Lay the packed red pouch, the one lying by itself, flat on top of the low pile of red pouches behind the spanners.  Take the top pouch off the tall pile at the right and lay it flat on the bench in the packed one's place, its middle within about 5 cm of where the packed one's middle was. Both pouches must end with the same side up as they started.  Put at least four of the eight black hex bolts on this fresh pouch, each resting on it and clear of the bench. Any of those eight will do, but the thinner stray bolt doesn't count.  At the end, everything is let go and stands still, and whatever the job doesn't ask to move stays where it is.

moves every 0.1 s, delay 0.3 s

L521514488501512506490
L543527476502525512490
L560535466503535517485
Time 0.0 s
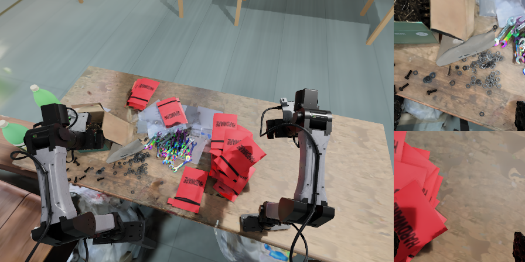C557 R571672358498590544600500504094 L393669348499589546600499504094

L562528466508539519490
L557527470510538520486
L555531473510537521490
L554532474509535520485
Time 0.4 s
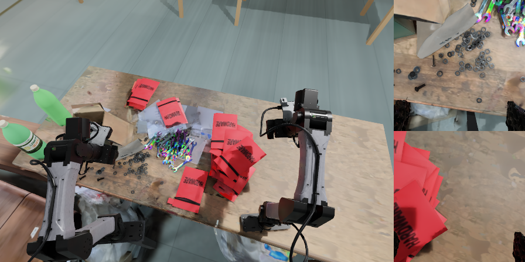C557 R571672358498590544600500504094 L408680338504590543597507477078

L553532475510532519490
L552531476510529518486
L553532476511528516490
L555533478510527516485
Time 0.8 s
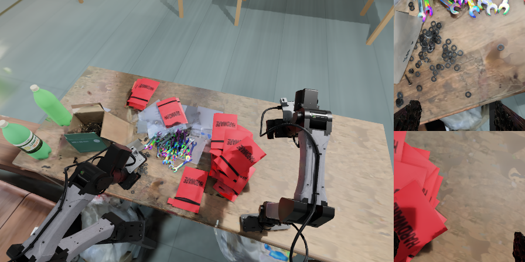C557 R571672358498590544600500504094 L431693325508590544569527433059

L558535478509528515490
L560536477509530515485
L561536475508532514490
L554535478508531511488
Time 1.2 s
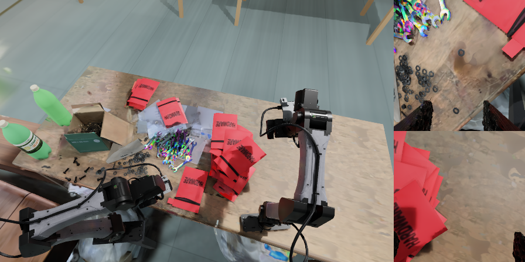C557 R571672358498590544600500504094 L450705313509589545528541413041

L548539482507530511493
L533545490506520507500
L523551494505512503500
L513535498504506500500
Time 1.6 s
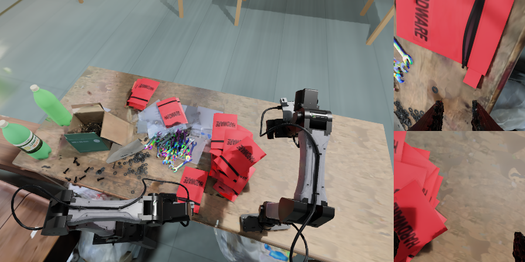C557 R571672358498590544600500504094 L468719303509589545490546412024

L510516500503503498500
L510500502503502496500
L505498502503501498500
L501499502503501500500
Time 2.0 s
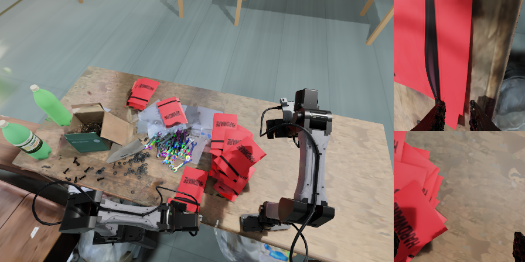C557 R571672358498590544600500504094 L473734300509588546476547415023

L499499502503501501500
L498499501502501502500
L498500501
L498501500
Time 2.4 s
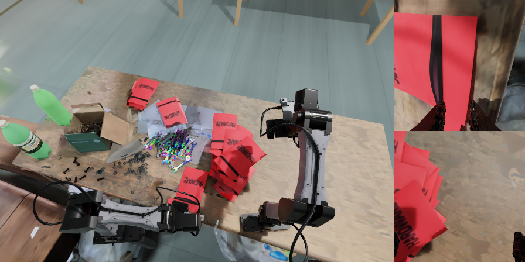C557 R571672358498590544600500504094 L476734300513588547478548415023

L498501500
L498501500
L498501500
hold
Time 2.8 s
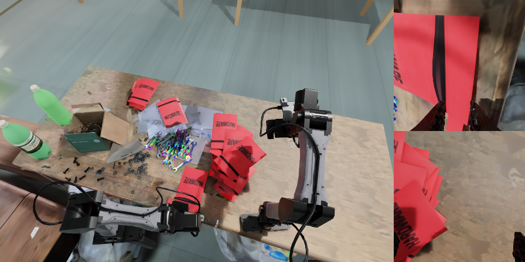C557 R571672358498590544600500504094 L476734301513587548477550416023

hold
L501503500
L502505500
L502507500
L503508500500501499500
L504509499
L505510499
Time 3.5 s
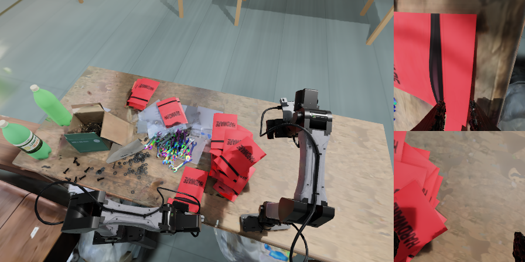C557 R571672358498590544600500504094 L475735301511587548476549416023

L504509499
L504509500
L503509500
L502510500
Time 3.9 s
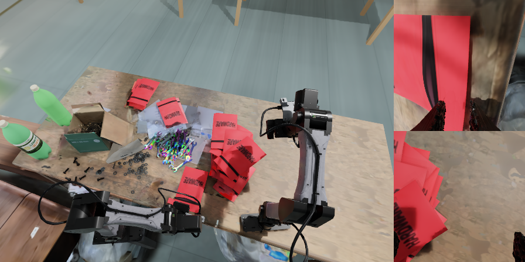C557 R571672358498590544600500504094 L476737301511587548475549416023

L501511500
L502511500
L502511500
L502511500
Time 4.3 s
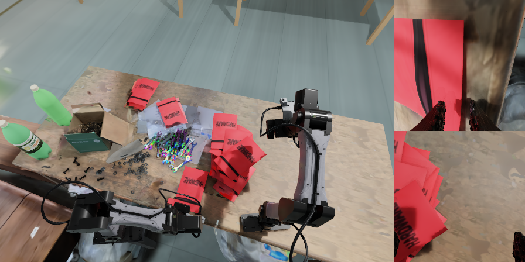C557 R571672358498590544600500504094 L476740301511587548475549417023

L499514499
L500500500500500500500
L500500500500500500500
hold
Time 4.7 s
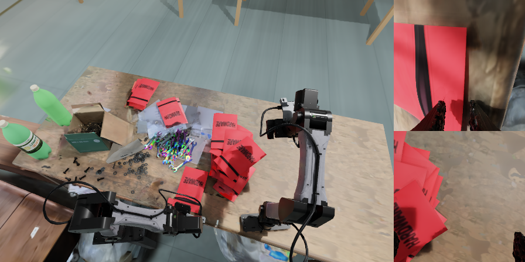C557 R571672358498590544600500504094 L478741301513586550476551418023

hold
L502503505
L504506510
L503506509499500500477
L502506507499499500477
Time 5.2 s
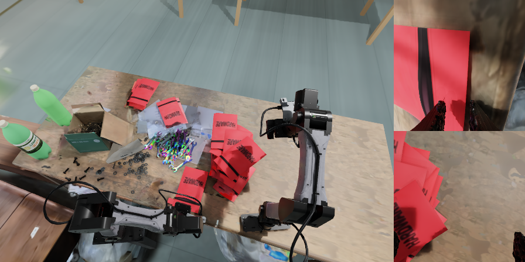C557 R571672358498590544600500504094 L478741301514585550476552418023

L501504503498500499490
L501504501498500499492
L501504501498499499492
L500504501498499499492
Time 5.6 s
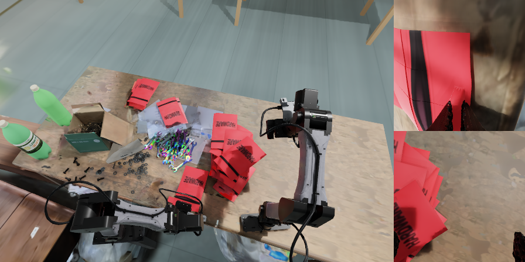C557 R571672358498590544600500504094 L478741303513585551475553419009

L501492503
L501479504
L501467505
L504455506
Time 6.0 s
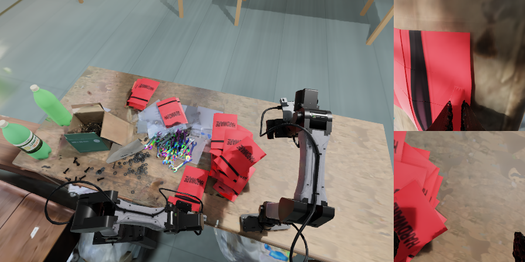C557 R571672358498590544600500504094 L479741304514585551475553419009

L504460503
L501472501
L496485498
L496488498
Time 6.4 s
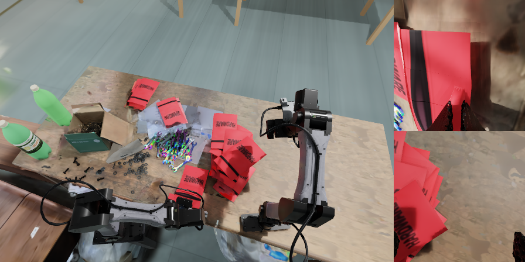C557 R571672358498590544600500504094 L480735306514585550476552418009

L499487499
L500487499
L502487499
L503490500
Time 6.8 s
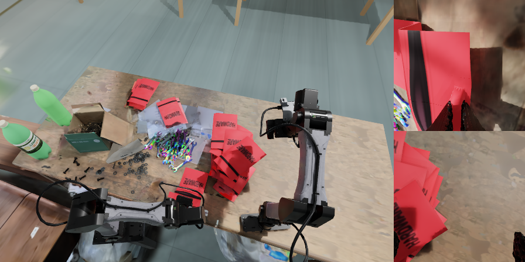C557 R571672358498590544600500504094 L480733306513586550475552418009

L502495500
hold
hold
hold
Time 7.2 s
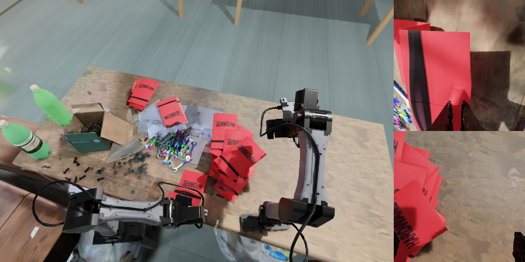C557 R571672358498590544600500504094 L480730306514586550476552418009

L501476510502499499492
L500453520505498499492
L499434532507497498492
L495430538508498499492
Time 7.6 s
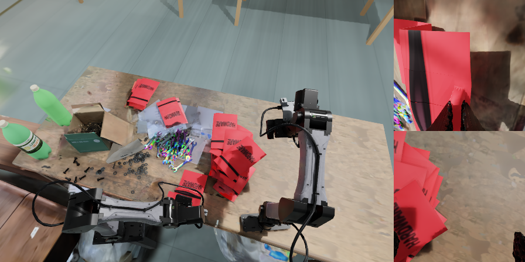C557 R571672358498590544600500504094 L480730306514586550475551418009

L486441547510496503492
L481451554512494506492
L479459563513492506492
L481462569514492505492
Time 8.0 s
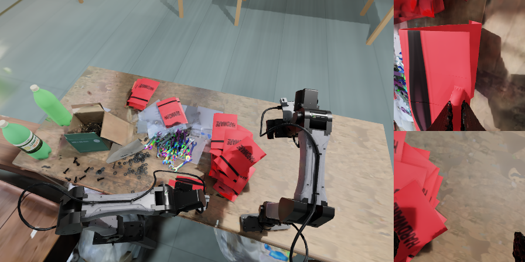C557 R571672358498590544600500504094 L482709316518582554483556419009

L483470575514492504492
L486478577514494504492
L491491582513495504492
L495498586512496503492
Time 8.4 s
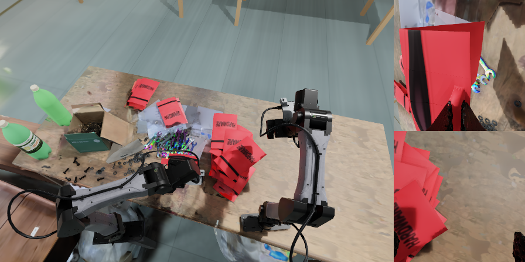C557 R571672358498590544600500504094 L475694335511577563491564424009

L497501589512497501492
L499501591513497499492
L501501591513498498492
L502501592513499497492
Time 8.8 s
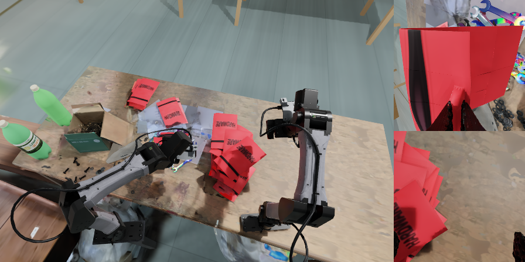C557 R571672358498590544600500504094 L467691360500572570494570428009

L502501592513499497492
L500501593514498497492
L499502593514498497492
L497503592513497497492
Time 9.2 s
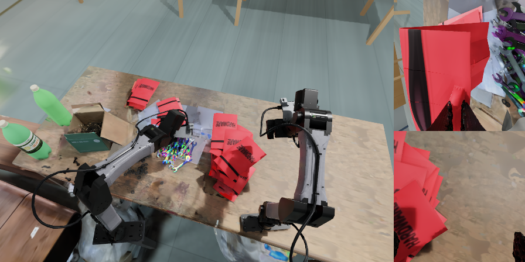C557 R571672358498590544600500504094 L461693386494566575497575433009

L496505587513497497492
L495507581513497497492
L495511573512498498492
L495515568512500499492
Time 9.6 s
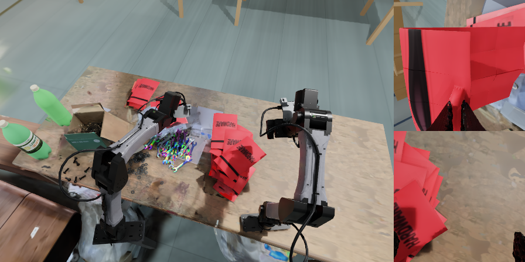C557 R571672358498590544600500504094 L457694413490559580501580440009

L494518563512501499492
L493521560513502500492
L493521557513502499492
L494520555514502499492
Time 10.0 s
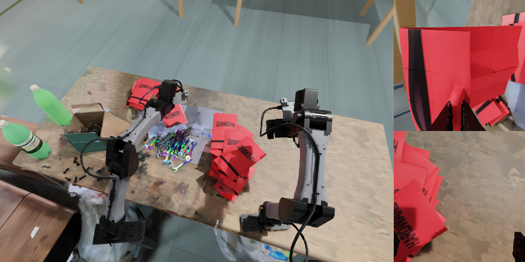C557 R571672358498590544600500504094 L453697434486552584504585448009

L499514540511503499492
L503509525509503499492
L507505513507503498492
L509502511507502498492
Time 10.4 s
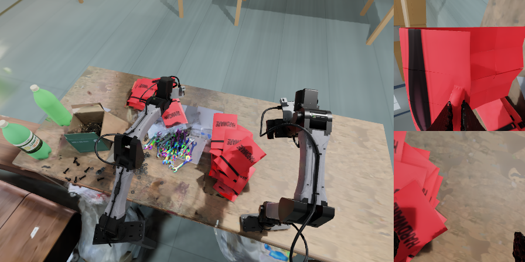C557 R571672358498590544600500504094 L448702450485545588503589455009

L508504510506501498492
L507505510505501498492
L506506509505501498492
L506505507504501498492
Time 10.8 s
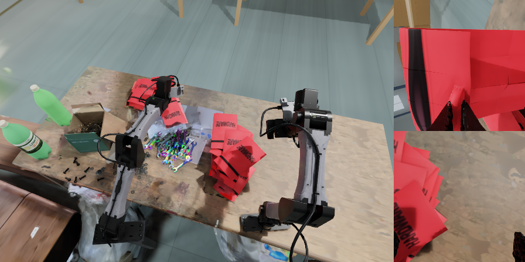C557 R571672358498590544600500504094 L447703452486543589502590457009

L505501505503501498492
L503499503
L502500501
hold
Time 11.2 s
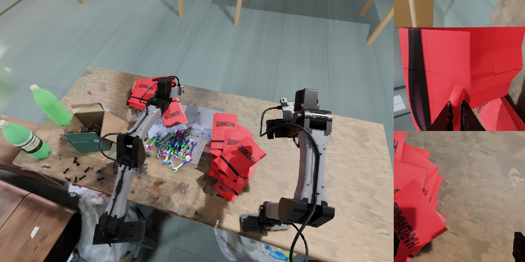C557 R571672358498590544600500504094 L448704454487541590502591459009

hold
hold
hold
hold
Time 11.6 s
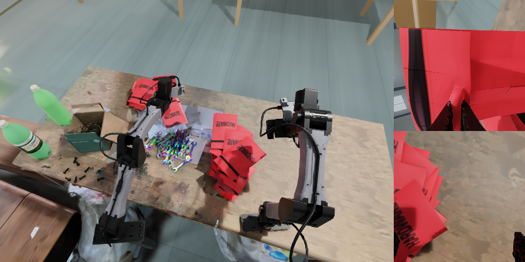C557 R571672358498590544600500504094 L448704455488539591503592461009

L500511500
L500522501
L501530498
L502534494497499500492
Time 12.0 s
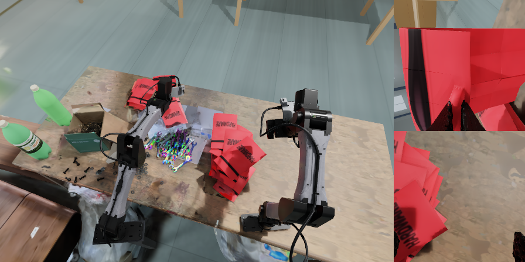C557 R571672358498590544600500504094 L448704455488539591503592461009

L505523481494498499492
L510510469490497498492
L514509457485496498492
L515500452484495498492
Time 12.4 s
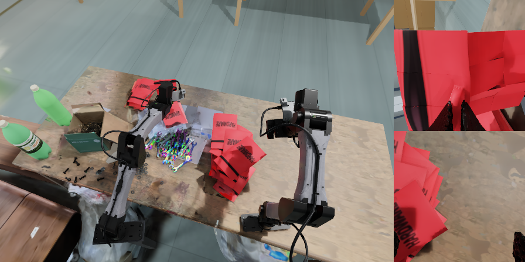C557 R571672358498590544600500504094 L449712455488539591503592461009

L510489451485492497492
L504485451485490496492
L495485464488490497492
L493497461485490498492
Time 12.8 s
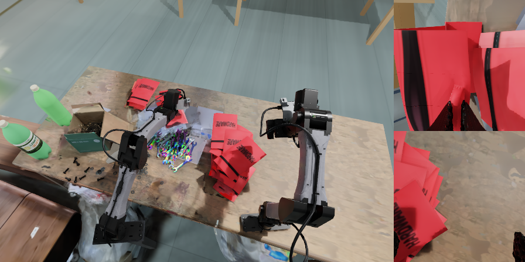C557 R571672358498590544600500504094 L456723444489553584504585447008

L495506457483490498492
L494499464486491499492
L498500462486492499492
L499500462485492498492
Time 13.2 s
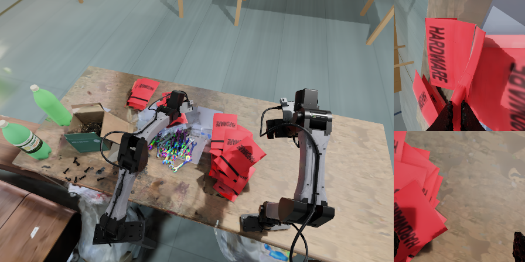C557 R571672358498590544600500504094 L459724435487564576510577437008

L498496468488493498492
L499496470487494497492
L499499471487494497492
L500501472487495497492
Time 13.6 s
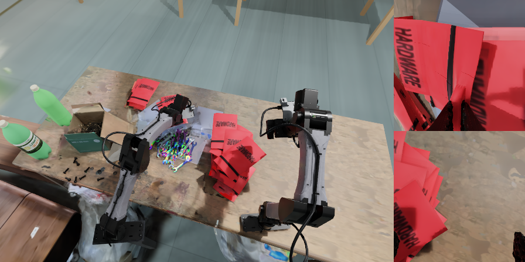C557 R571672358498590544600500504094 L460730426484574565515567428008

L499504474488496499492
L499509474487497500492
L498510476488497500492
L498511478488498500492
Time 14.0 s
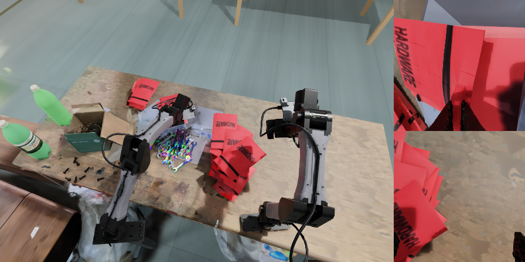C557 R571672358498590544600500504094 L461730422485579559521561424008

L497515478487498501492
L497515478487498501492
L496515478488498501492
L496515477488498502492
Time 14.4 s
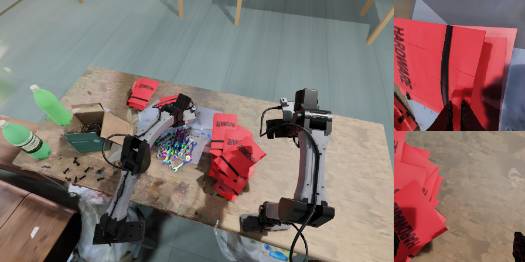C557 R571672358498590544600500504094 L463731419486583555524556421008

L496513480490498502492
L495511482491498503492
L495509484492499503492
L494508485492499503492
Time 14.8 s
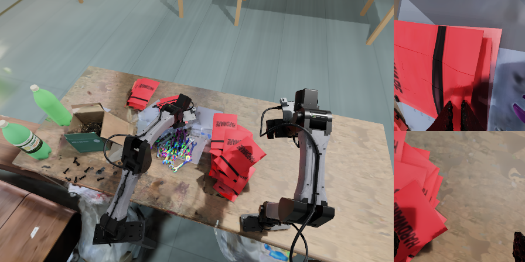C557 R571672358498590544600500504094 L463732417488585550525552418008

L494507485493499503492
L494507486493499503492
L494507487494499503492
L495505489495499503492
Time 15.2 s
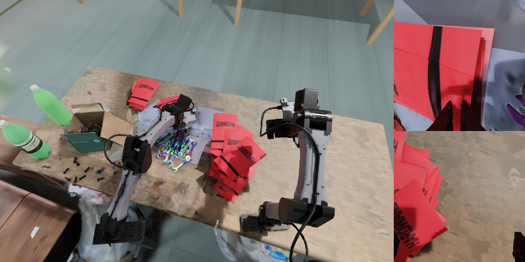C557 R571672358498590544600500504094 L463733416488586549526550417008

L496504492496499502492
L498503495
L499501499
hold
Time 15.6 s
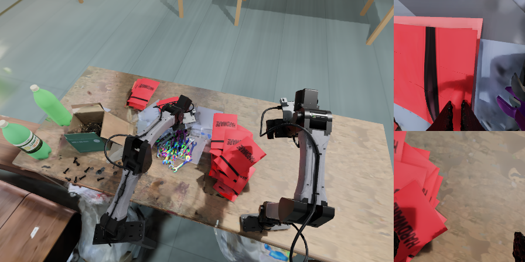C557 R571672358498590544600500504094 L462734413486588545525547416008

hold
hold
hold
L500498501501501500532
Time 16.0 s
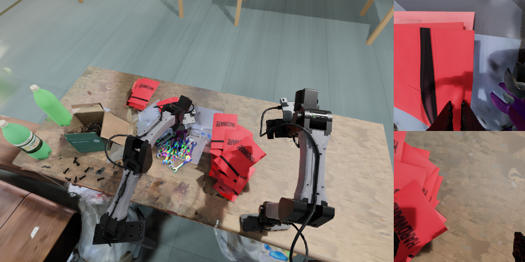C557 R571672358498590544600500504094 L462735412485589543525546415008

L500498501501501500532
L501497500501501500522
L501496499
L503483493
L506469487
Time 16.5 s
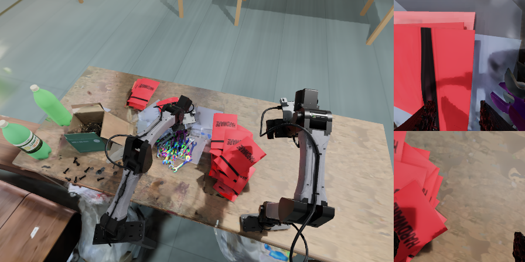C557 R571672358498590544600500504094 L462735412485589543525546415039

L509451476505504501500
L512431468510508501500
L512415461516511501500
L514407464522513501500
L514419462527517499500
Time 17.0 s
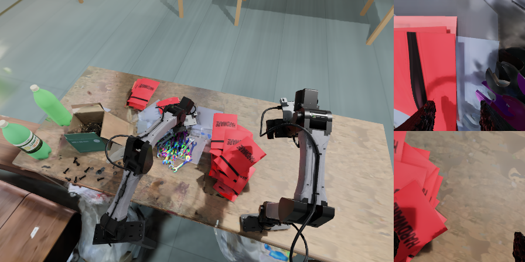C557 R571672358498590544600500504094 L464734407484590541522544413039

L512435457528521498500
L510450450528524497508
L514452450531526494508
L517451450532527492508
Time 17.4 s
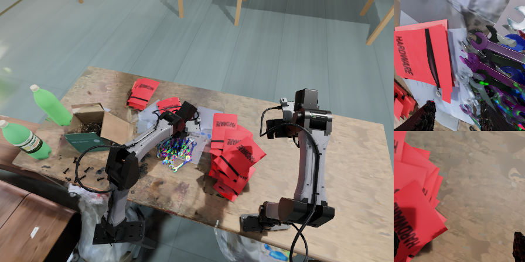C557 R571672358498590544600500504094 L469714389492584554509554416039

L519450449533527491505
L523452453533527490507
L525457455533526490505
L530462459531524488500
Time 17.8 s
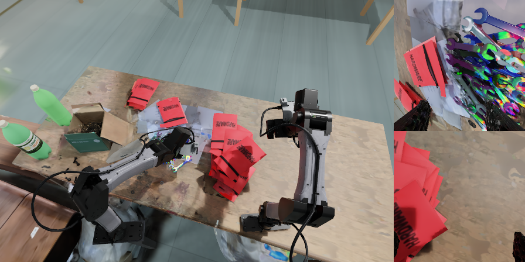C557 R571672358498590544600500504094 L471708366511573567488568428049

L534464462530523485500
L539470467529521481500
L543476470528520478500
L548488473527519476500
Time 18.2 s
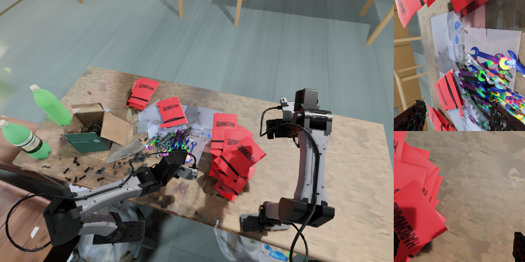C557 R571672358498590544600500504094 L479704347537556574473583450054

L553497475527520474500
L554501478526520473500
L554493479526521469500
L557467484523517470500
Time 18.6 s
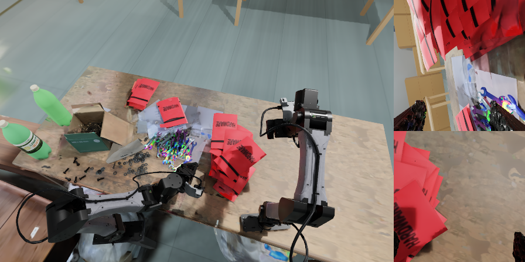C557 R571672358498590544600500504094 L492711335559539571473592472054

L558449488520513472500
L558437495516509475500
L552435503513505478500
L538450509509502485488
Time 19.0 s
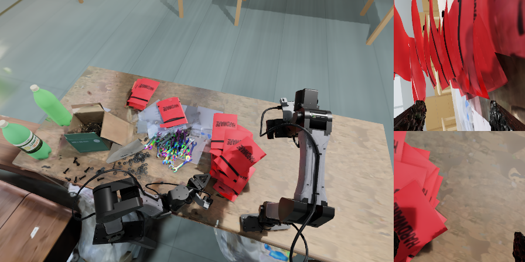C557 R571672358498590544600500504094 L506724330573526563477597487054

L527467510506501492488
L515476506504501495493
L507483503504501497500
L500491501503501498500
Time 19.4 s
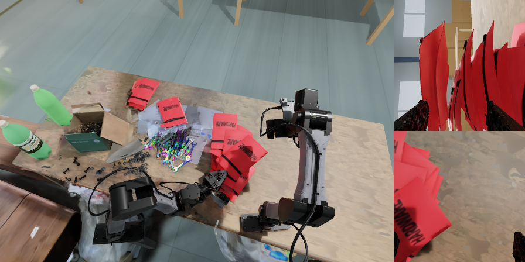C557 R571672358498590544600500504094 L523711331579507561494600497046

L499492501503500499500
L499491501503500498500
L499490502503500498500
L499490502503500498500
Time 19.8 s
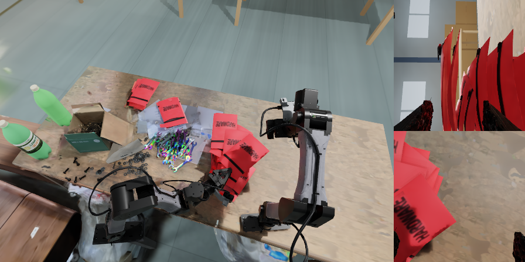C557 R571672358498590544600500504094 L526708332580505560496600498043

L499490501502500497500
L499491500502500497500
L499491500501500497500
L499491501501500497500
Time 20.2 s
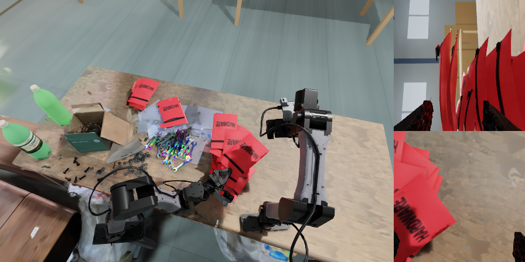C557 R571672358498590544600500504094 L526708332580505560495600499043

L499493500
L499493500
L499495500
L499496500
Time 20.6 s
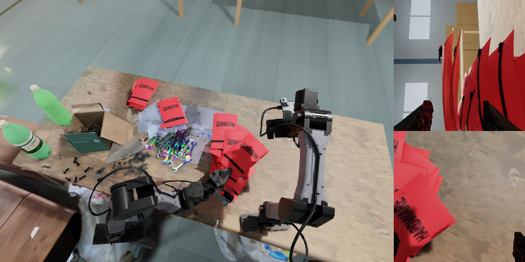C557 R571672358498590544600500504094 L526707331580504560496600500043

L499497500
L499498500
L499498500
L499498500
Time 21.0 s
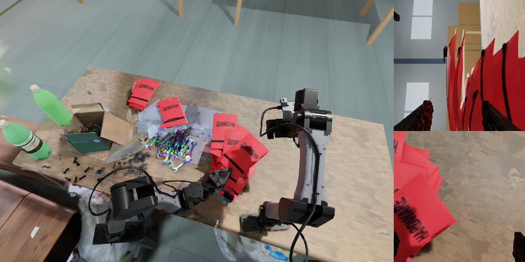C557 R571672358498590544600500504094 L527706331580502560497600500043

L499498500
L499498500
L499498500
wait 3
L499502500
L499502500
L505506499
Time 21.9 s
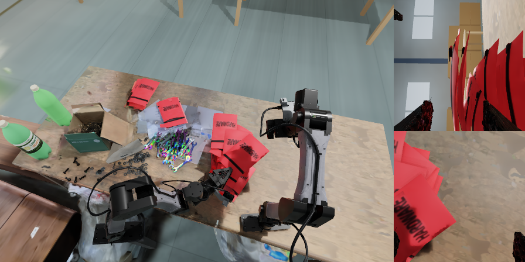C557 R571672358498590544600500504094 L526705331580502560498600500043

L509508499500498500500
L510508499
L513508500
L516510498
L516511498499497502500
L515511499499496503494
L514512500499496503494
L513516500498496505500
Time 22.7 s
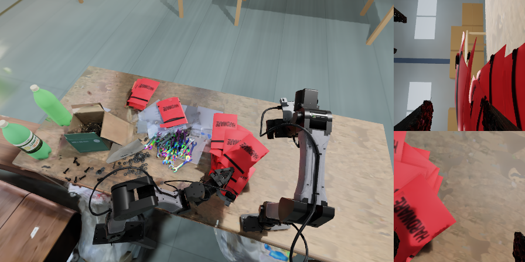C557 R571672358498590544600500504094 L529704331580499559500600501043

L513520500498496506500
L511521500498497507500
L509522500498497506500
L507523501498497507500
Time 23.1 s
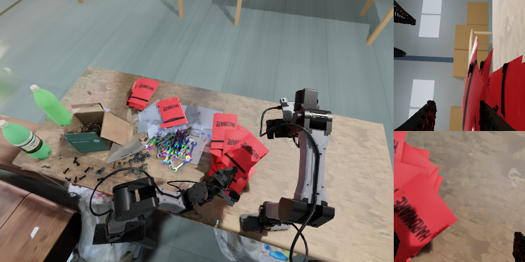C557 R571672358498590544600500504094 L531700331580496561503600502038

L507523500498498506500
L507523500498498506500
L507522500498498506500
L506520500498498506500
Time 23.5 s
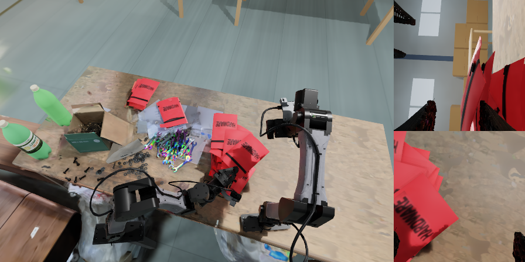C557 R571672358498590544600500504094 L532700331579497561503600502038

L503512500499499504500
L501505501
hold
hold
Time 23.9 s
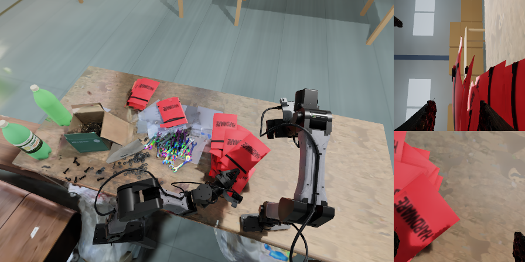C557 R571672358498590544600500504094 L534705330578501562498600501038

hold
hold
hold
L500499500500500500495
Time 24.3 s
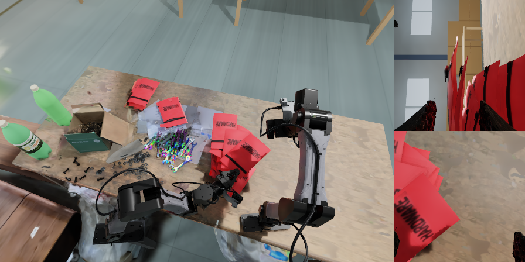C557 R571672358498590544600500504094 L534706330578502563497600500038

L500499500500500500495
L500499500500500500490
L500499500500500500490
L500499500500500500490
L500499500500500500490
L500500500500500500490
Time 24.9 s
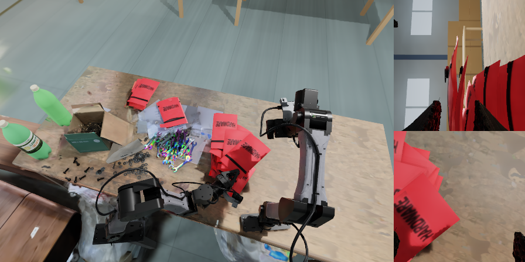C557 R571672358498590544600500504094 L534706330578502563497600500028

L500499500500500500491
L499500500500500500493
L499501500500500500494
L499501500500500500495
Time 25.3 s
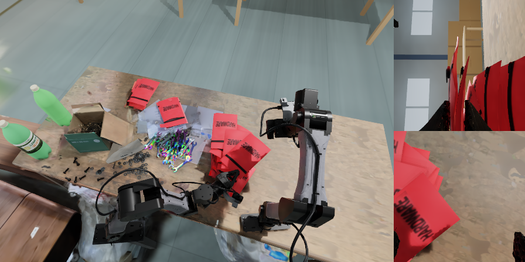C557 R571672358498590544600500504094 L534706331578502563497600500011

L499501500500500500495
hold
hold
hold
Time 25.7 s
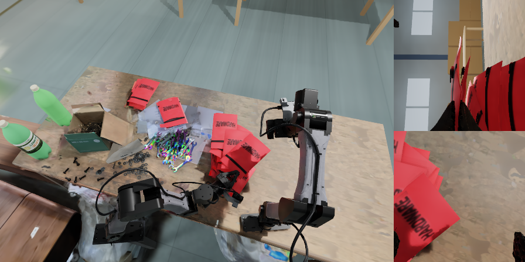C557 R571672358498590544600500504094 L534706331578502563497600500004

L498482499500500500505
L496464498
L483454495499496501500
L471447492499493500500
L450456487498486499500
L433476484495481502500
L422491484494477504500
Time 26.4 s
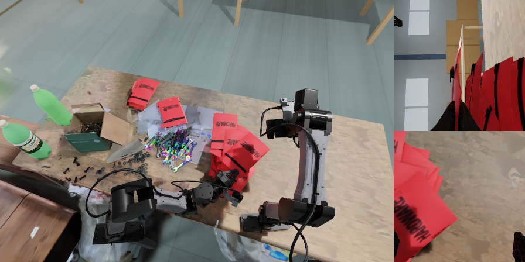C557 R571672358498590544600500504094 L532699330577503564495600500004

L418492487493474503500
L416489489494472502500
L415490490494471501500
L422501485492473503500
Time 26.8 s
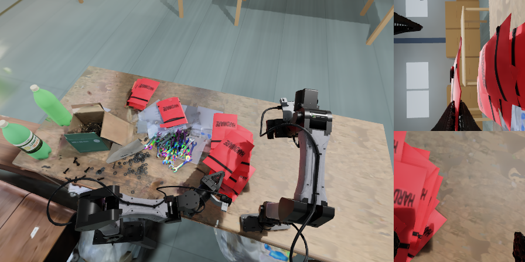C557 R571672358498590544600500504094 L514689323567506574494600497004

L429514480490475506500
L444533471487481509500
L455541465485484510500
L465546468486487508500
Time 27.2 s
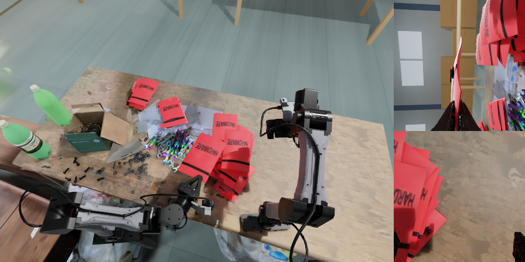C557 R571672358498590544600500504094 L493684317549511587496599490004

L469555470487488508500
L472564478491489507500
L475564488495491504500
L483556497497493500500
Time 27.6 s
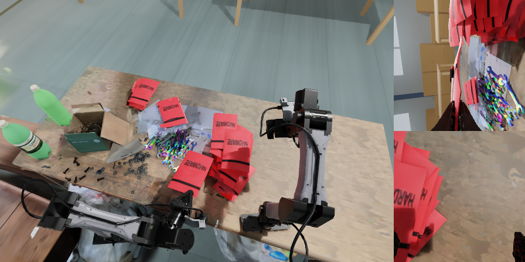C557 R571672358498590544600500504094 L486695305540528588490596474004

L489551499499495498500
L495545498501497497500
L501540497503498495500
L501524498503499495516
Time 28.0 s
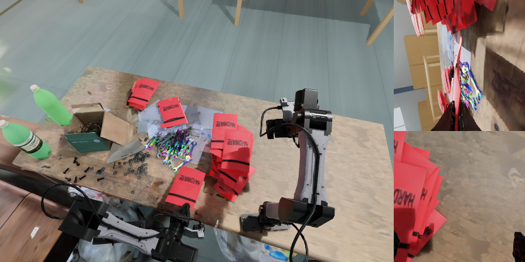C557 R571672358498590544600500504094 L481716300531536588484593468004

L499509500503499495516
L497499501502499496510
L496497502503499497500
L495497502503499499500
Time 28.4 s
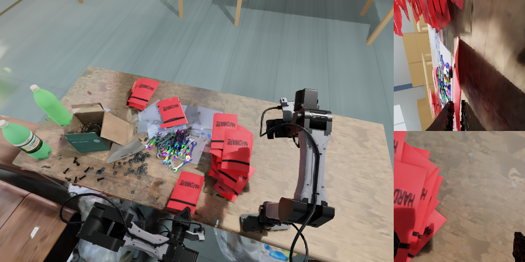C557 R571672358498590544600500504094 L482728299530535589486594468014

L494497502504500500500
L494508502497500503506
L494520501490500506506
L497529499483500508508
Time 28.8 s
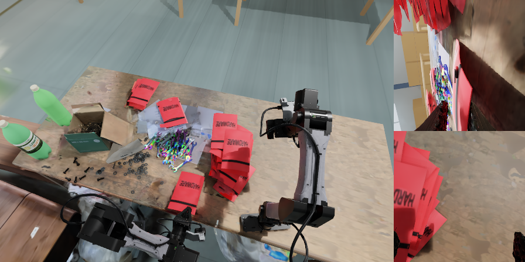C557 R571672358498590544600500504094 L483729299531535588490594467019

L499535497478501510505
L499528498482501509500
L499519497488502507500
L500511497493502505500
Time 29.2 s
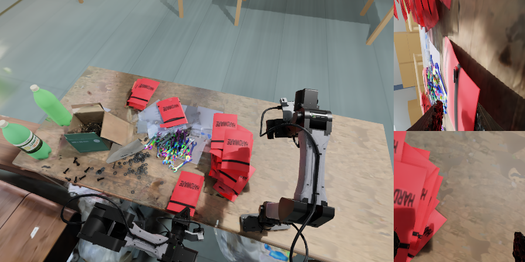C557 R571672358498590544600500504094 L481733299530542586486591460027

L500507498495501504500
L499505500496501503500
L499504500497501503500
L499503501498501503500
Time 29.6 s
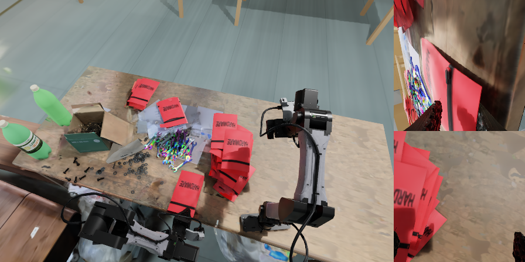C557 R571672358498590544600500504094 L481738298528552581483586451029

hold
hold
hold
hold
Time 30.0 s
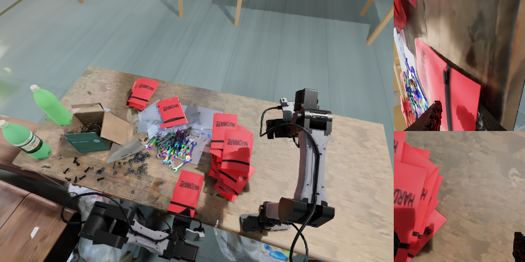C557 R571672358498590544600500504094 L481739298527554580480584450029

hold
hold
L495498487
L492497475
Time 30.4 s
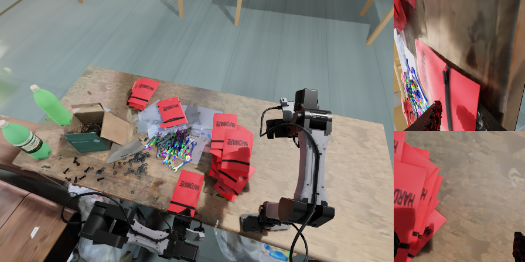C557 R571672358498590544600500504094 L481739298527554580480584450029

L487486472493495501500
L485475474487491502500
L475462491479483504500
L464453502473480506500
L441463517468479507500
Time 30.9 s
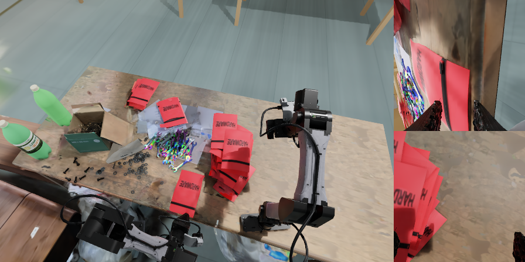C557 R571672358498590544600500504094 L479738292527558577479581446029

L423477526465481508500
L410491528463485509500
L406499526461490510500
L411502520460494508500
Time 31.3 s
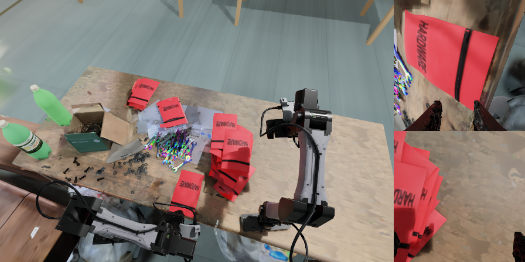C557 R571672358498590544600500504094 L471725295515578560495562421029

L416503516458498506500
L421505512463503503500
L427503511469508499500
L434499517481511496500
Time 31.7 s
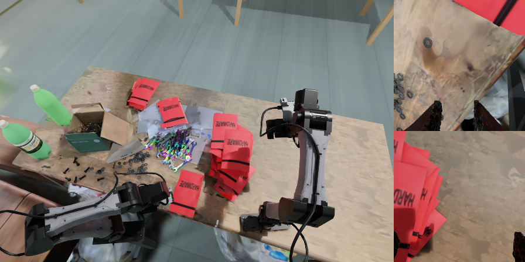C557 R571672358498590544600500504094 L441722312500595531521530407029

L436497526490513495500
L434499531496512496500
L432501538499510497500
L431503544502508498500
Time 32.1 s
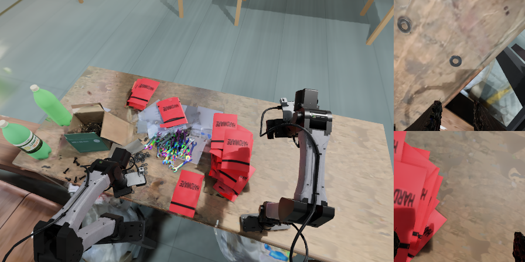C557 R571672358498590544600500504094 L411725319496600502535503406029

L430504547504506498500
L445516540504506499500
L460528532504506499500
L482523521503506499500
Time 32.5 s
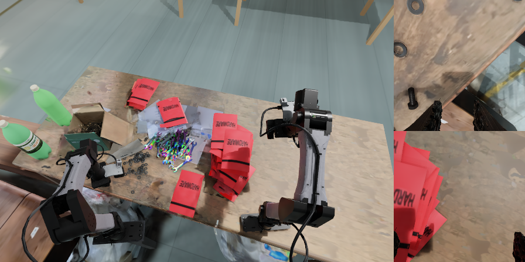C557 R571672358498590544600500504094 L387727328499600496537496407029

L492512515503505499500
L498502510503503499500
L501501507
L502501505
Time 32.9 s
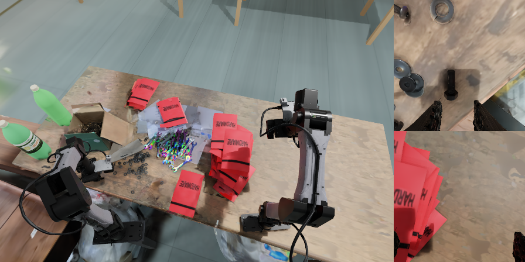C557 R571672358498590544600500504094 L374734335499600497535498406029

L503501504
L502501503
L502500503
L500499503
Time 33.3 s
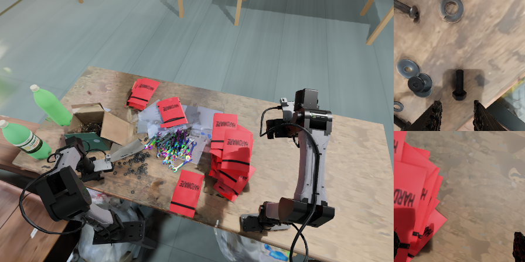C557 R571672358498590544600500504094 L374734337499600500534500406029

L500498503
L500498501
L500499500
L500500499
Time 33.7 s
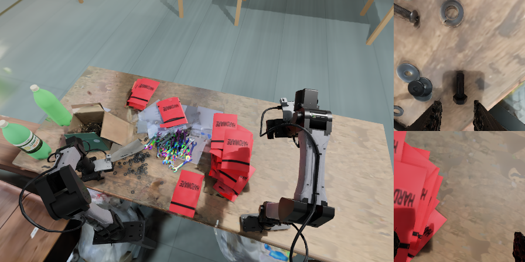C557 R571672358498590544600500504094 L374735337500600500534499406029

hold
L501500498
L501500498
L501506497
L502511496
L502515496
L503517495
L502514496
L502513497
L501513498
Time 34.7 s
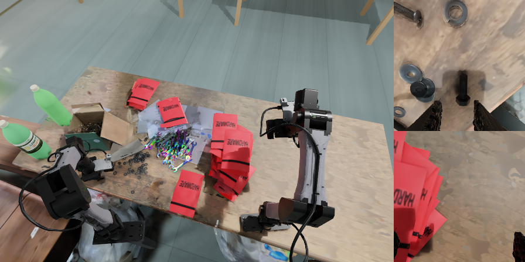C557 R571672358498590544600500504094 L374736337501600500534499406029

L501516497
L501516497
L501513498
L501509498
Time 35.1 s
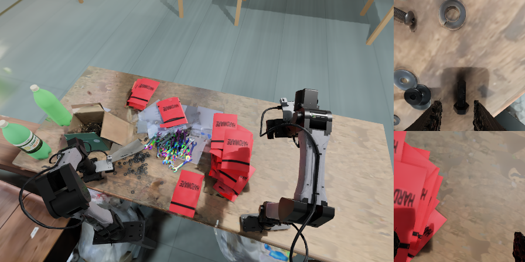C557 R571672358498590544600500504094 L374738337501600500534499406029

L501507498
L502507497
L502507496
L502507496
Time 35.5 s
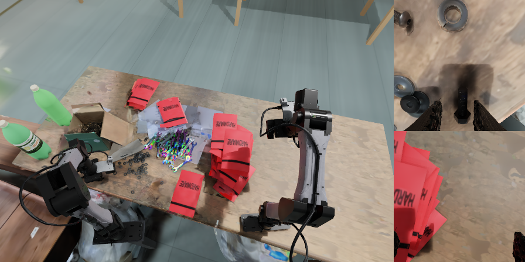C557 R571672358498590544600500504094 L374740338501600500534500406029

L501505496
L500503499
hold
hold
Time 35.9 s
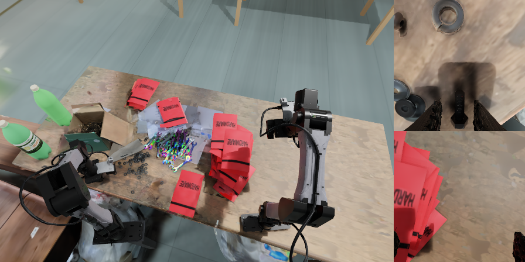C557 R571672358498590544600500504094 L375742337501600499534499406029

hold
hold
L500500499499500501471
L500500499499500501471
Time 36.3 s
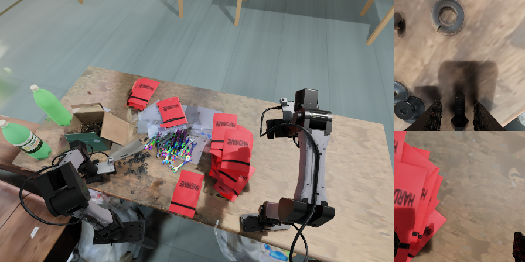C557 R571672358498590544600500504094 L375742337500600500534500406029

L500500499499500501490
L500500499499500501494
L500500499499500501494
L500500499499500501494
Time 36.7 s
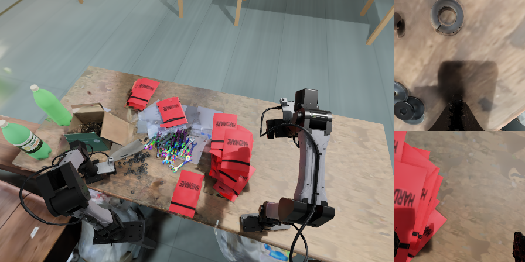C557 R571672358498590544600500504094 L375742337501600500534500406007

hold
hold
hold
hold
hold
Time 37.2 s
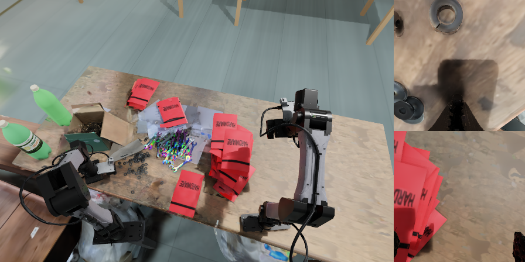C557 R571672358498590544600500504094 L374742337500600499533500406007

L503478498
L505457496
L523448494500492499494
L539445495502484501494
L565459489501474500494
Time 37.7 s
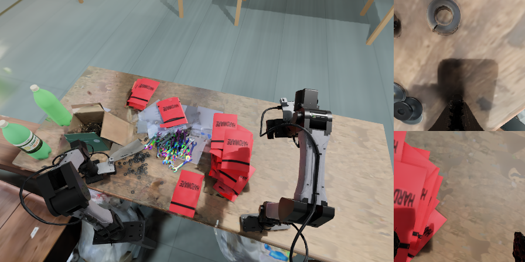C557 R571672358498590544600500504094 L375741336500600498533498406007

L579471485499465499494
L586482481498458498494
L585486479498452498494
L583489481499448498494
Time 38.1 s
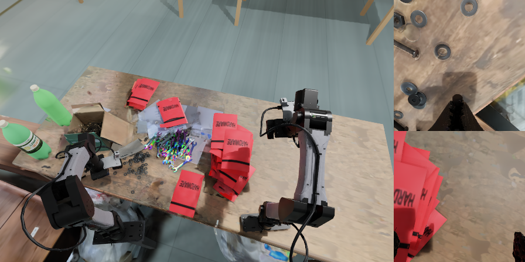C557 R571672358498590544600500504094 L389728337498600501542502409007

L582489484500446499494
L582492486500446499494
L583492491501446499494
L586495497502445498494
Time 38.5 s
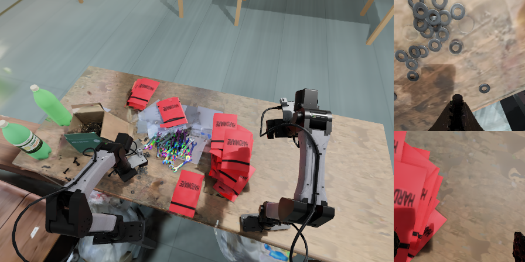C557 R571672358498590544600500504094 L419726332498600499568500427007

L587496500503446498494
L589498501503447497494
L592499504504448496494
L582505504504452495494
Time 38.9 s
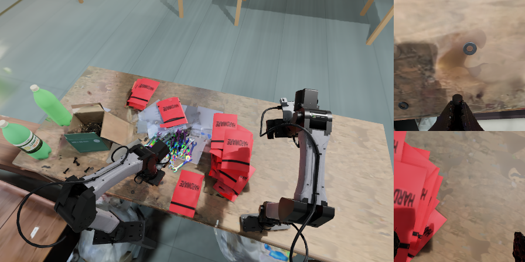C557 R571672358498590544600500504094 L446726327496600497591503459007

L572510504504456495494
L548523505503467495494
L533533506502478495494
L520524507502487494494
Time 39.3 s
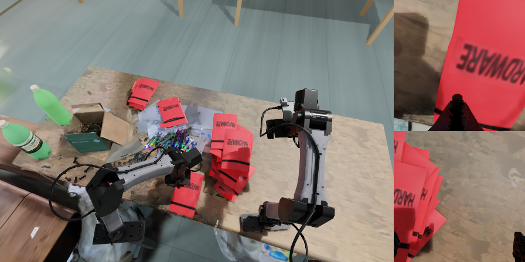C557 R571672358498590544600500504094 L473730325495600498600505500007

L513512506502493495494
L511502505502496495520
L509498504501498496520
L507498503501498496515
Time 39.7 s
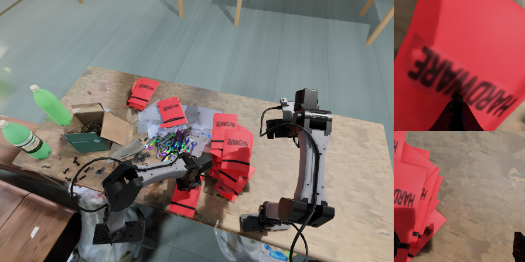C557 R571672358498590544600500504094 L481739325495600498598505520007

L507498502500499497500
L506498502
L504498501
L503498502
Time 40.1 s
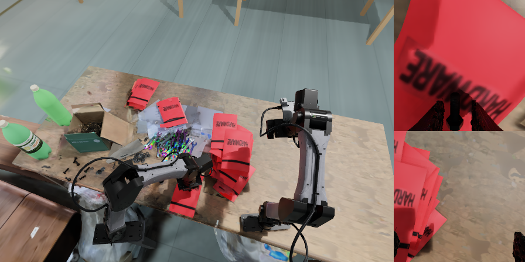C557 R571672358498590544600500504094 L482740325497600500597503523025

L503498502
L502498502
L502498502
L502498502
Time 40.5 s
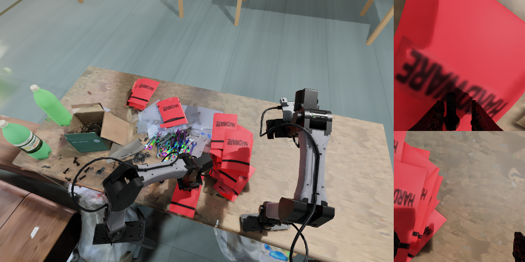C557 R571672358498590544600500504094 L482740325498600499597502523025

L502499502
hold
hold
hold
hold
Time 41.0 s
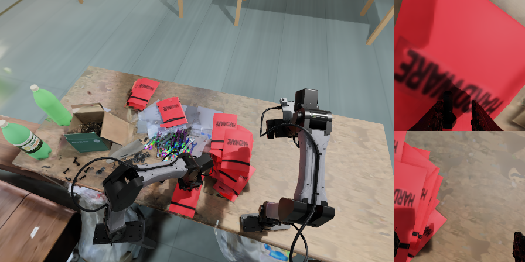C557 R571672358498590544600500504094 L483739326499600500597501523025

L494481501500500500505
L489461502500500500505
L465457503500506500500
L441459503500512501500
L416468501500519502500
L404481498499524504500
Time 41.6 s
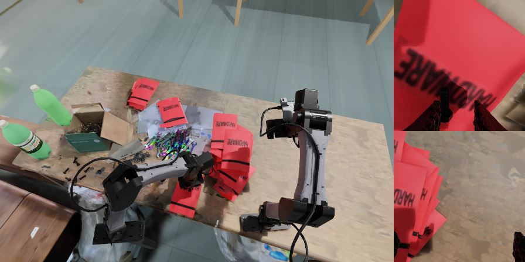C557 R571672358498590544600500504094 L484736327500600500597500523029

L402489495498528504500
L405491496498530504500
L408492496499532503500
L409493495499534502500
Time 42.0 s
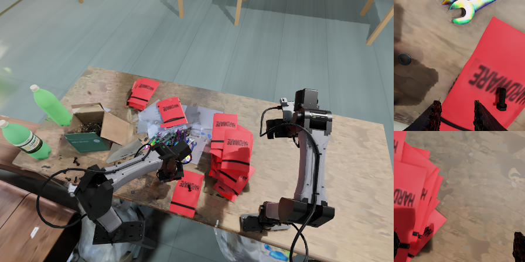C557 R571672358498590544600500504094 L461726331502600501599498514029

L410496493498535502500
L412498492498536502500
L414501491497537502500
L416502491497538502500
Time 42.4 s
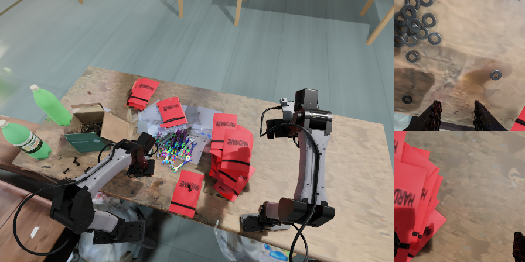C557 R571672358498590544600500504094 L431724335502600502600498496029

L418504492498538502500
L419506495497538502500
L419506501498538501500
L417504507500538501500
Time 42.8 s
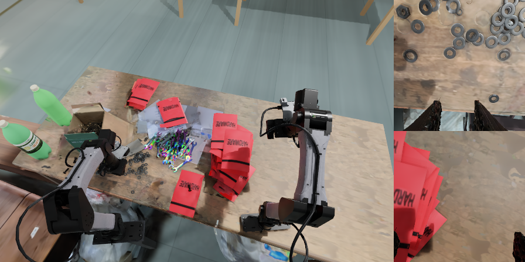C557 R571672358498590544600500504094 L401724337501600501597499475029

L418505508502537502500
L420506508502536502500
L439518506501531502500
L456529504501525502500
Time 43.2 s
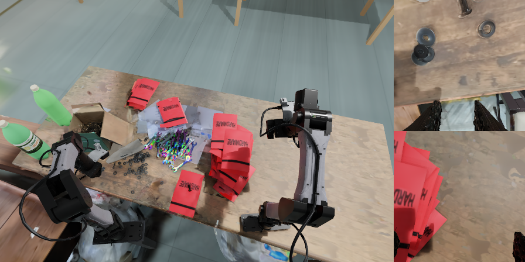C557 R571672358498590544600500504094 L373726337502600498588497452029

L480524500500518502500
L491513501500512502500
L497504499500508502500
L500503496499506501500
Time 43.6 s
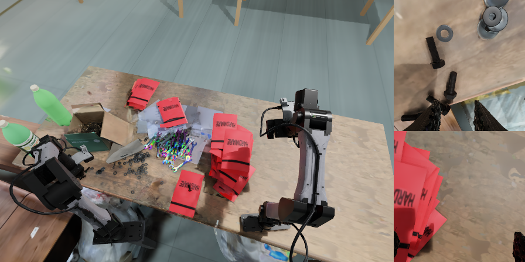C557 R571672358498590544600500504094 L353733339502600499575498434029

L501503495499504500500
L502503495498504500500
L503503495498503500500
L503503495
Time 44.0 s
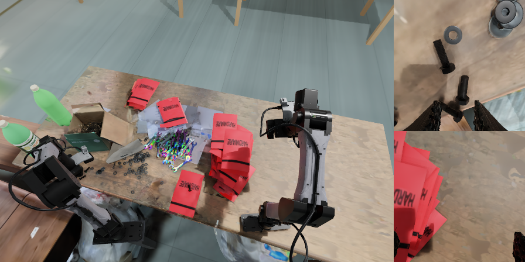C557 R571672358498590544600500504094 L351734341500600500571500429029

L502502496
L501500498
hold
hold
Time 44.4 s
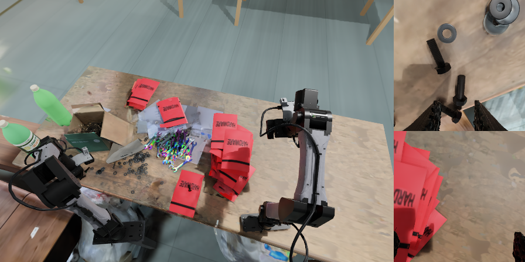C557 R571672358498590544600500504094 L352735340500600499568499427029

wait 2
L499504499501502500500
L499509499501504500500
L499511499501505500500
L497511500501505500500
L496508501501504500500
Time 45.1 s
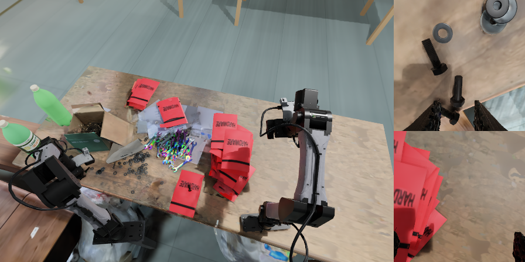C557 R571672358498590544600500504094 L352736339500600498568498426029

L497509501
L499511501
L500513500
L500515500
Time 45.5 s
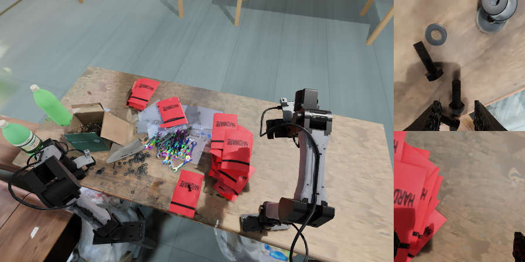C557 R571672358498590544600500504094 L352738339500600499564500423029

L500512500
L500509500
L499506500
L500506500
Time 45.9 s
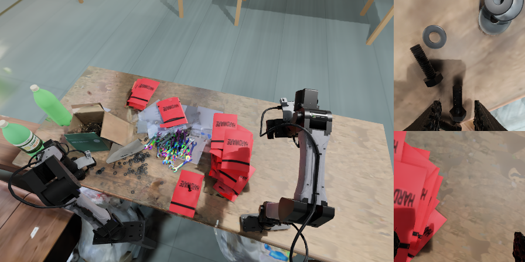C557 R571672358498590544600500504094 L352741339500600500563500423029

L500505499
L500505499
L500503499
hold
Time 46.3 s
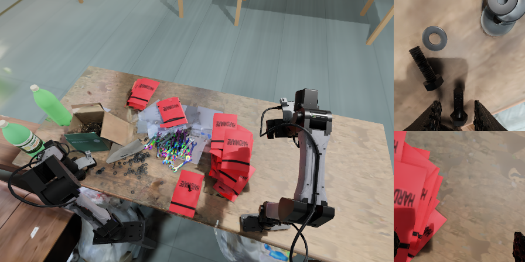C557 R571672358498590544600500504094 L352741339499600500563500423029

hold
hold
L501500500500500500470
L501500501500500500470
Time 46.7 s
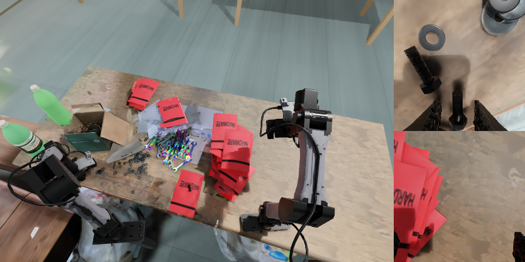C557 R571672358498590544600500504094 L351742339500600499563499423029

L501500500500500500487
L501500500500500500487
L501500500500500500487
L503479499
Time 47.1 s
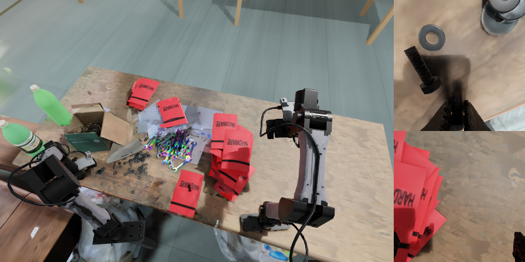C557 R571672358498590544600500504094 L351742339500600499563499423014

L505457497
L523449494500495500490
L538443492502491501490
L564453488501484501490
L585470482499479498490
L594483478497474497490
L592485478498471497490
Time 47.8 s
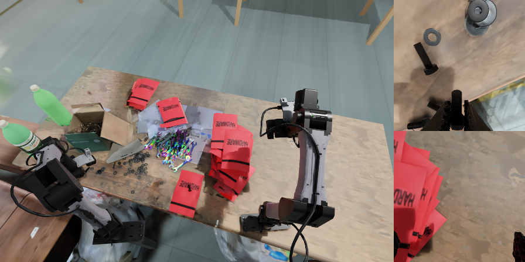C557 R571672358498590544600500504094 L357731338498600501566502425014

L588485480500468499490
L586485480500466499490
L586488479500464499490
L584490478499462499490
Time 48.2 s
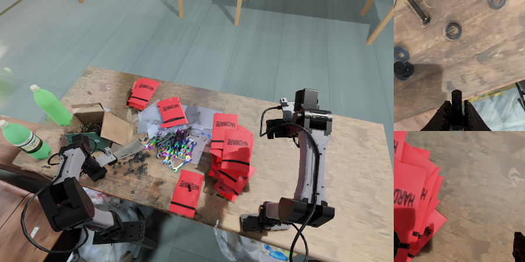C557 R571672358498590544600500504094 L386727334499600499575500434014

L583493478499461499490
L582494478500460499490
L582496480500460499490
L582497483500460499490
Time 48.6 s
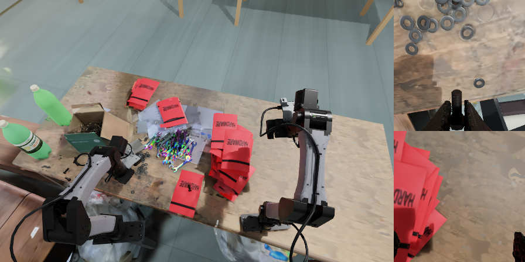C557 R571672358498590544600500504094 L416725329499600500587501450014

L585497490502460499490
L589495494504460498490
L592496495505461496490
L592497495505462496490
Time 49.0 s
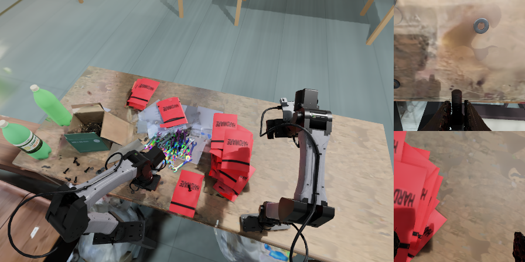C557 R571672358498590544600500504094 L443727320496600496596503472014

L581503495505466496490
L570508496504469496490
L546521498503476496490
L531531501503483496490
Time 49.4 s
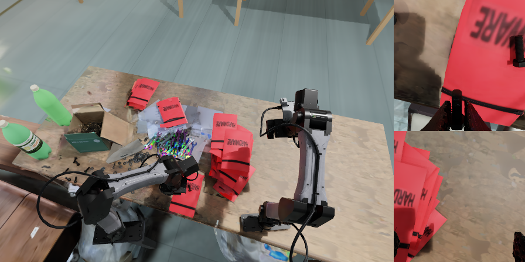C557 R571672358498590544600500504094 L470729316495600498600505500014

L518522503503489496490
L512512502503494497490
L509501502502496497514
L508497501502497497513
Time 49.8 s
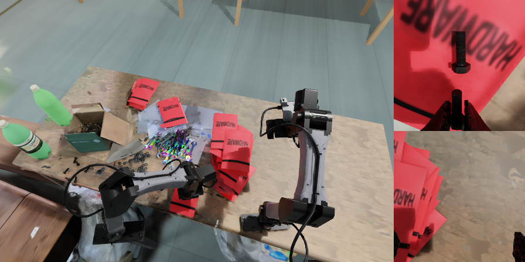C557 R571672358498590544600500504094 L483737314497600498598504519014

L506497500502498498510
L505497500502498499500
L504498500
L503497501
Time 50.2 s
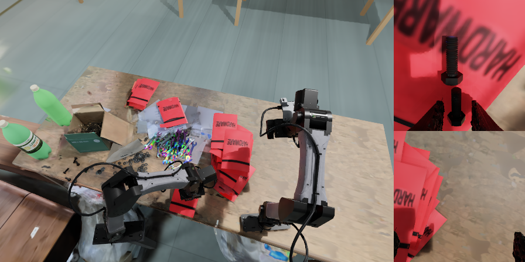C557 R571672358498590544600500504094 L485740315498600498598502522025

L502498502
L502498503
L502498503
L502498502
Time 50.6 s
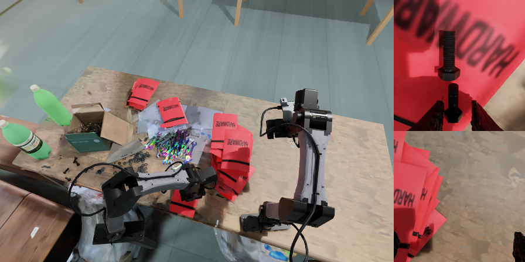C557 R571672358498590544600500504094 L486740314499600499597501523025

L502498502
L502498502
L501498502
L501498502
hold
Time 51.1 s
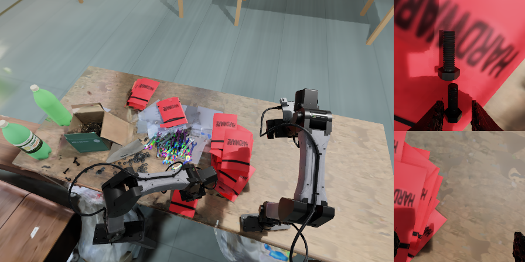C557 R571672358498590544600500504094 L486739314499600499597501523025

hold
hold
hold
L493480501499500500505
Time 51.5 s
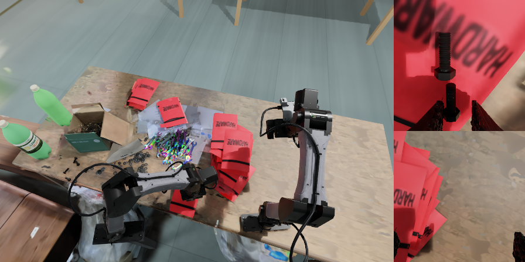C557 R571672358498590544600500504094 L486739315499600500597501523025

L487460502499500500505
L462457505499496500500
L436460506499491500500
L410474507498488502500
L398488503496488505500
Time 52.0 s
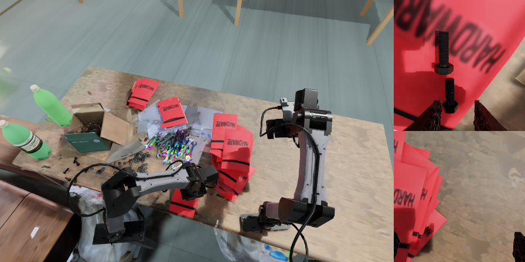C557 R571672358498590544600500504094 L486735315500600501597500524029

L399495501496489505500
L402496501496490503500
L404496500497491502500
L405497499496493502500
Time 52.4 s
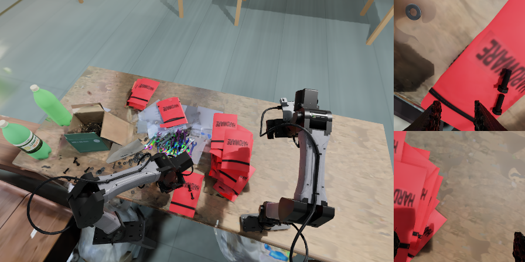C557 R571672358498590544600500504094 L462725321502600502591497540029

L407499496496494502500
L408501495495496502500
L411503494495497501500
L414505495495499500500
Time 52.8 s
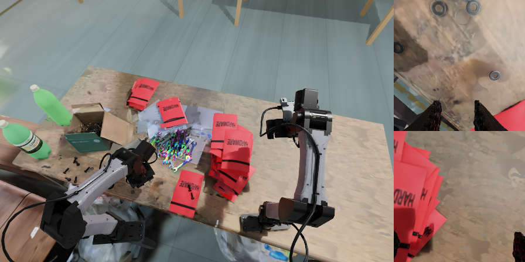C557 R571672358498590544600500504094 L431722327501600504581497559029

L417506497496500499500
L418506502496500499500
L418504510499499499500
L416504514502498500500
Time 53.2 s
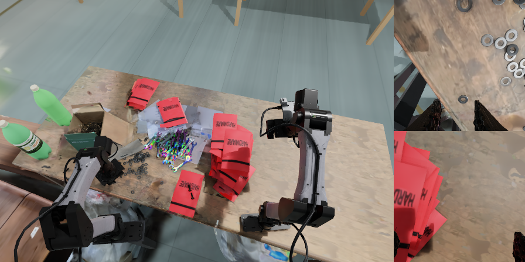C557 R571672358498590544600500504094 L399723329499600502568499573029

L414506516503497500500
L413507515503496501500
L414508516502495501500
L416508514502493501500
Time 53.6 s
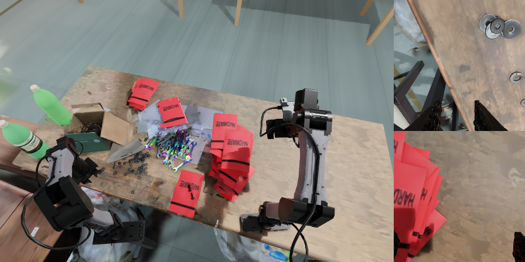C557 R571672358498590544600500504094 L367725331501600498557501582029

L436520510501495500500
L456532504500497499500
L482528499
L492517502
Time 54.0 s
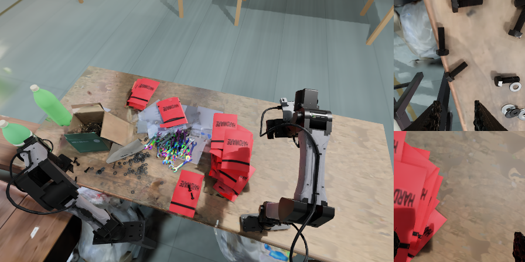C557 R571672358498590544600500504094 L341727337499600500549501587029

L494505503502502500500
L495501502503502501500
L496501502502502500500
L497502502502502500500
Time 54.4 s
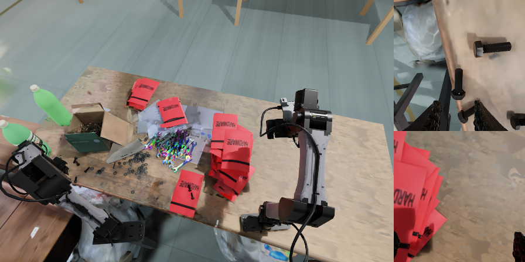C557 R571672358498590544600500504094 L334735336501600498546502589029

L498502502
L499502501
hold
hold
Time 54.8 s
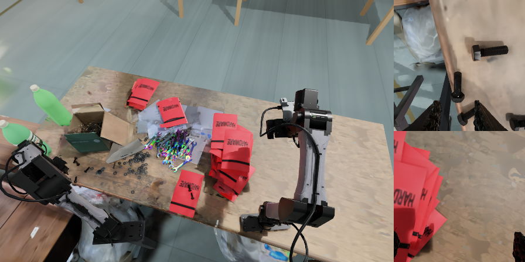C557 R571672358498590544600500504094 L333734337500600499547501588029

hold
L501502500
L502501500
hold
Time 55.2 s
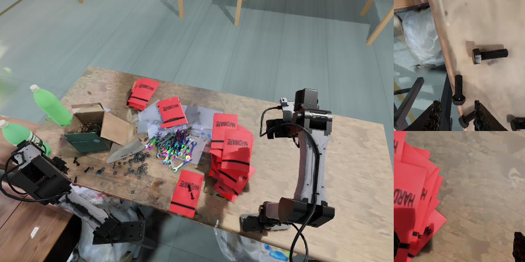C557 R571672358498590544600500504094 L333735337499600499548501588029

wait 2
L502506500
L503511499
L504515498
L506517497
L505513497
L504512498
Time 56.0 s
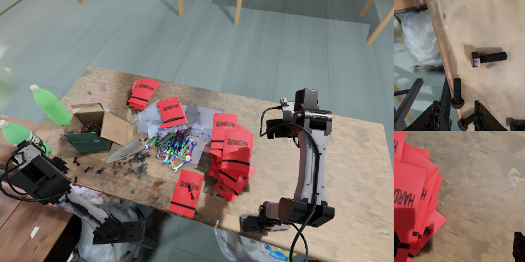C557 R571672358498590544600500504094 L332736337499600500548500588029

L504512498
L504514498
L504515498
L504512498
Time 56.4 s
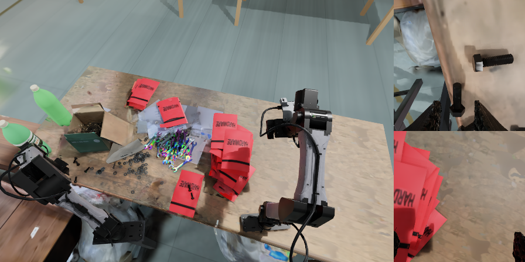C557 R571672358498590544600500504094 L333738337499600500548500588029

L505509497
L505506497
L505505497
L505505497
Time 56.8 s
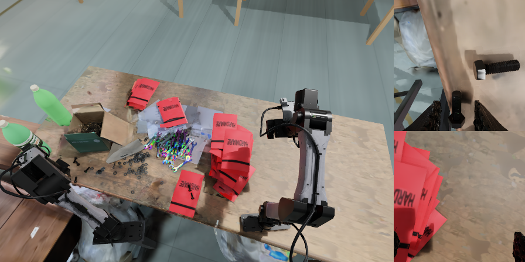C557 R571672358498590544600500504094 L333741337499600500548500588029

L505505497
L504504498
L502502499
hold
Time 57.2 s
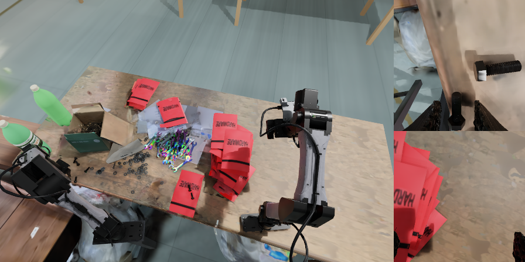C557 R571672358498590544600500504094 L333742337499600500548500588029

hold
L501501500500500500470
L501500500500500500470
L500500500500500500487
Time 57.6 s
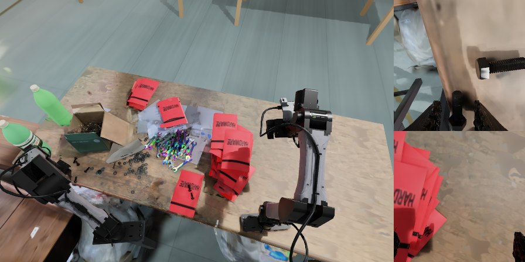C557 R571672358498590544600500504094 L334742337500600499548500588029

L500500499500500500487
L500500499500500500487
L503478498
L505457497
L525449495500504500490
L541442494501507501490
L567450493501512502490
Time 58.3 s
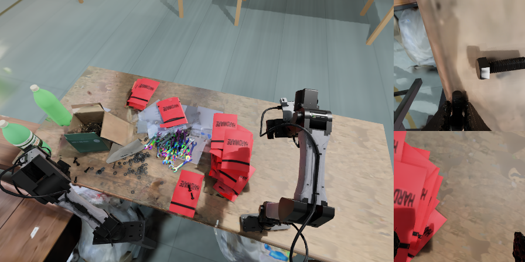C557 R571672358498590544600500504094 L334742336501600499548501588014

L587465491500515500490
L596478489499516498490
L593482489499514499490
L589482491500512500490
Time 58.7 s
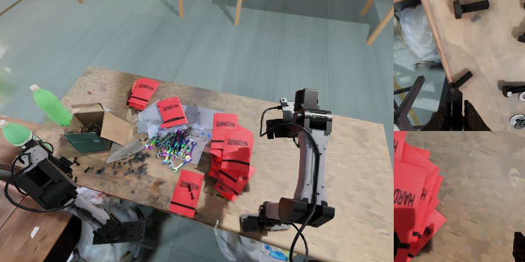C557 R571672358498590544600500504094 L347730335499600500555500583014

L588483490500511500490
L588486488500510500490
L587488486500509500490
L587491484499508500490
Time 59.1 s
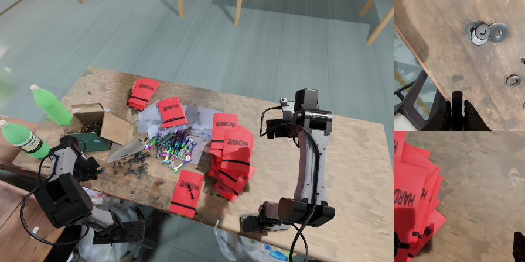C557 R571672358498590544600500504094 L378727334500600499572501569014

L586492484499507500490
L585495484499506500490
L583496484500505500490
L582498486500504500490
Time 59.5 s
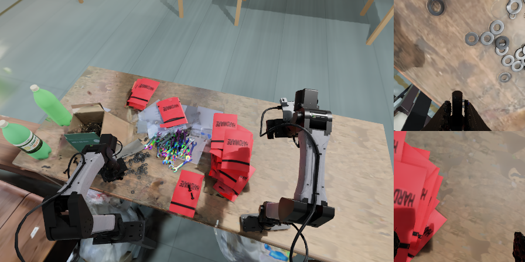C557 R571672358498590544600500504094 L409725332499600500586500552014

L584500493500504500490
L588497500503504499490
L591496503505505497490
L581501503505505496490
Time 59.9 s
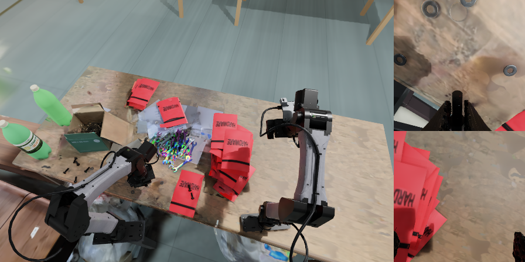C557 R571672358498590544600500504094 L437727325497600497594504535014

L570507503504505497490
L546521504503501497490
L530532505503499497490
L516522505503497497490
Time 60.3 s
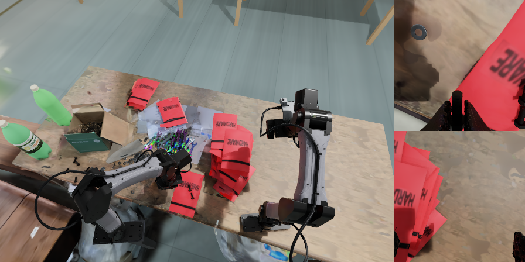C557 R571672358498590544600500504094 L464730323497600497597503523014

L509511504503498498490
L508500503503498498514
L506497502502499498513
L504496501502499499511
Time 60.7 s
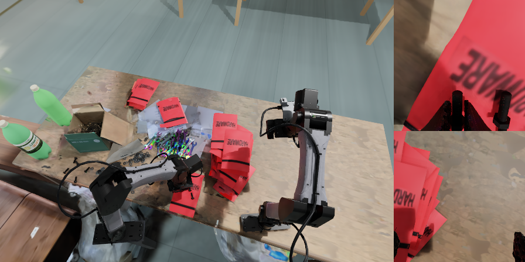C557 R571672358498590544600500504094 L472739323498600497597503522014

L503496501
L502497500
L501497501
L501497502
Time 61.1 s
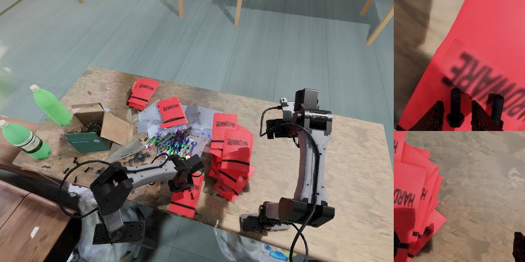C557 R571672358498590544600500504094 L474740323499600498597501523025

L501497502
L500497502
L500497502
L500497502
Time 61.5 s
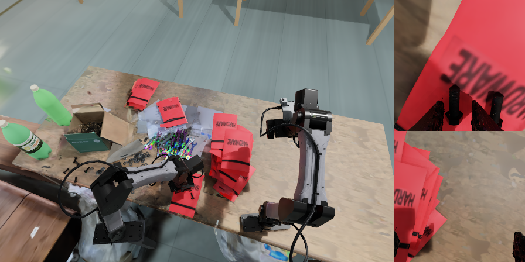C557 R571672358498590544600500504094 L474740323499600498597501523025

L500497502
L501497502
L501497502
L501497501
L501497501
L501497501
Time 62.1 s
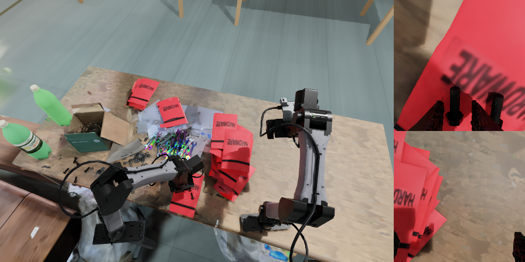C557 R571672358498590544600500504094 L474740323499600499597501524025

L501497501
L501497501
L501498501
hold
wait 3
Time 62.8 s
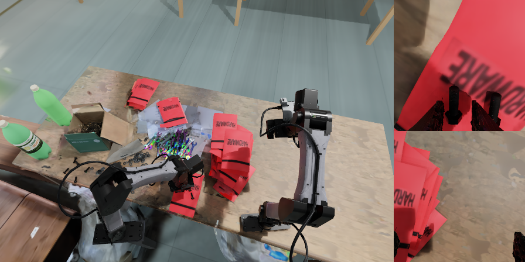C557 R571672358498590544600500504094 L474739323500600500597500524025

L494480501500500500505
L489460502500500500505
L464458506502505501500
L439467507504510503500
L411486508505514507500
L400500505505518509500
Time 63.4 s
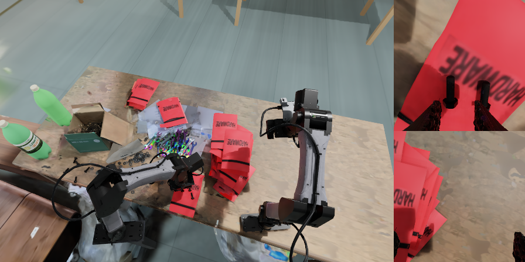C557 R571672358498590544600500504094 L475732325503600502597496523029

L401505505505522509500
L406504508506524508500
L409505510507526507500
L412507510507528507500
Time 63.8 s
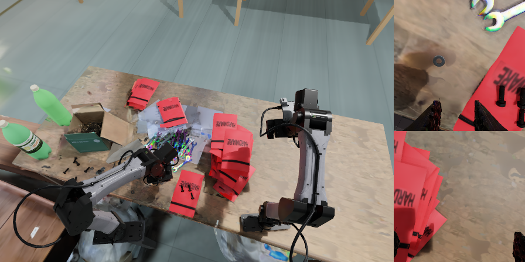C557 R571672358498590544600500504094 L450722330504599512598494517029

L416509511507530504500
L421510515507532501500
L425512519509534498500
L429513523510535497500
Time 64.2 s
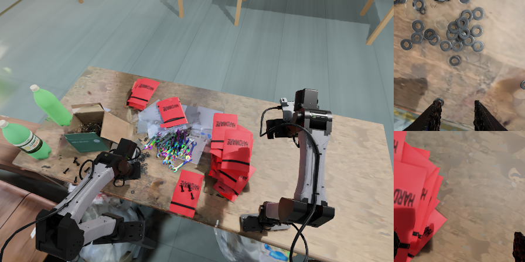C557 R571672358498590544600500504094 L413721334499598521600501504029

L431515528512536496500
L429510535515536495500
L427507538519534496500
L428508537519533496500
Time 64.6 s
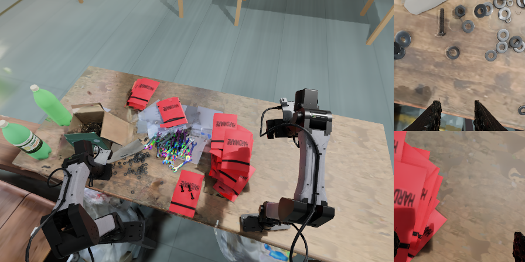C557 R571672358498590544600500504094 L388724336503597523599499490029

L447522530516527496500
L465535523513522496500
L489531514510516495500
L500519512508511495500
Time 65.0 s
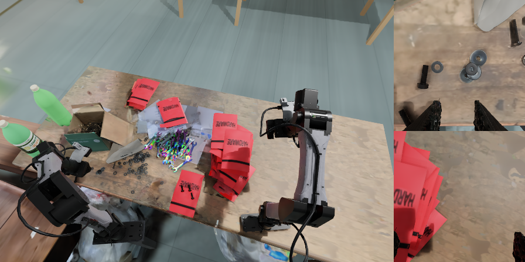C557 R571672358498590544600500504094 L361726344511594531595499467029

L501507511508507497500
L501505509507504496500
L502506508506503496500
L502506508505502496500
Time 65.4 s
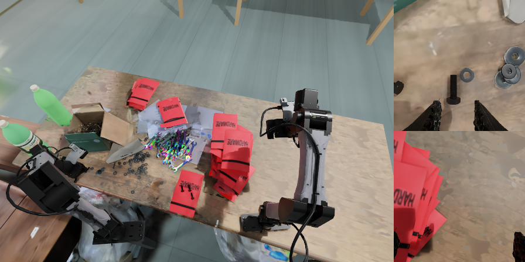C557 R571672358498590544600500504094 L355733347517593533589500455029

L502506506504501496500
L502505504502501496500
L502503502
hold
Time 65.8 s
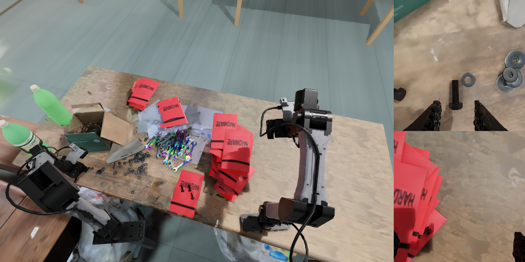C557 R571672358498590544600500504094 L355733348519591536588501452029

hold
hold
hold
L499506499500497500500
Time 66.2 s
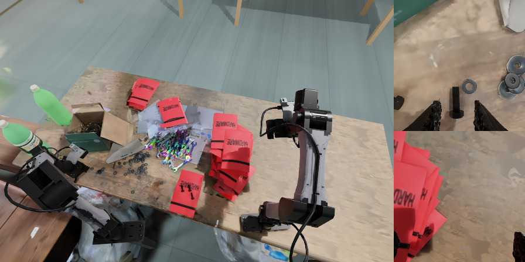C557 R571672358498590544600500504094 L355734349521590538588499452030

L498510499500495500500
L498514498499493500500
L501518496498492499500
L502516495498493498500
L503516494497494498500
L502516494497496498500
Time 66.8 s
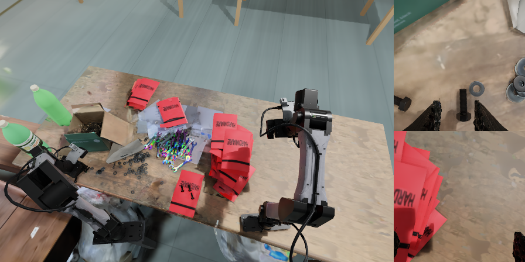C557 R571672358498590544600500504094 L354735351519590540588502453030

L503517494497496498500
L504518493497496498500
L504515493497496498500
L504512493497497498500
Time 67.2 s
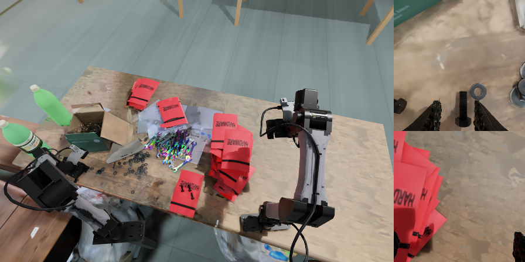C557 R571672358498590544600500504094 L354738351519590541589502455030

L503509494497497498500
L504509493497497498500
L504508493497497498500
L504508493497497498500
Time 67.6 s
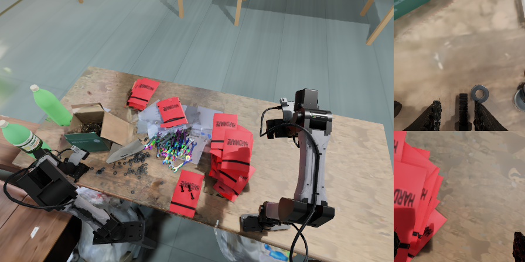C557 R571672358498590544600500504094 L354740351518589541590502456030

L504507494497497498500
L502505495498498499500
L500503497
L499502498
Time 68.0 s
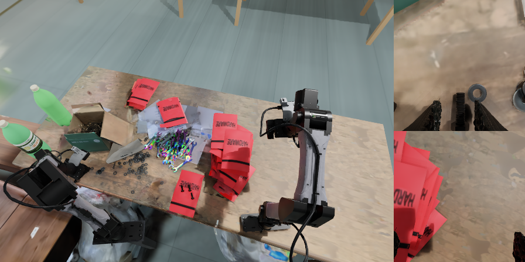C557 R571672358498590544600500504094 L354741350519590540590500457030

hold
hold
hold
L500500499499500500470
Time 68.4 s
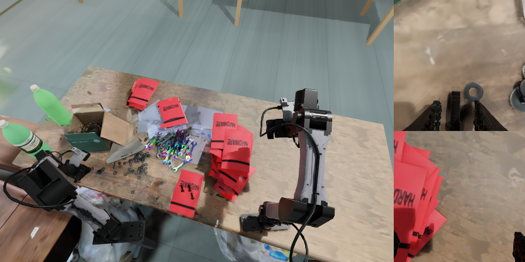C557 R571672358498590544600500504094 L355742349519590540591499458030

L500500500499500500470
L500500500500500500487
L500500500500500500487
L500500500500500500487
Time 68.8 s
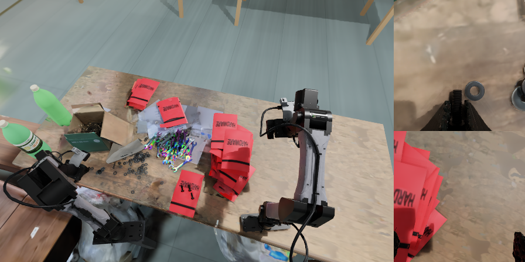C557 R571672358498590544600500504094 L355742349519590539591499458014

L502480499
L504459497
L519450493500498501490
L533444490501495502490
L557454484502492502490
L578472478500490498490
L587485474498487497490
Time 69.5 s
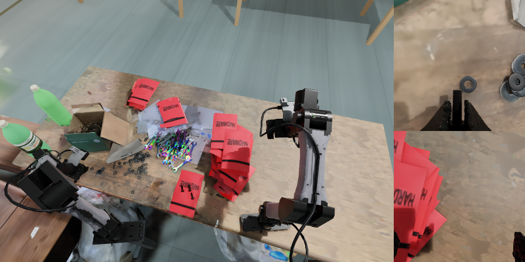C557 R571672358498590544600500504094 L356735348517590539592500460014

L581486477499484498490
L576486479500482499490
L574487479501480499490
L573491476500478499490
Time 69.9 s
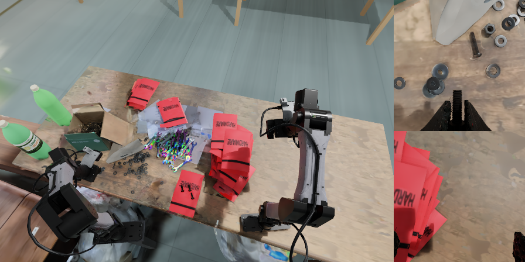C557 R571672358498590544600500504094 L380727341514590540594501466014

L571494474499476498490
L567497474499473499490
L562499475499469499490
L558500477501467500490
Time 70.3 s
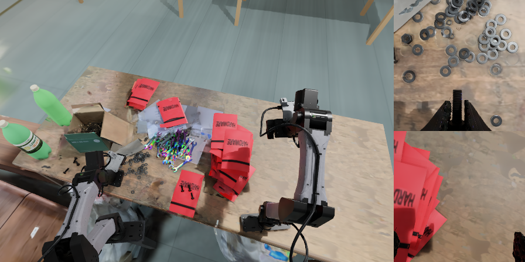C557 R571672358498590544600500504094 L409724334511590542596501471014

L556498482504465501490
L560493489507465500490
L567489493510467497490
L570488493511469495490
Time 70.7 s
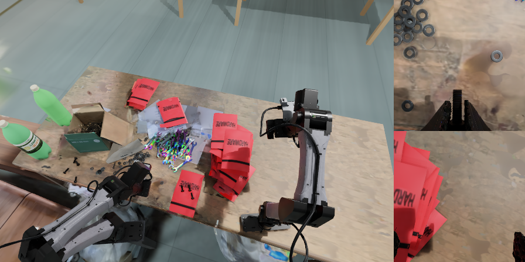C557 R571672358498590544600500504094 L436726322506593536598501480014

L571490490510471495490
L559498490509475497490
L546504492507479498490
L523517496506485499490
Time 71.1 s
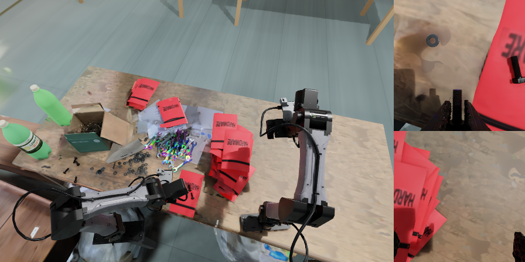C557 R571672358498590544600500504094 L461729316495593537600504503014

L510527500506491500490
L503518502506495500490
L502508504506498499490
L503497504506500499514
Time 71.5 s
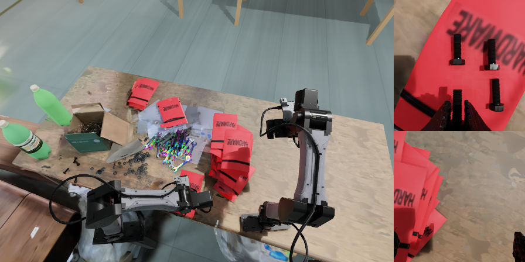C557 R571672358498590544600500504094 L476735312490592538598503520014

L502494504505501499513
L500494503505501500511
L500495503505501500500
L499495502504501500500
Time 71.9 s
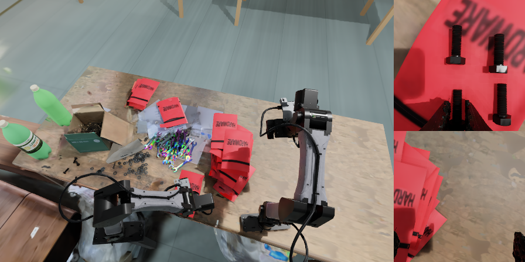C557 R571672358498590544600500504094 L477740312489592538597502524020

L499496502
L499496502
L500496501
L500497500
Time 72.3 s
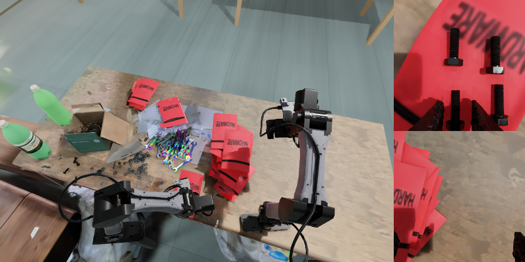C557 R571672358498590544600500504094 L477739312489590541597502524025

L500497500
L500497499
L500497500
L500498499
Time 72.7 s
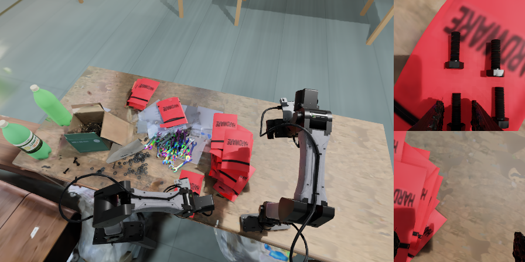C557 R571672358498590544600500504094 L477739313488590542597502524025

hold
hold
hold
L499482500
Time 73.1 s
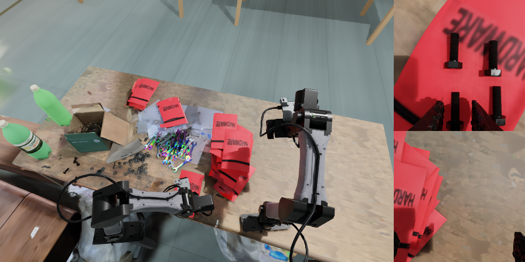C557 R571672358498590544600500504094 L477738313489590543597500524025

L498463500
L489450503
L482446507
L467459510499500503500
L457472513498501506500
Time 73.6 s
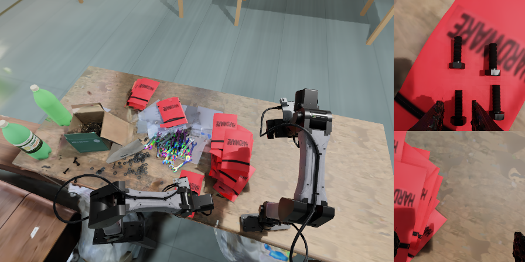C557 R571672358498590544600500504094 L477733313490590543597499524025

L454480515498501506500
L463491509498502507500
L465492508497503507500
L464492510497504506500
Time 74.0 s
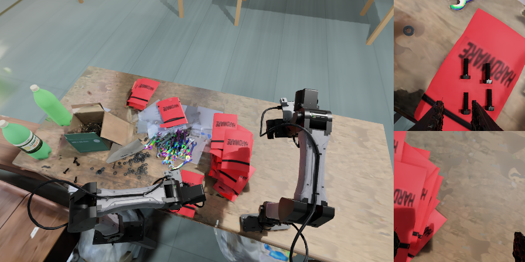C557 R571672358498590544600500504094 L469719316493590544597495525025

L459489512497503505500
L465490509497503504500
L472493506497504504500
L476497504496505505500
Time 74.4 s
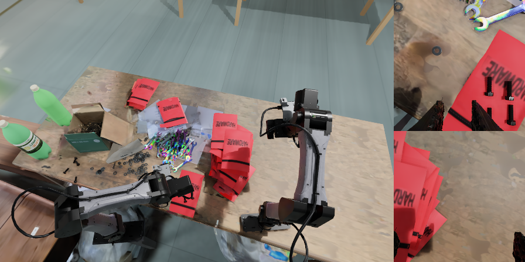C557 R571672358498590544600500504094 L458715320491589544596497526025

L477498504496504504500
L481497503496504503500
L485498501496504503500
L488500500496504503500
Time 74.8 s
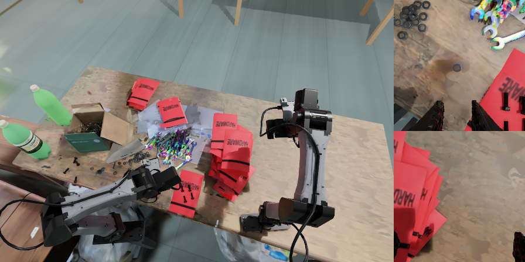C557 R571672358498590544600500504094 L449711324490589545596497526025

L490501500495503502500
L490501500496503502500
L491500500496503501500
L491500499496503501500
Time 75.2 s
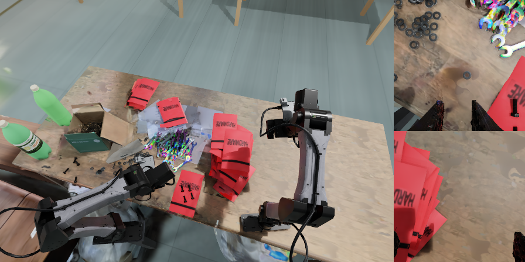C557 R571672358498590544600500504094 L445709326490589545597498525025

L494501499496502501500
L496503498496502501500
L499504497496502501500
L499504498496502501500
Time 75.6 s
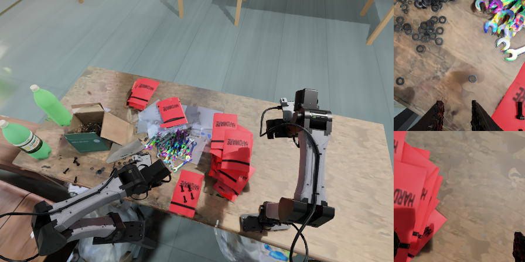C557 R571672358498590544600500504094 L442708327489589545597499525025

L500503498496502501500
L500503498496502501500
L500503498497501500500
L501502499
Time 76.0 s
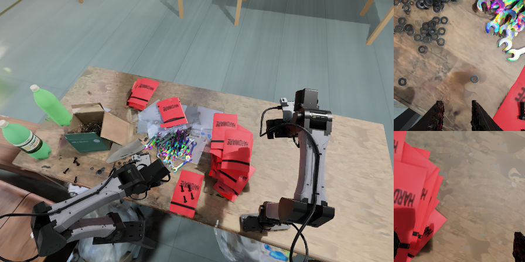C557 R571672358498590544600500504094 L441708326489589545597500524025

hold
hold
hold
hold
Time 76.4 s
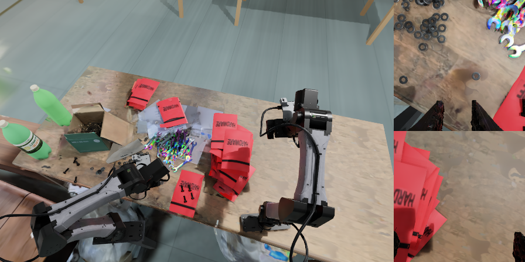C557 R571672358498590544600500504094 L441709326490590542597500523025

hold
hold
hold
hold
hold
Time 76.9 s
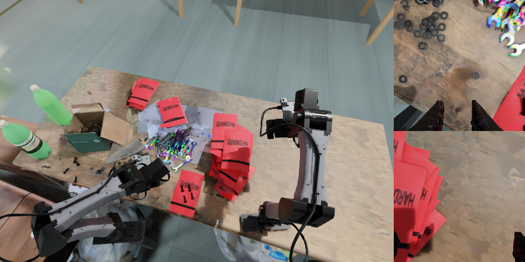C557 R571672358498590544600500504094 L441709326490590542597500523025

hold
hold
hold
hold
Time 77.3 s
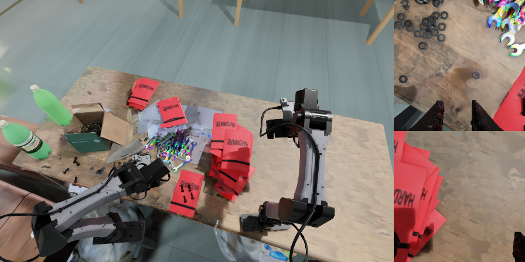C557 R571672358498590544600500504094 L441709326490590542597501523025

hold
hold
hold
hold
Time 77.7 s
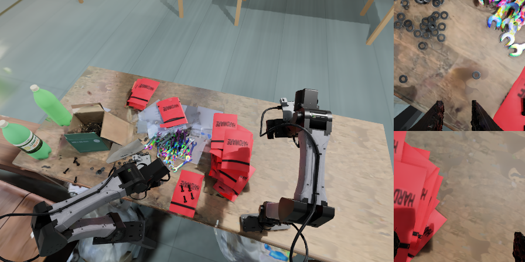C557 R571672358498590544600500504094 L441709326490590542597501523025

done
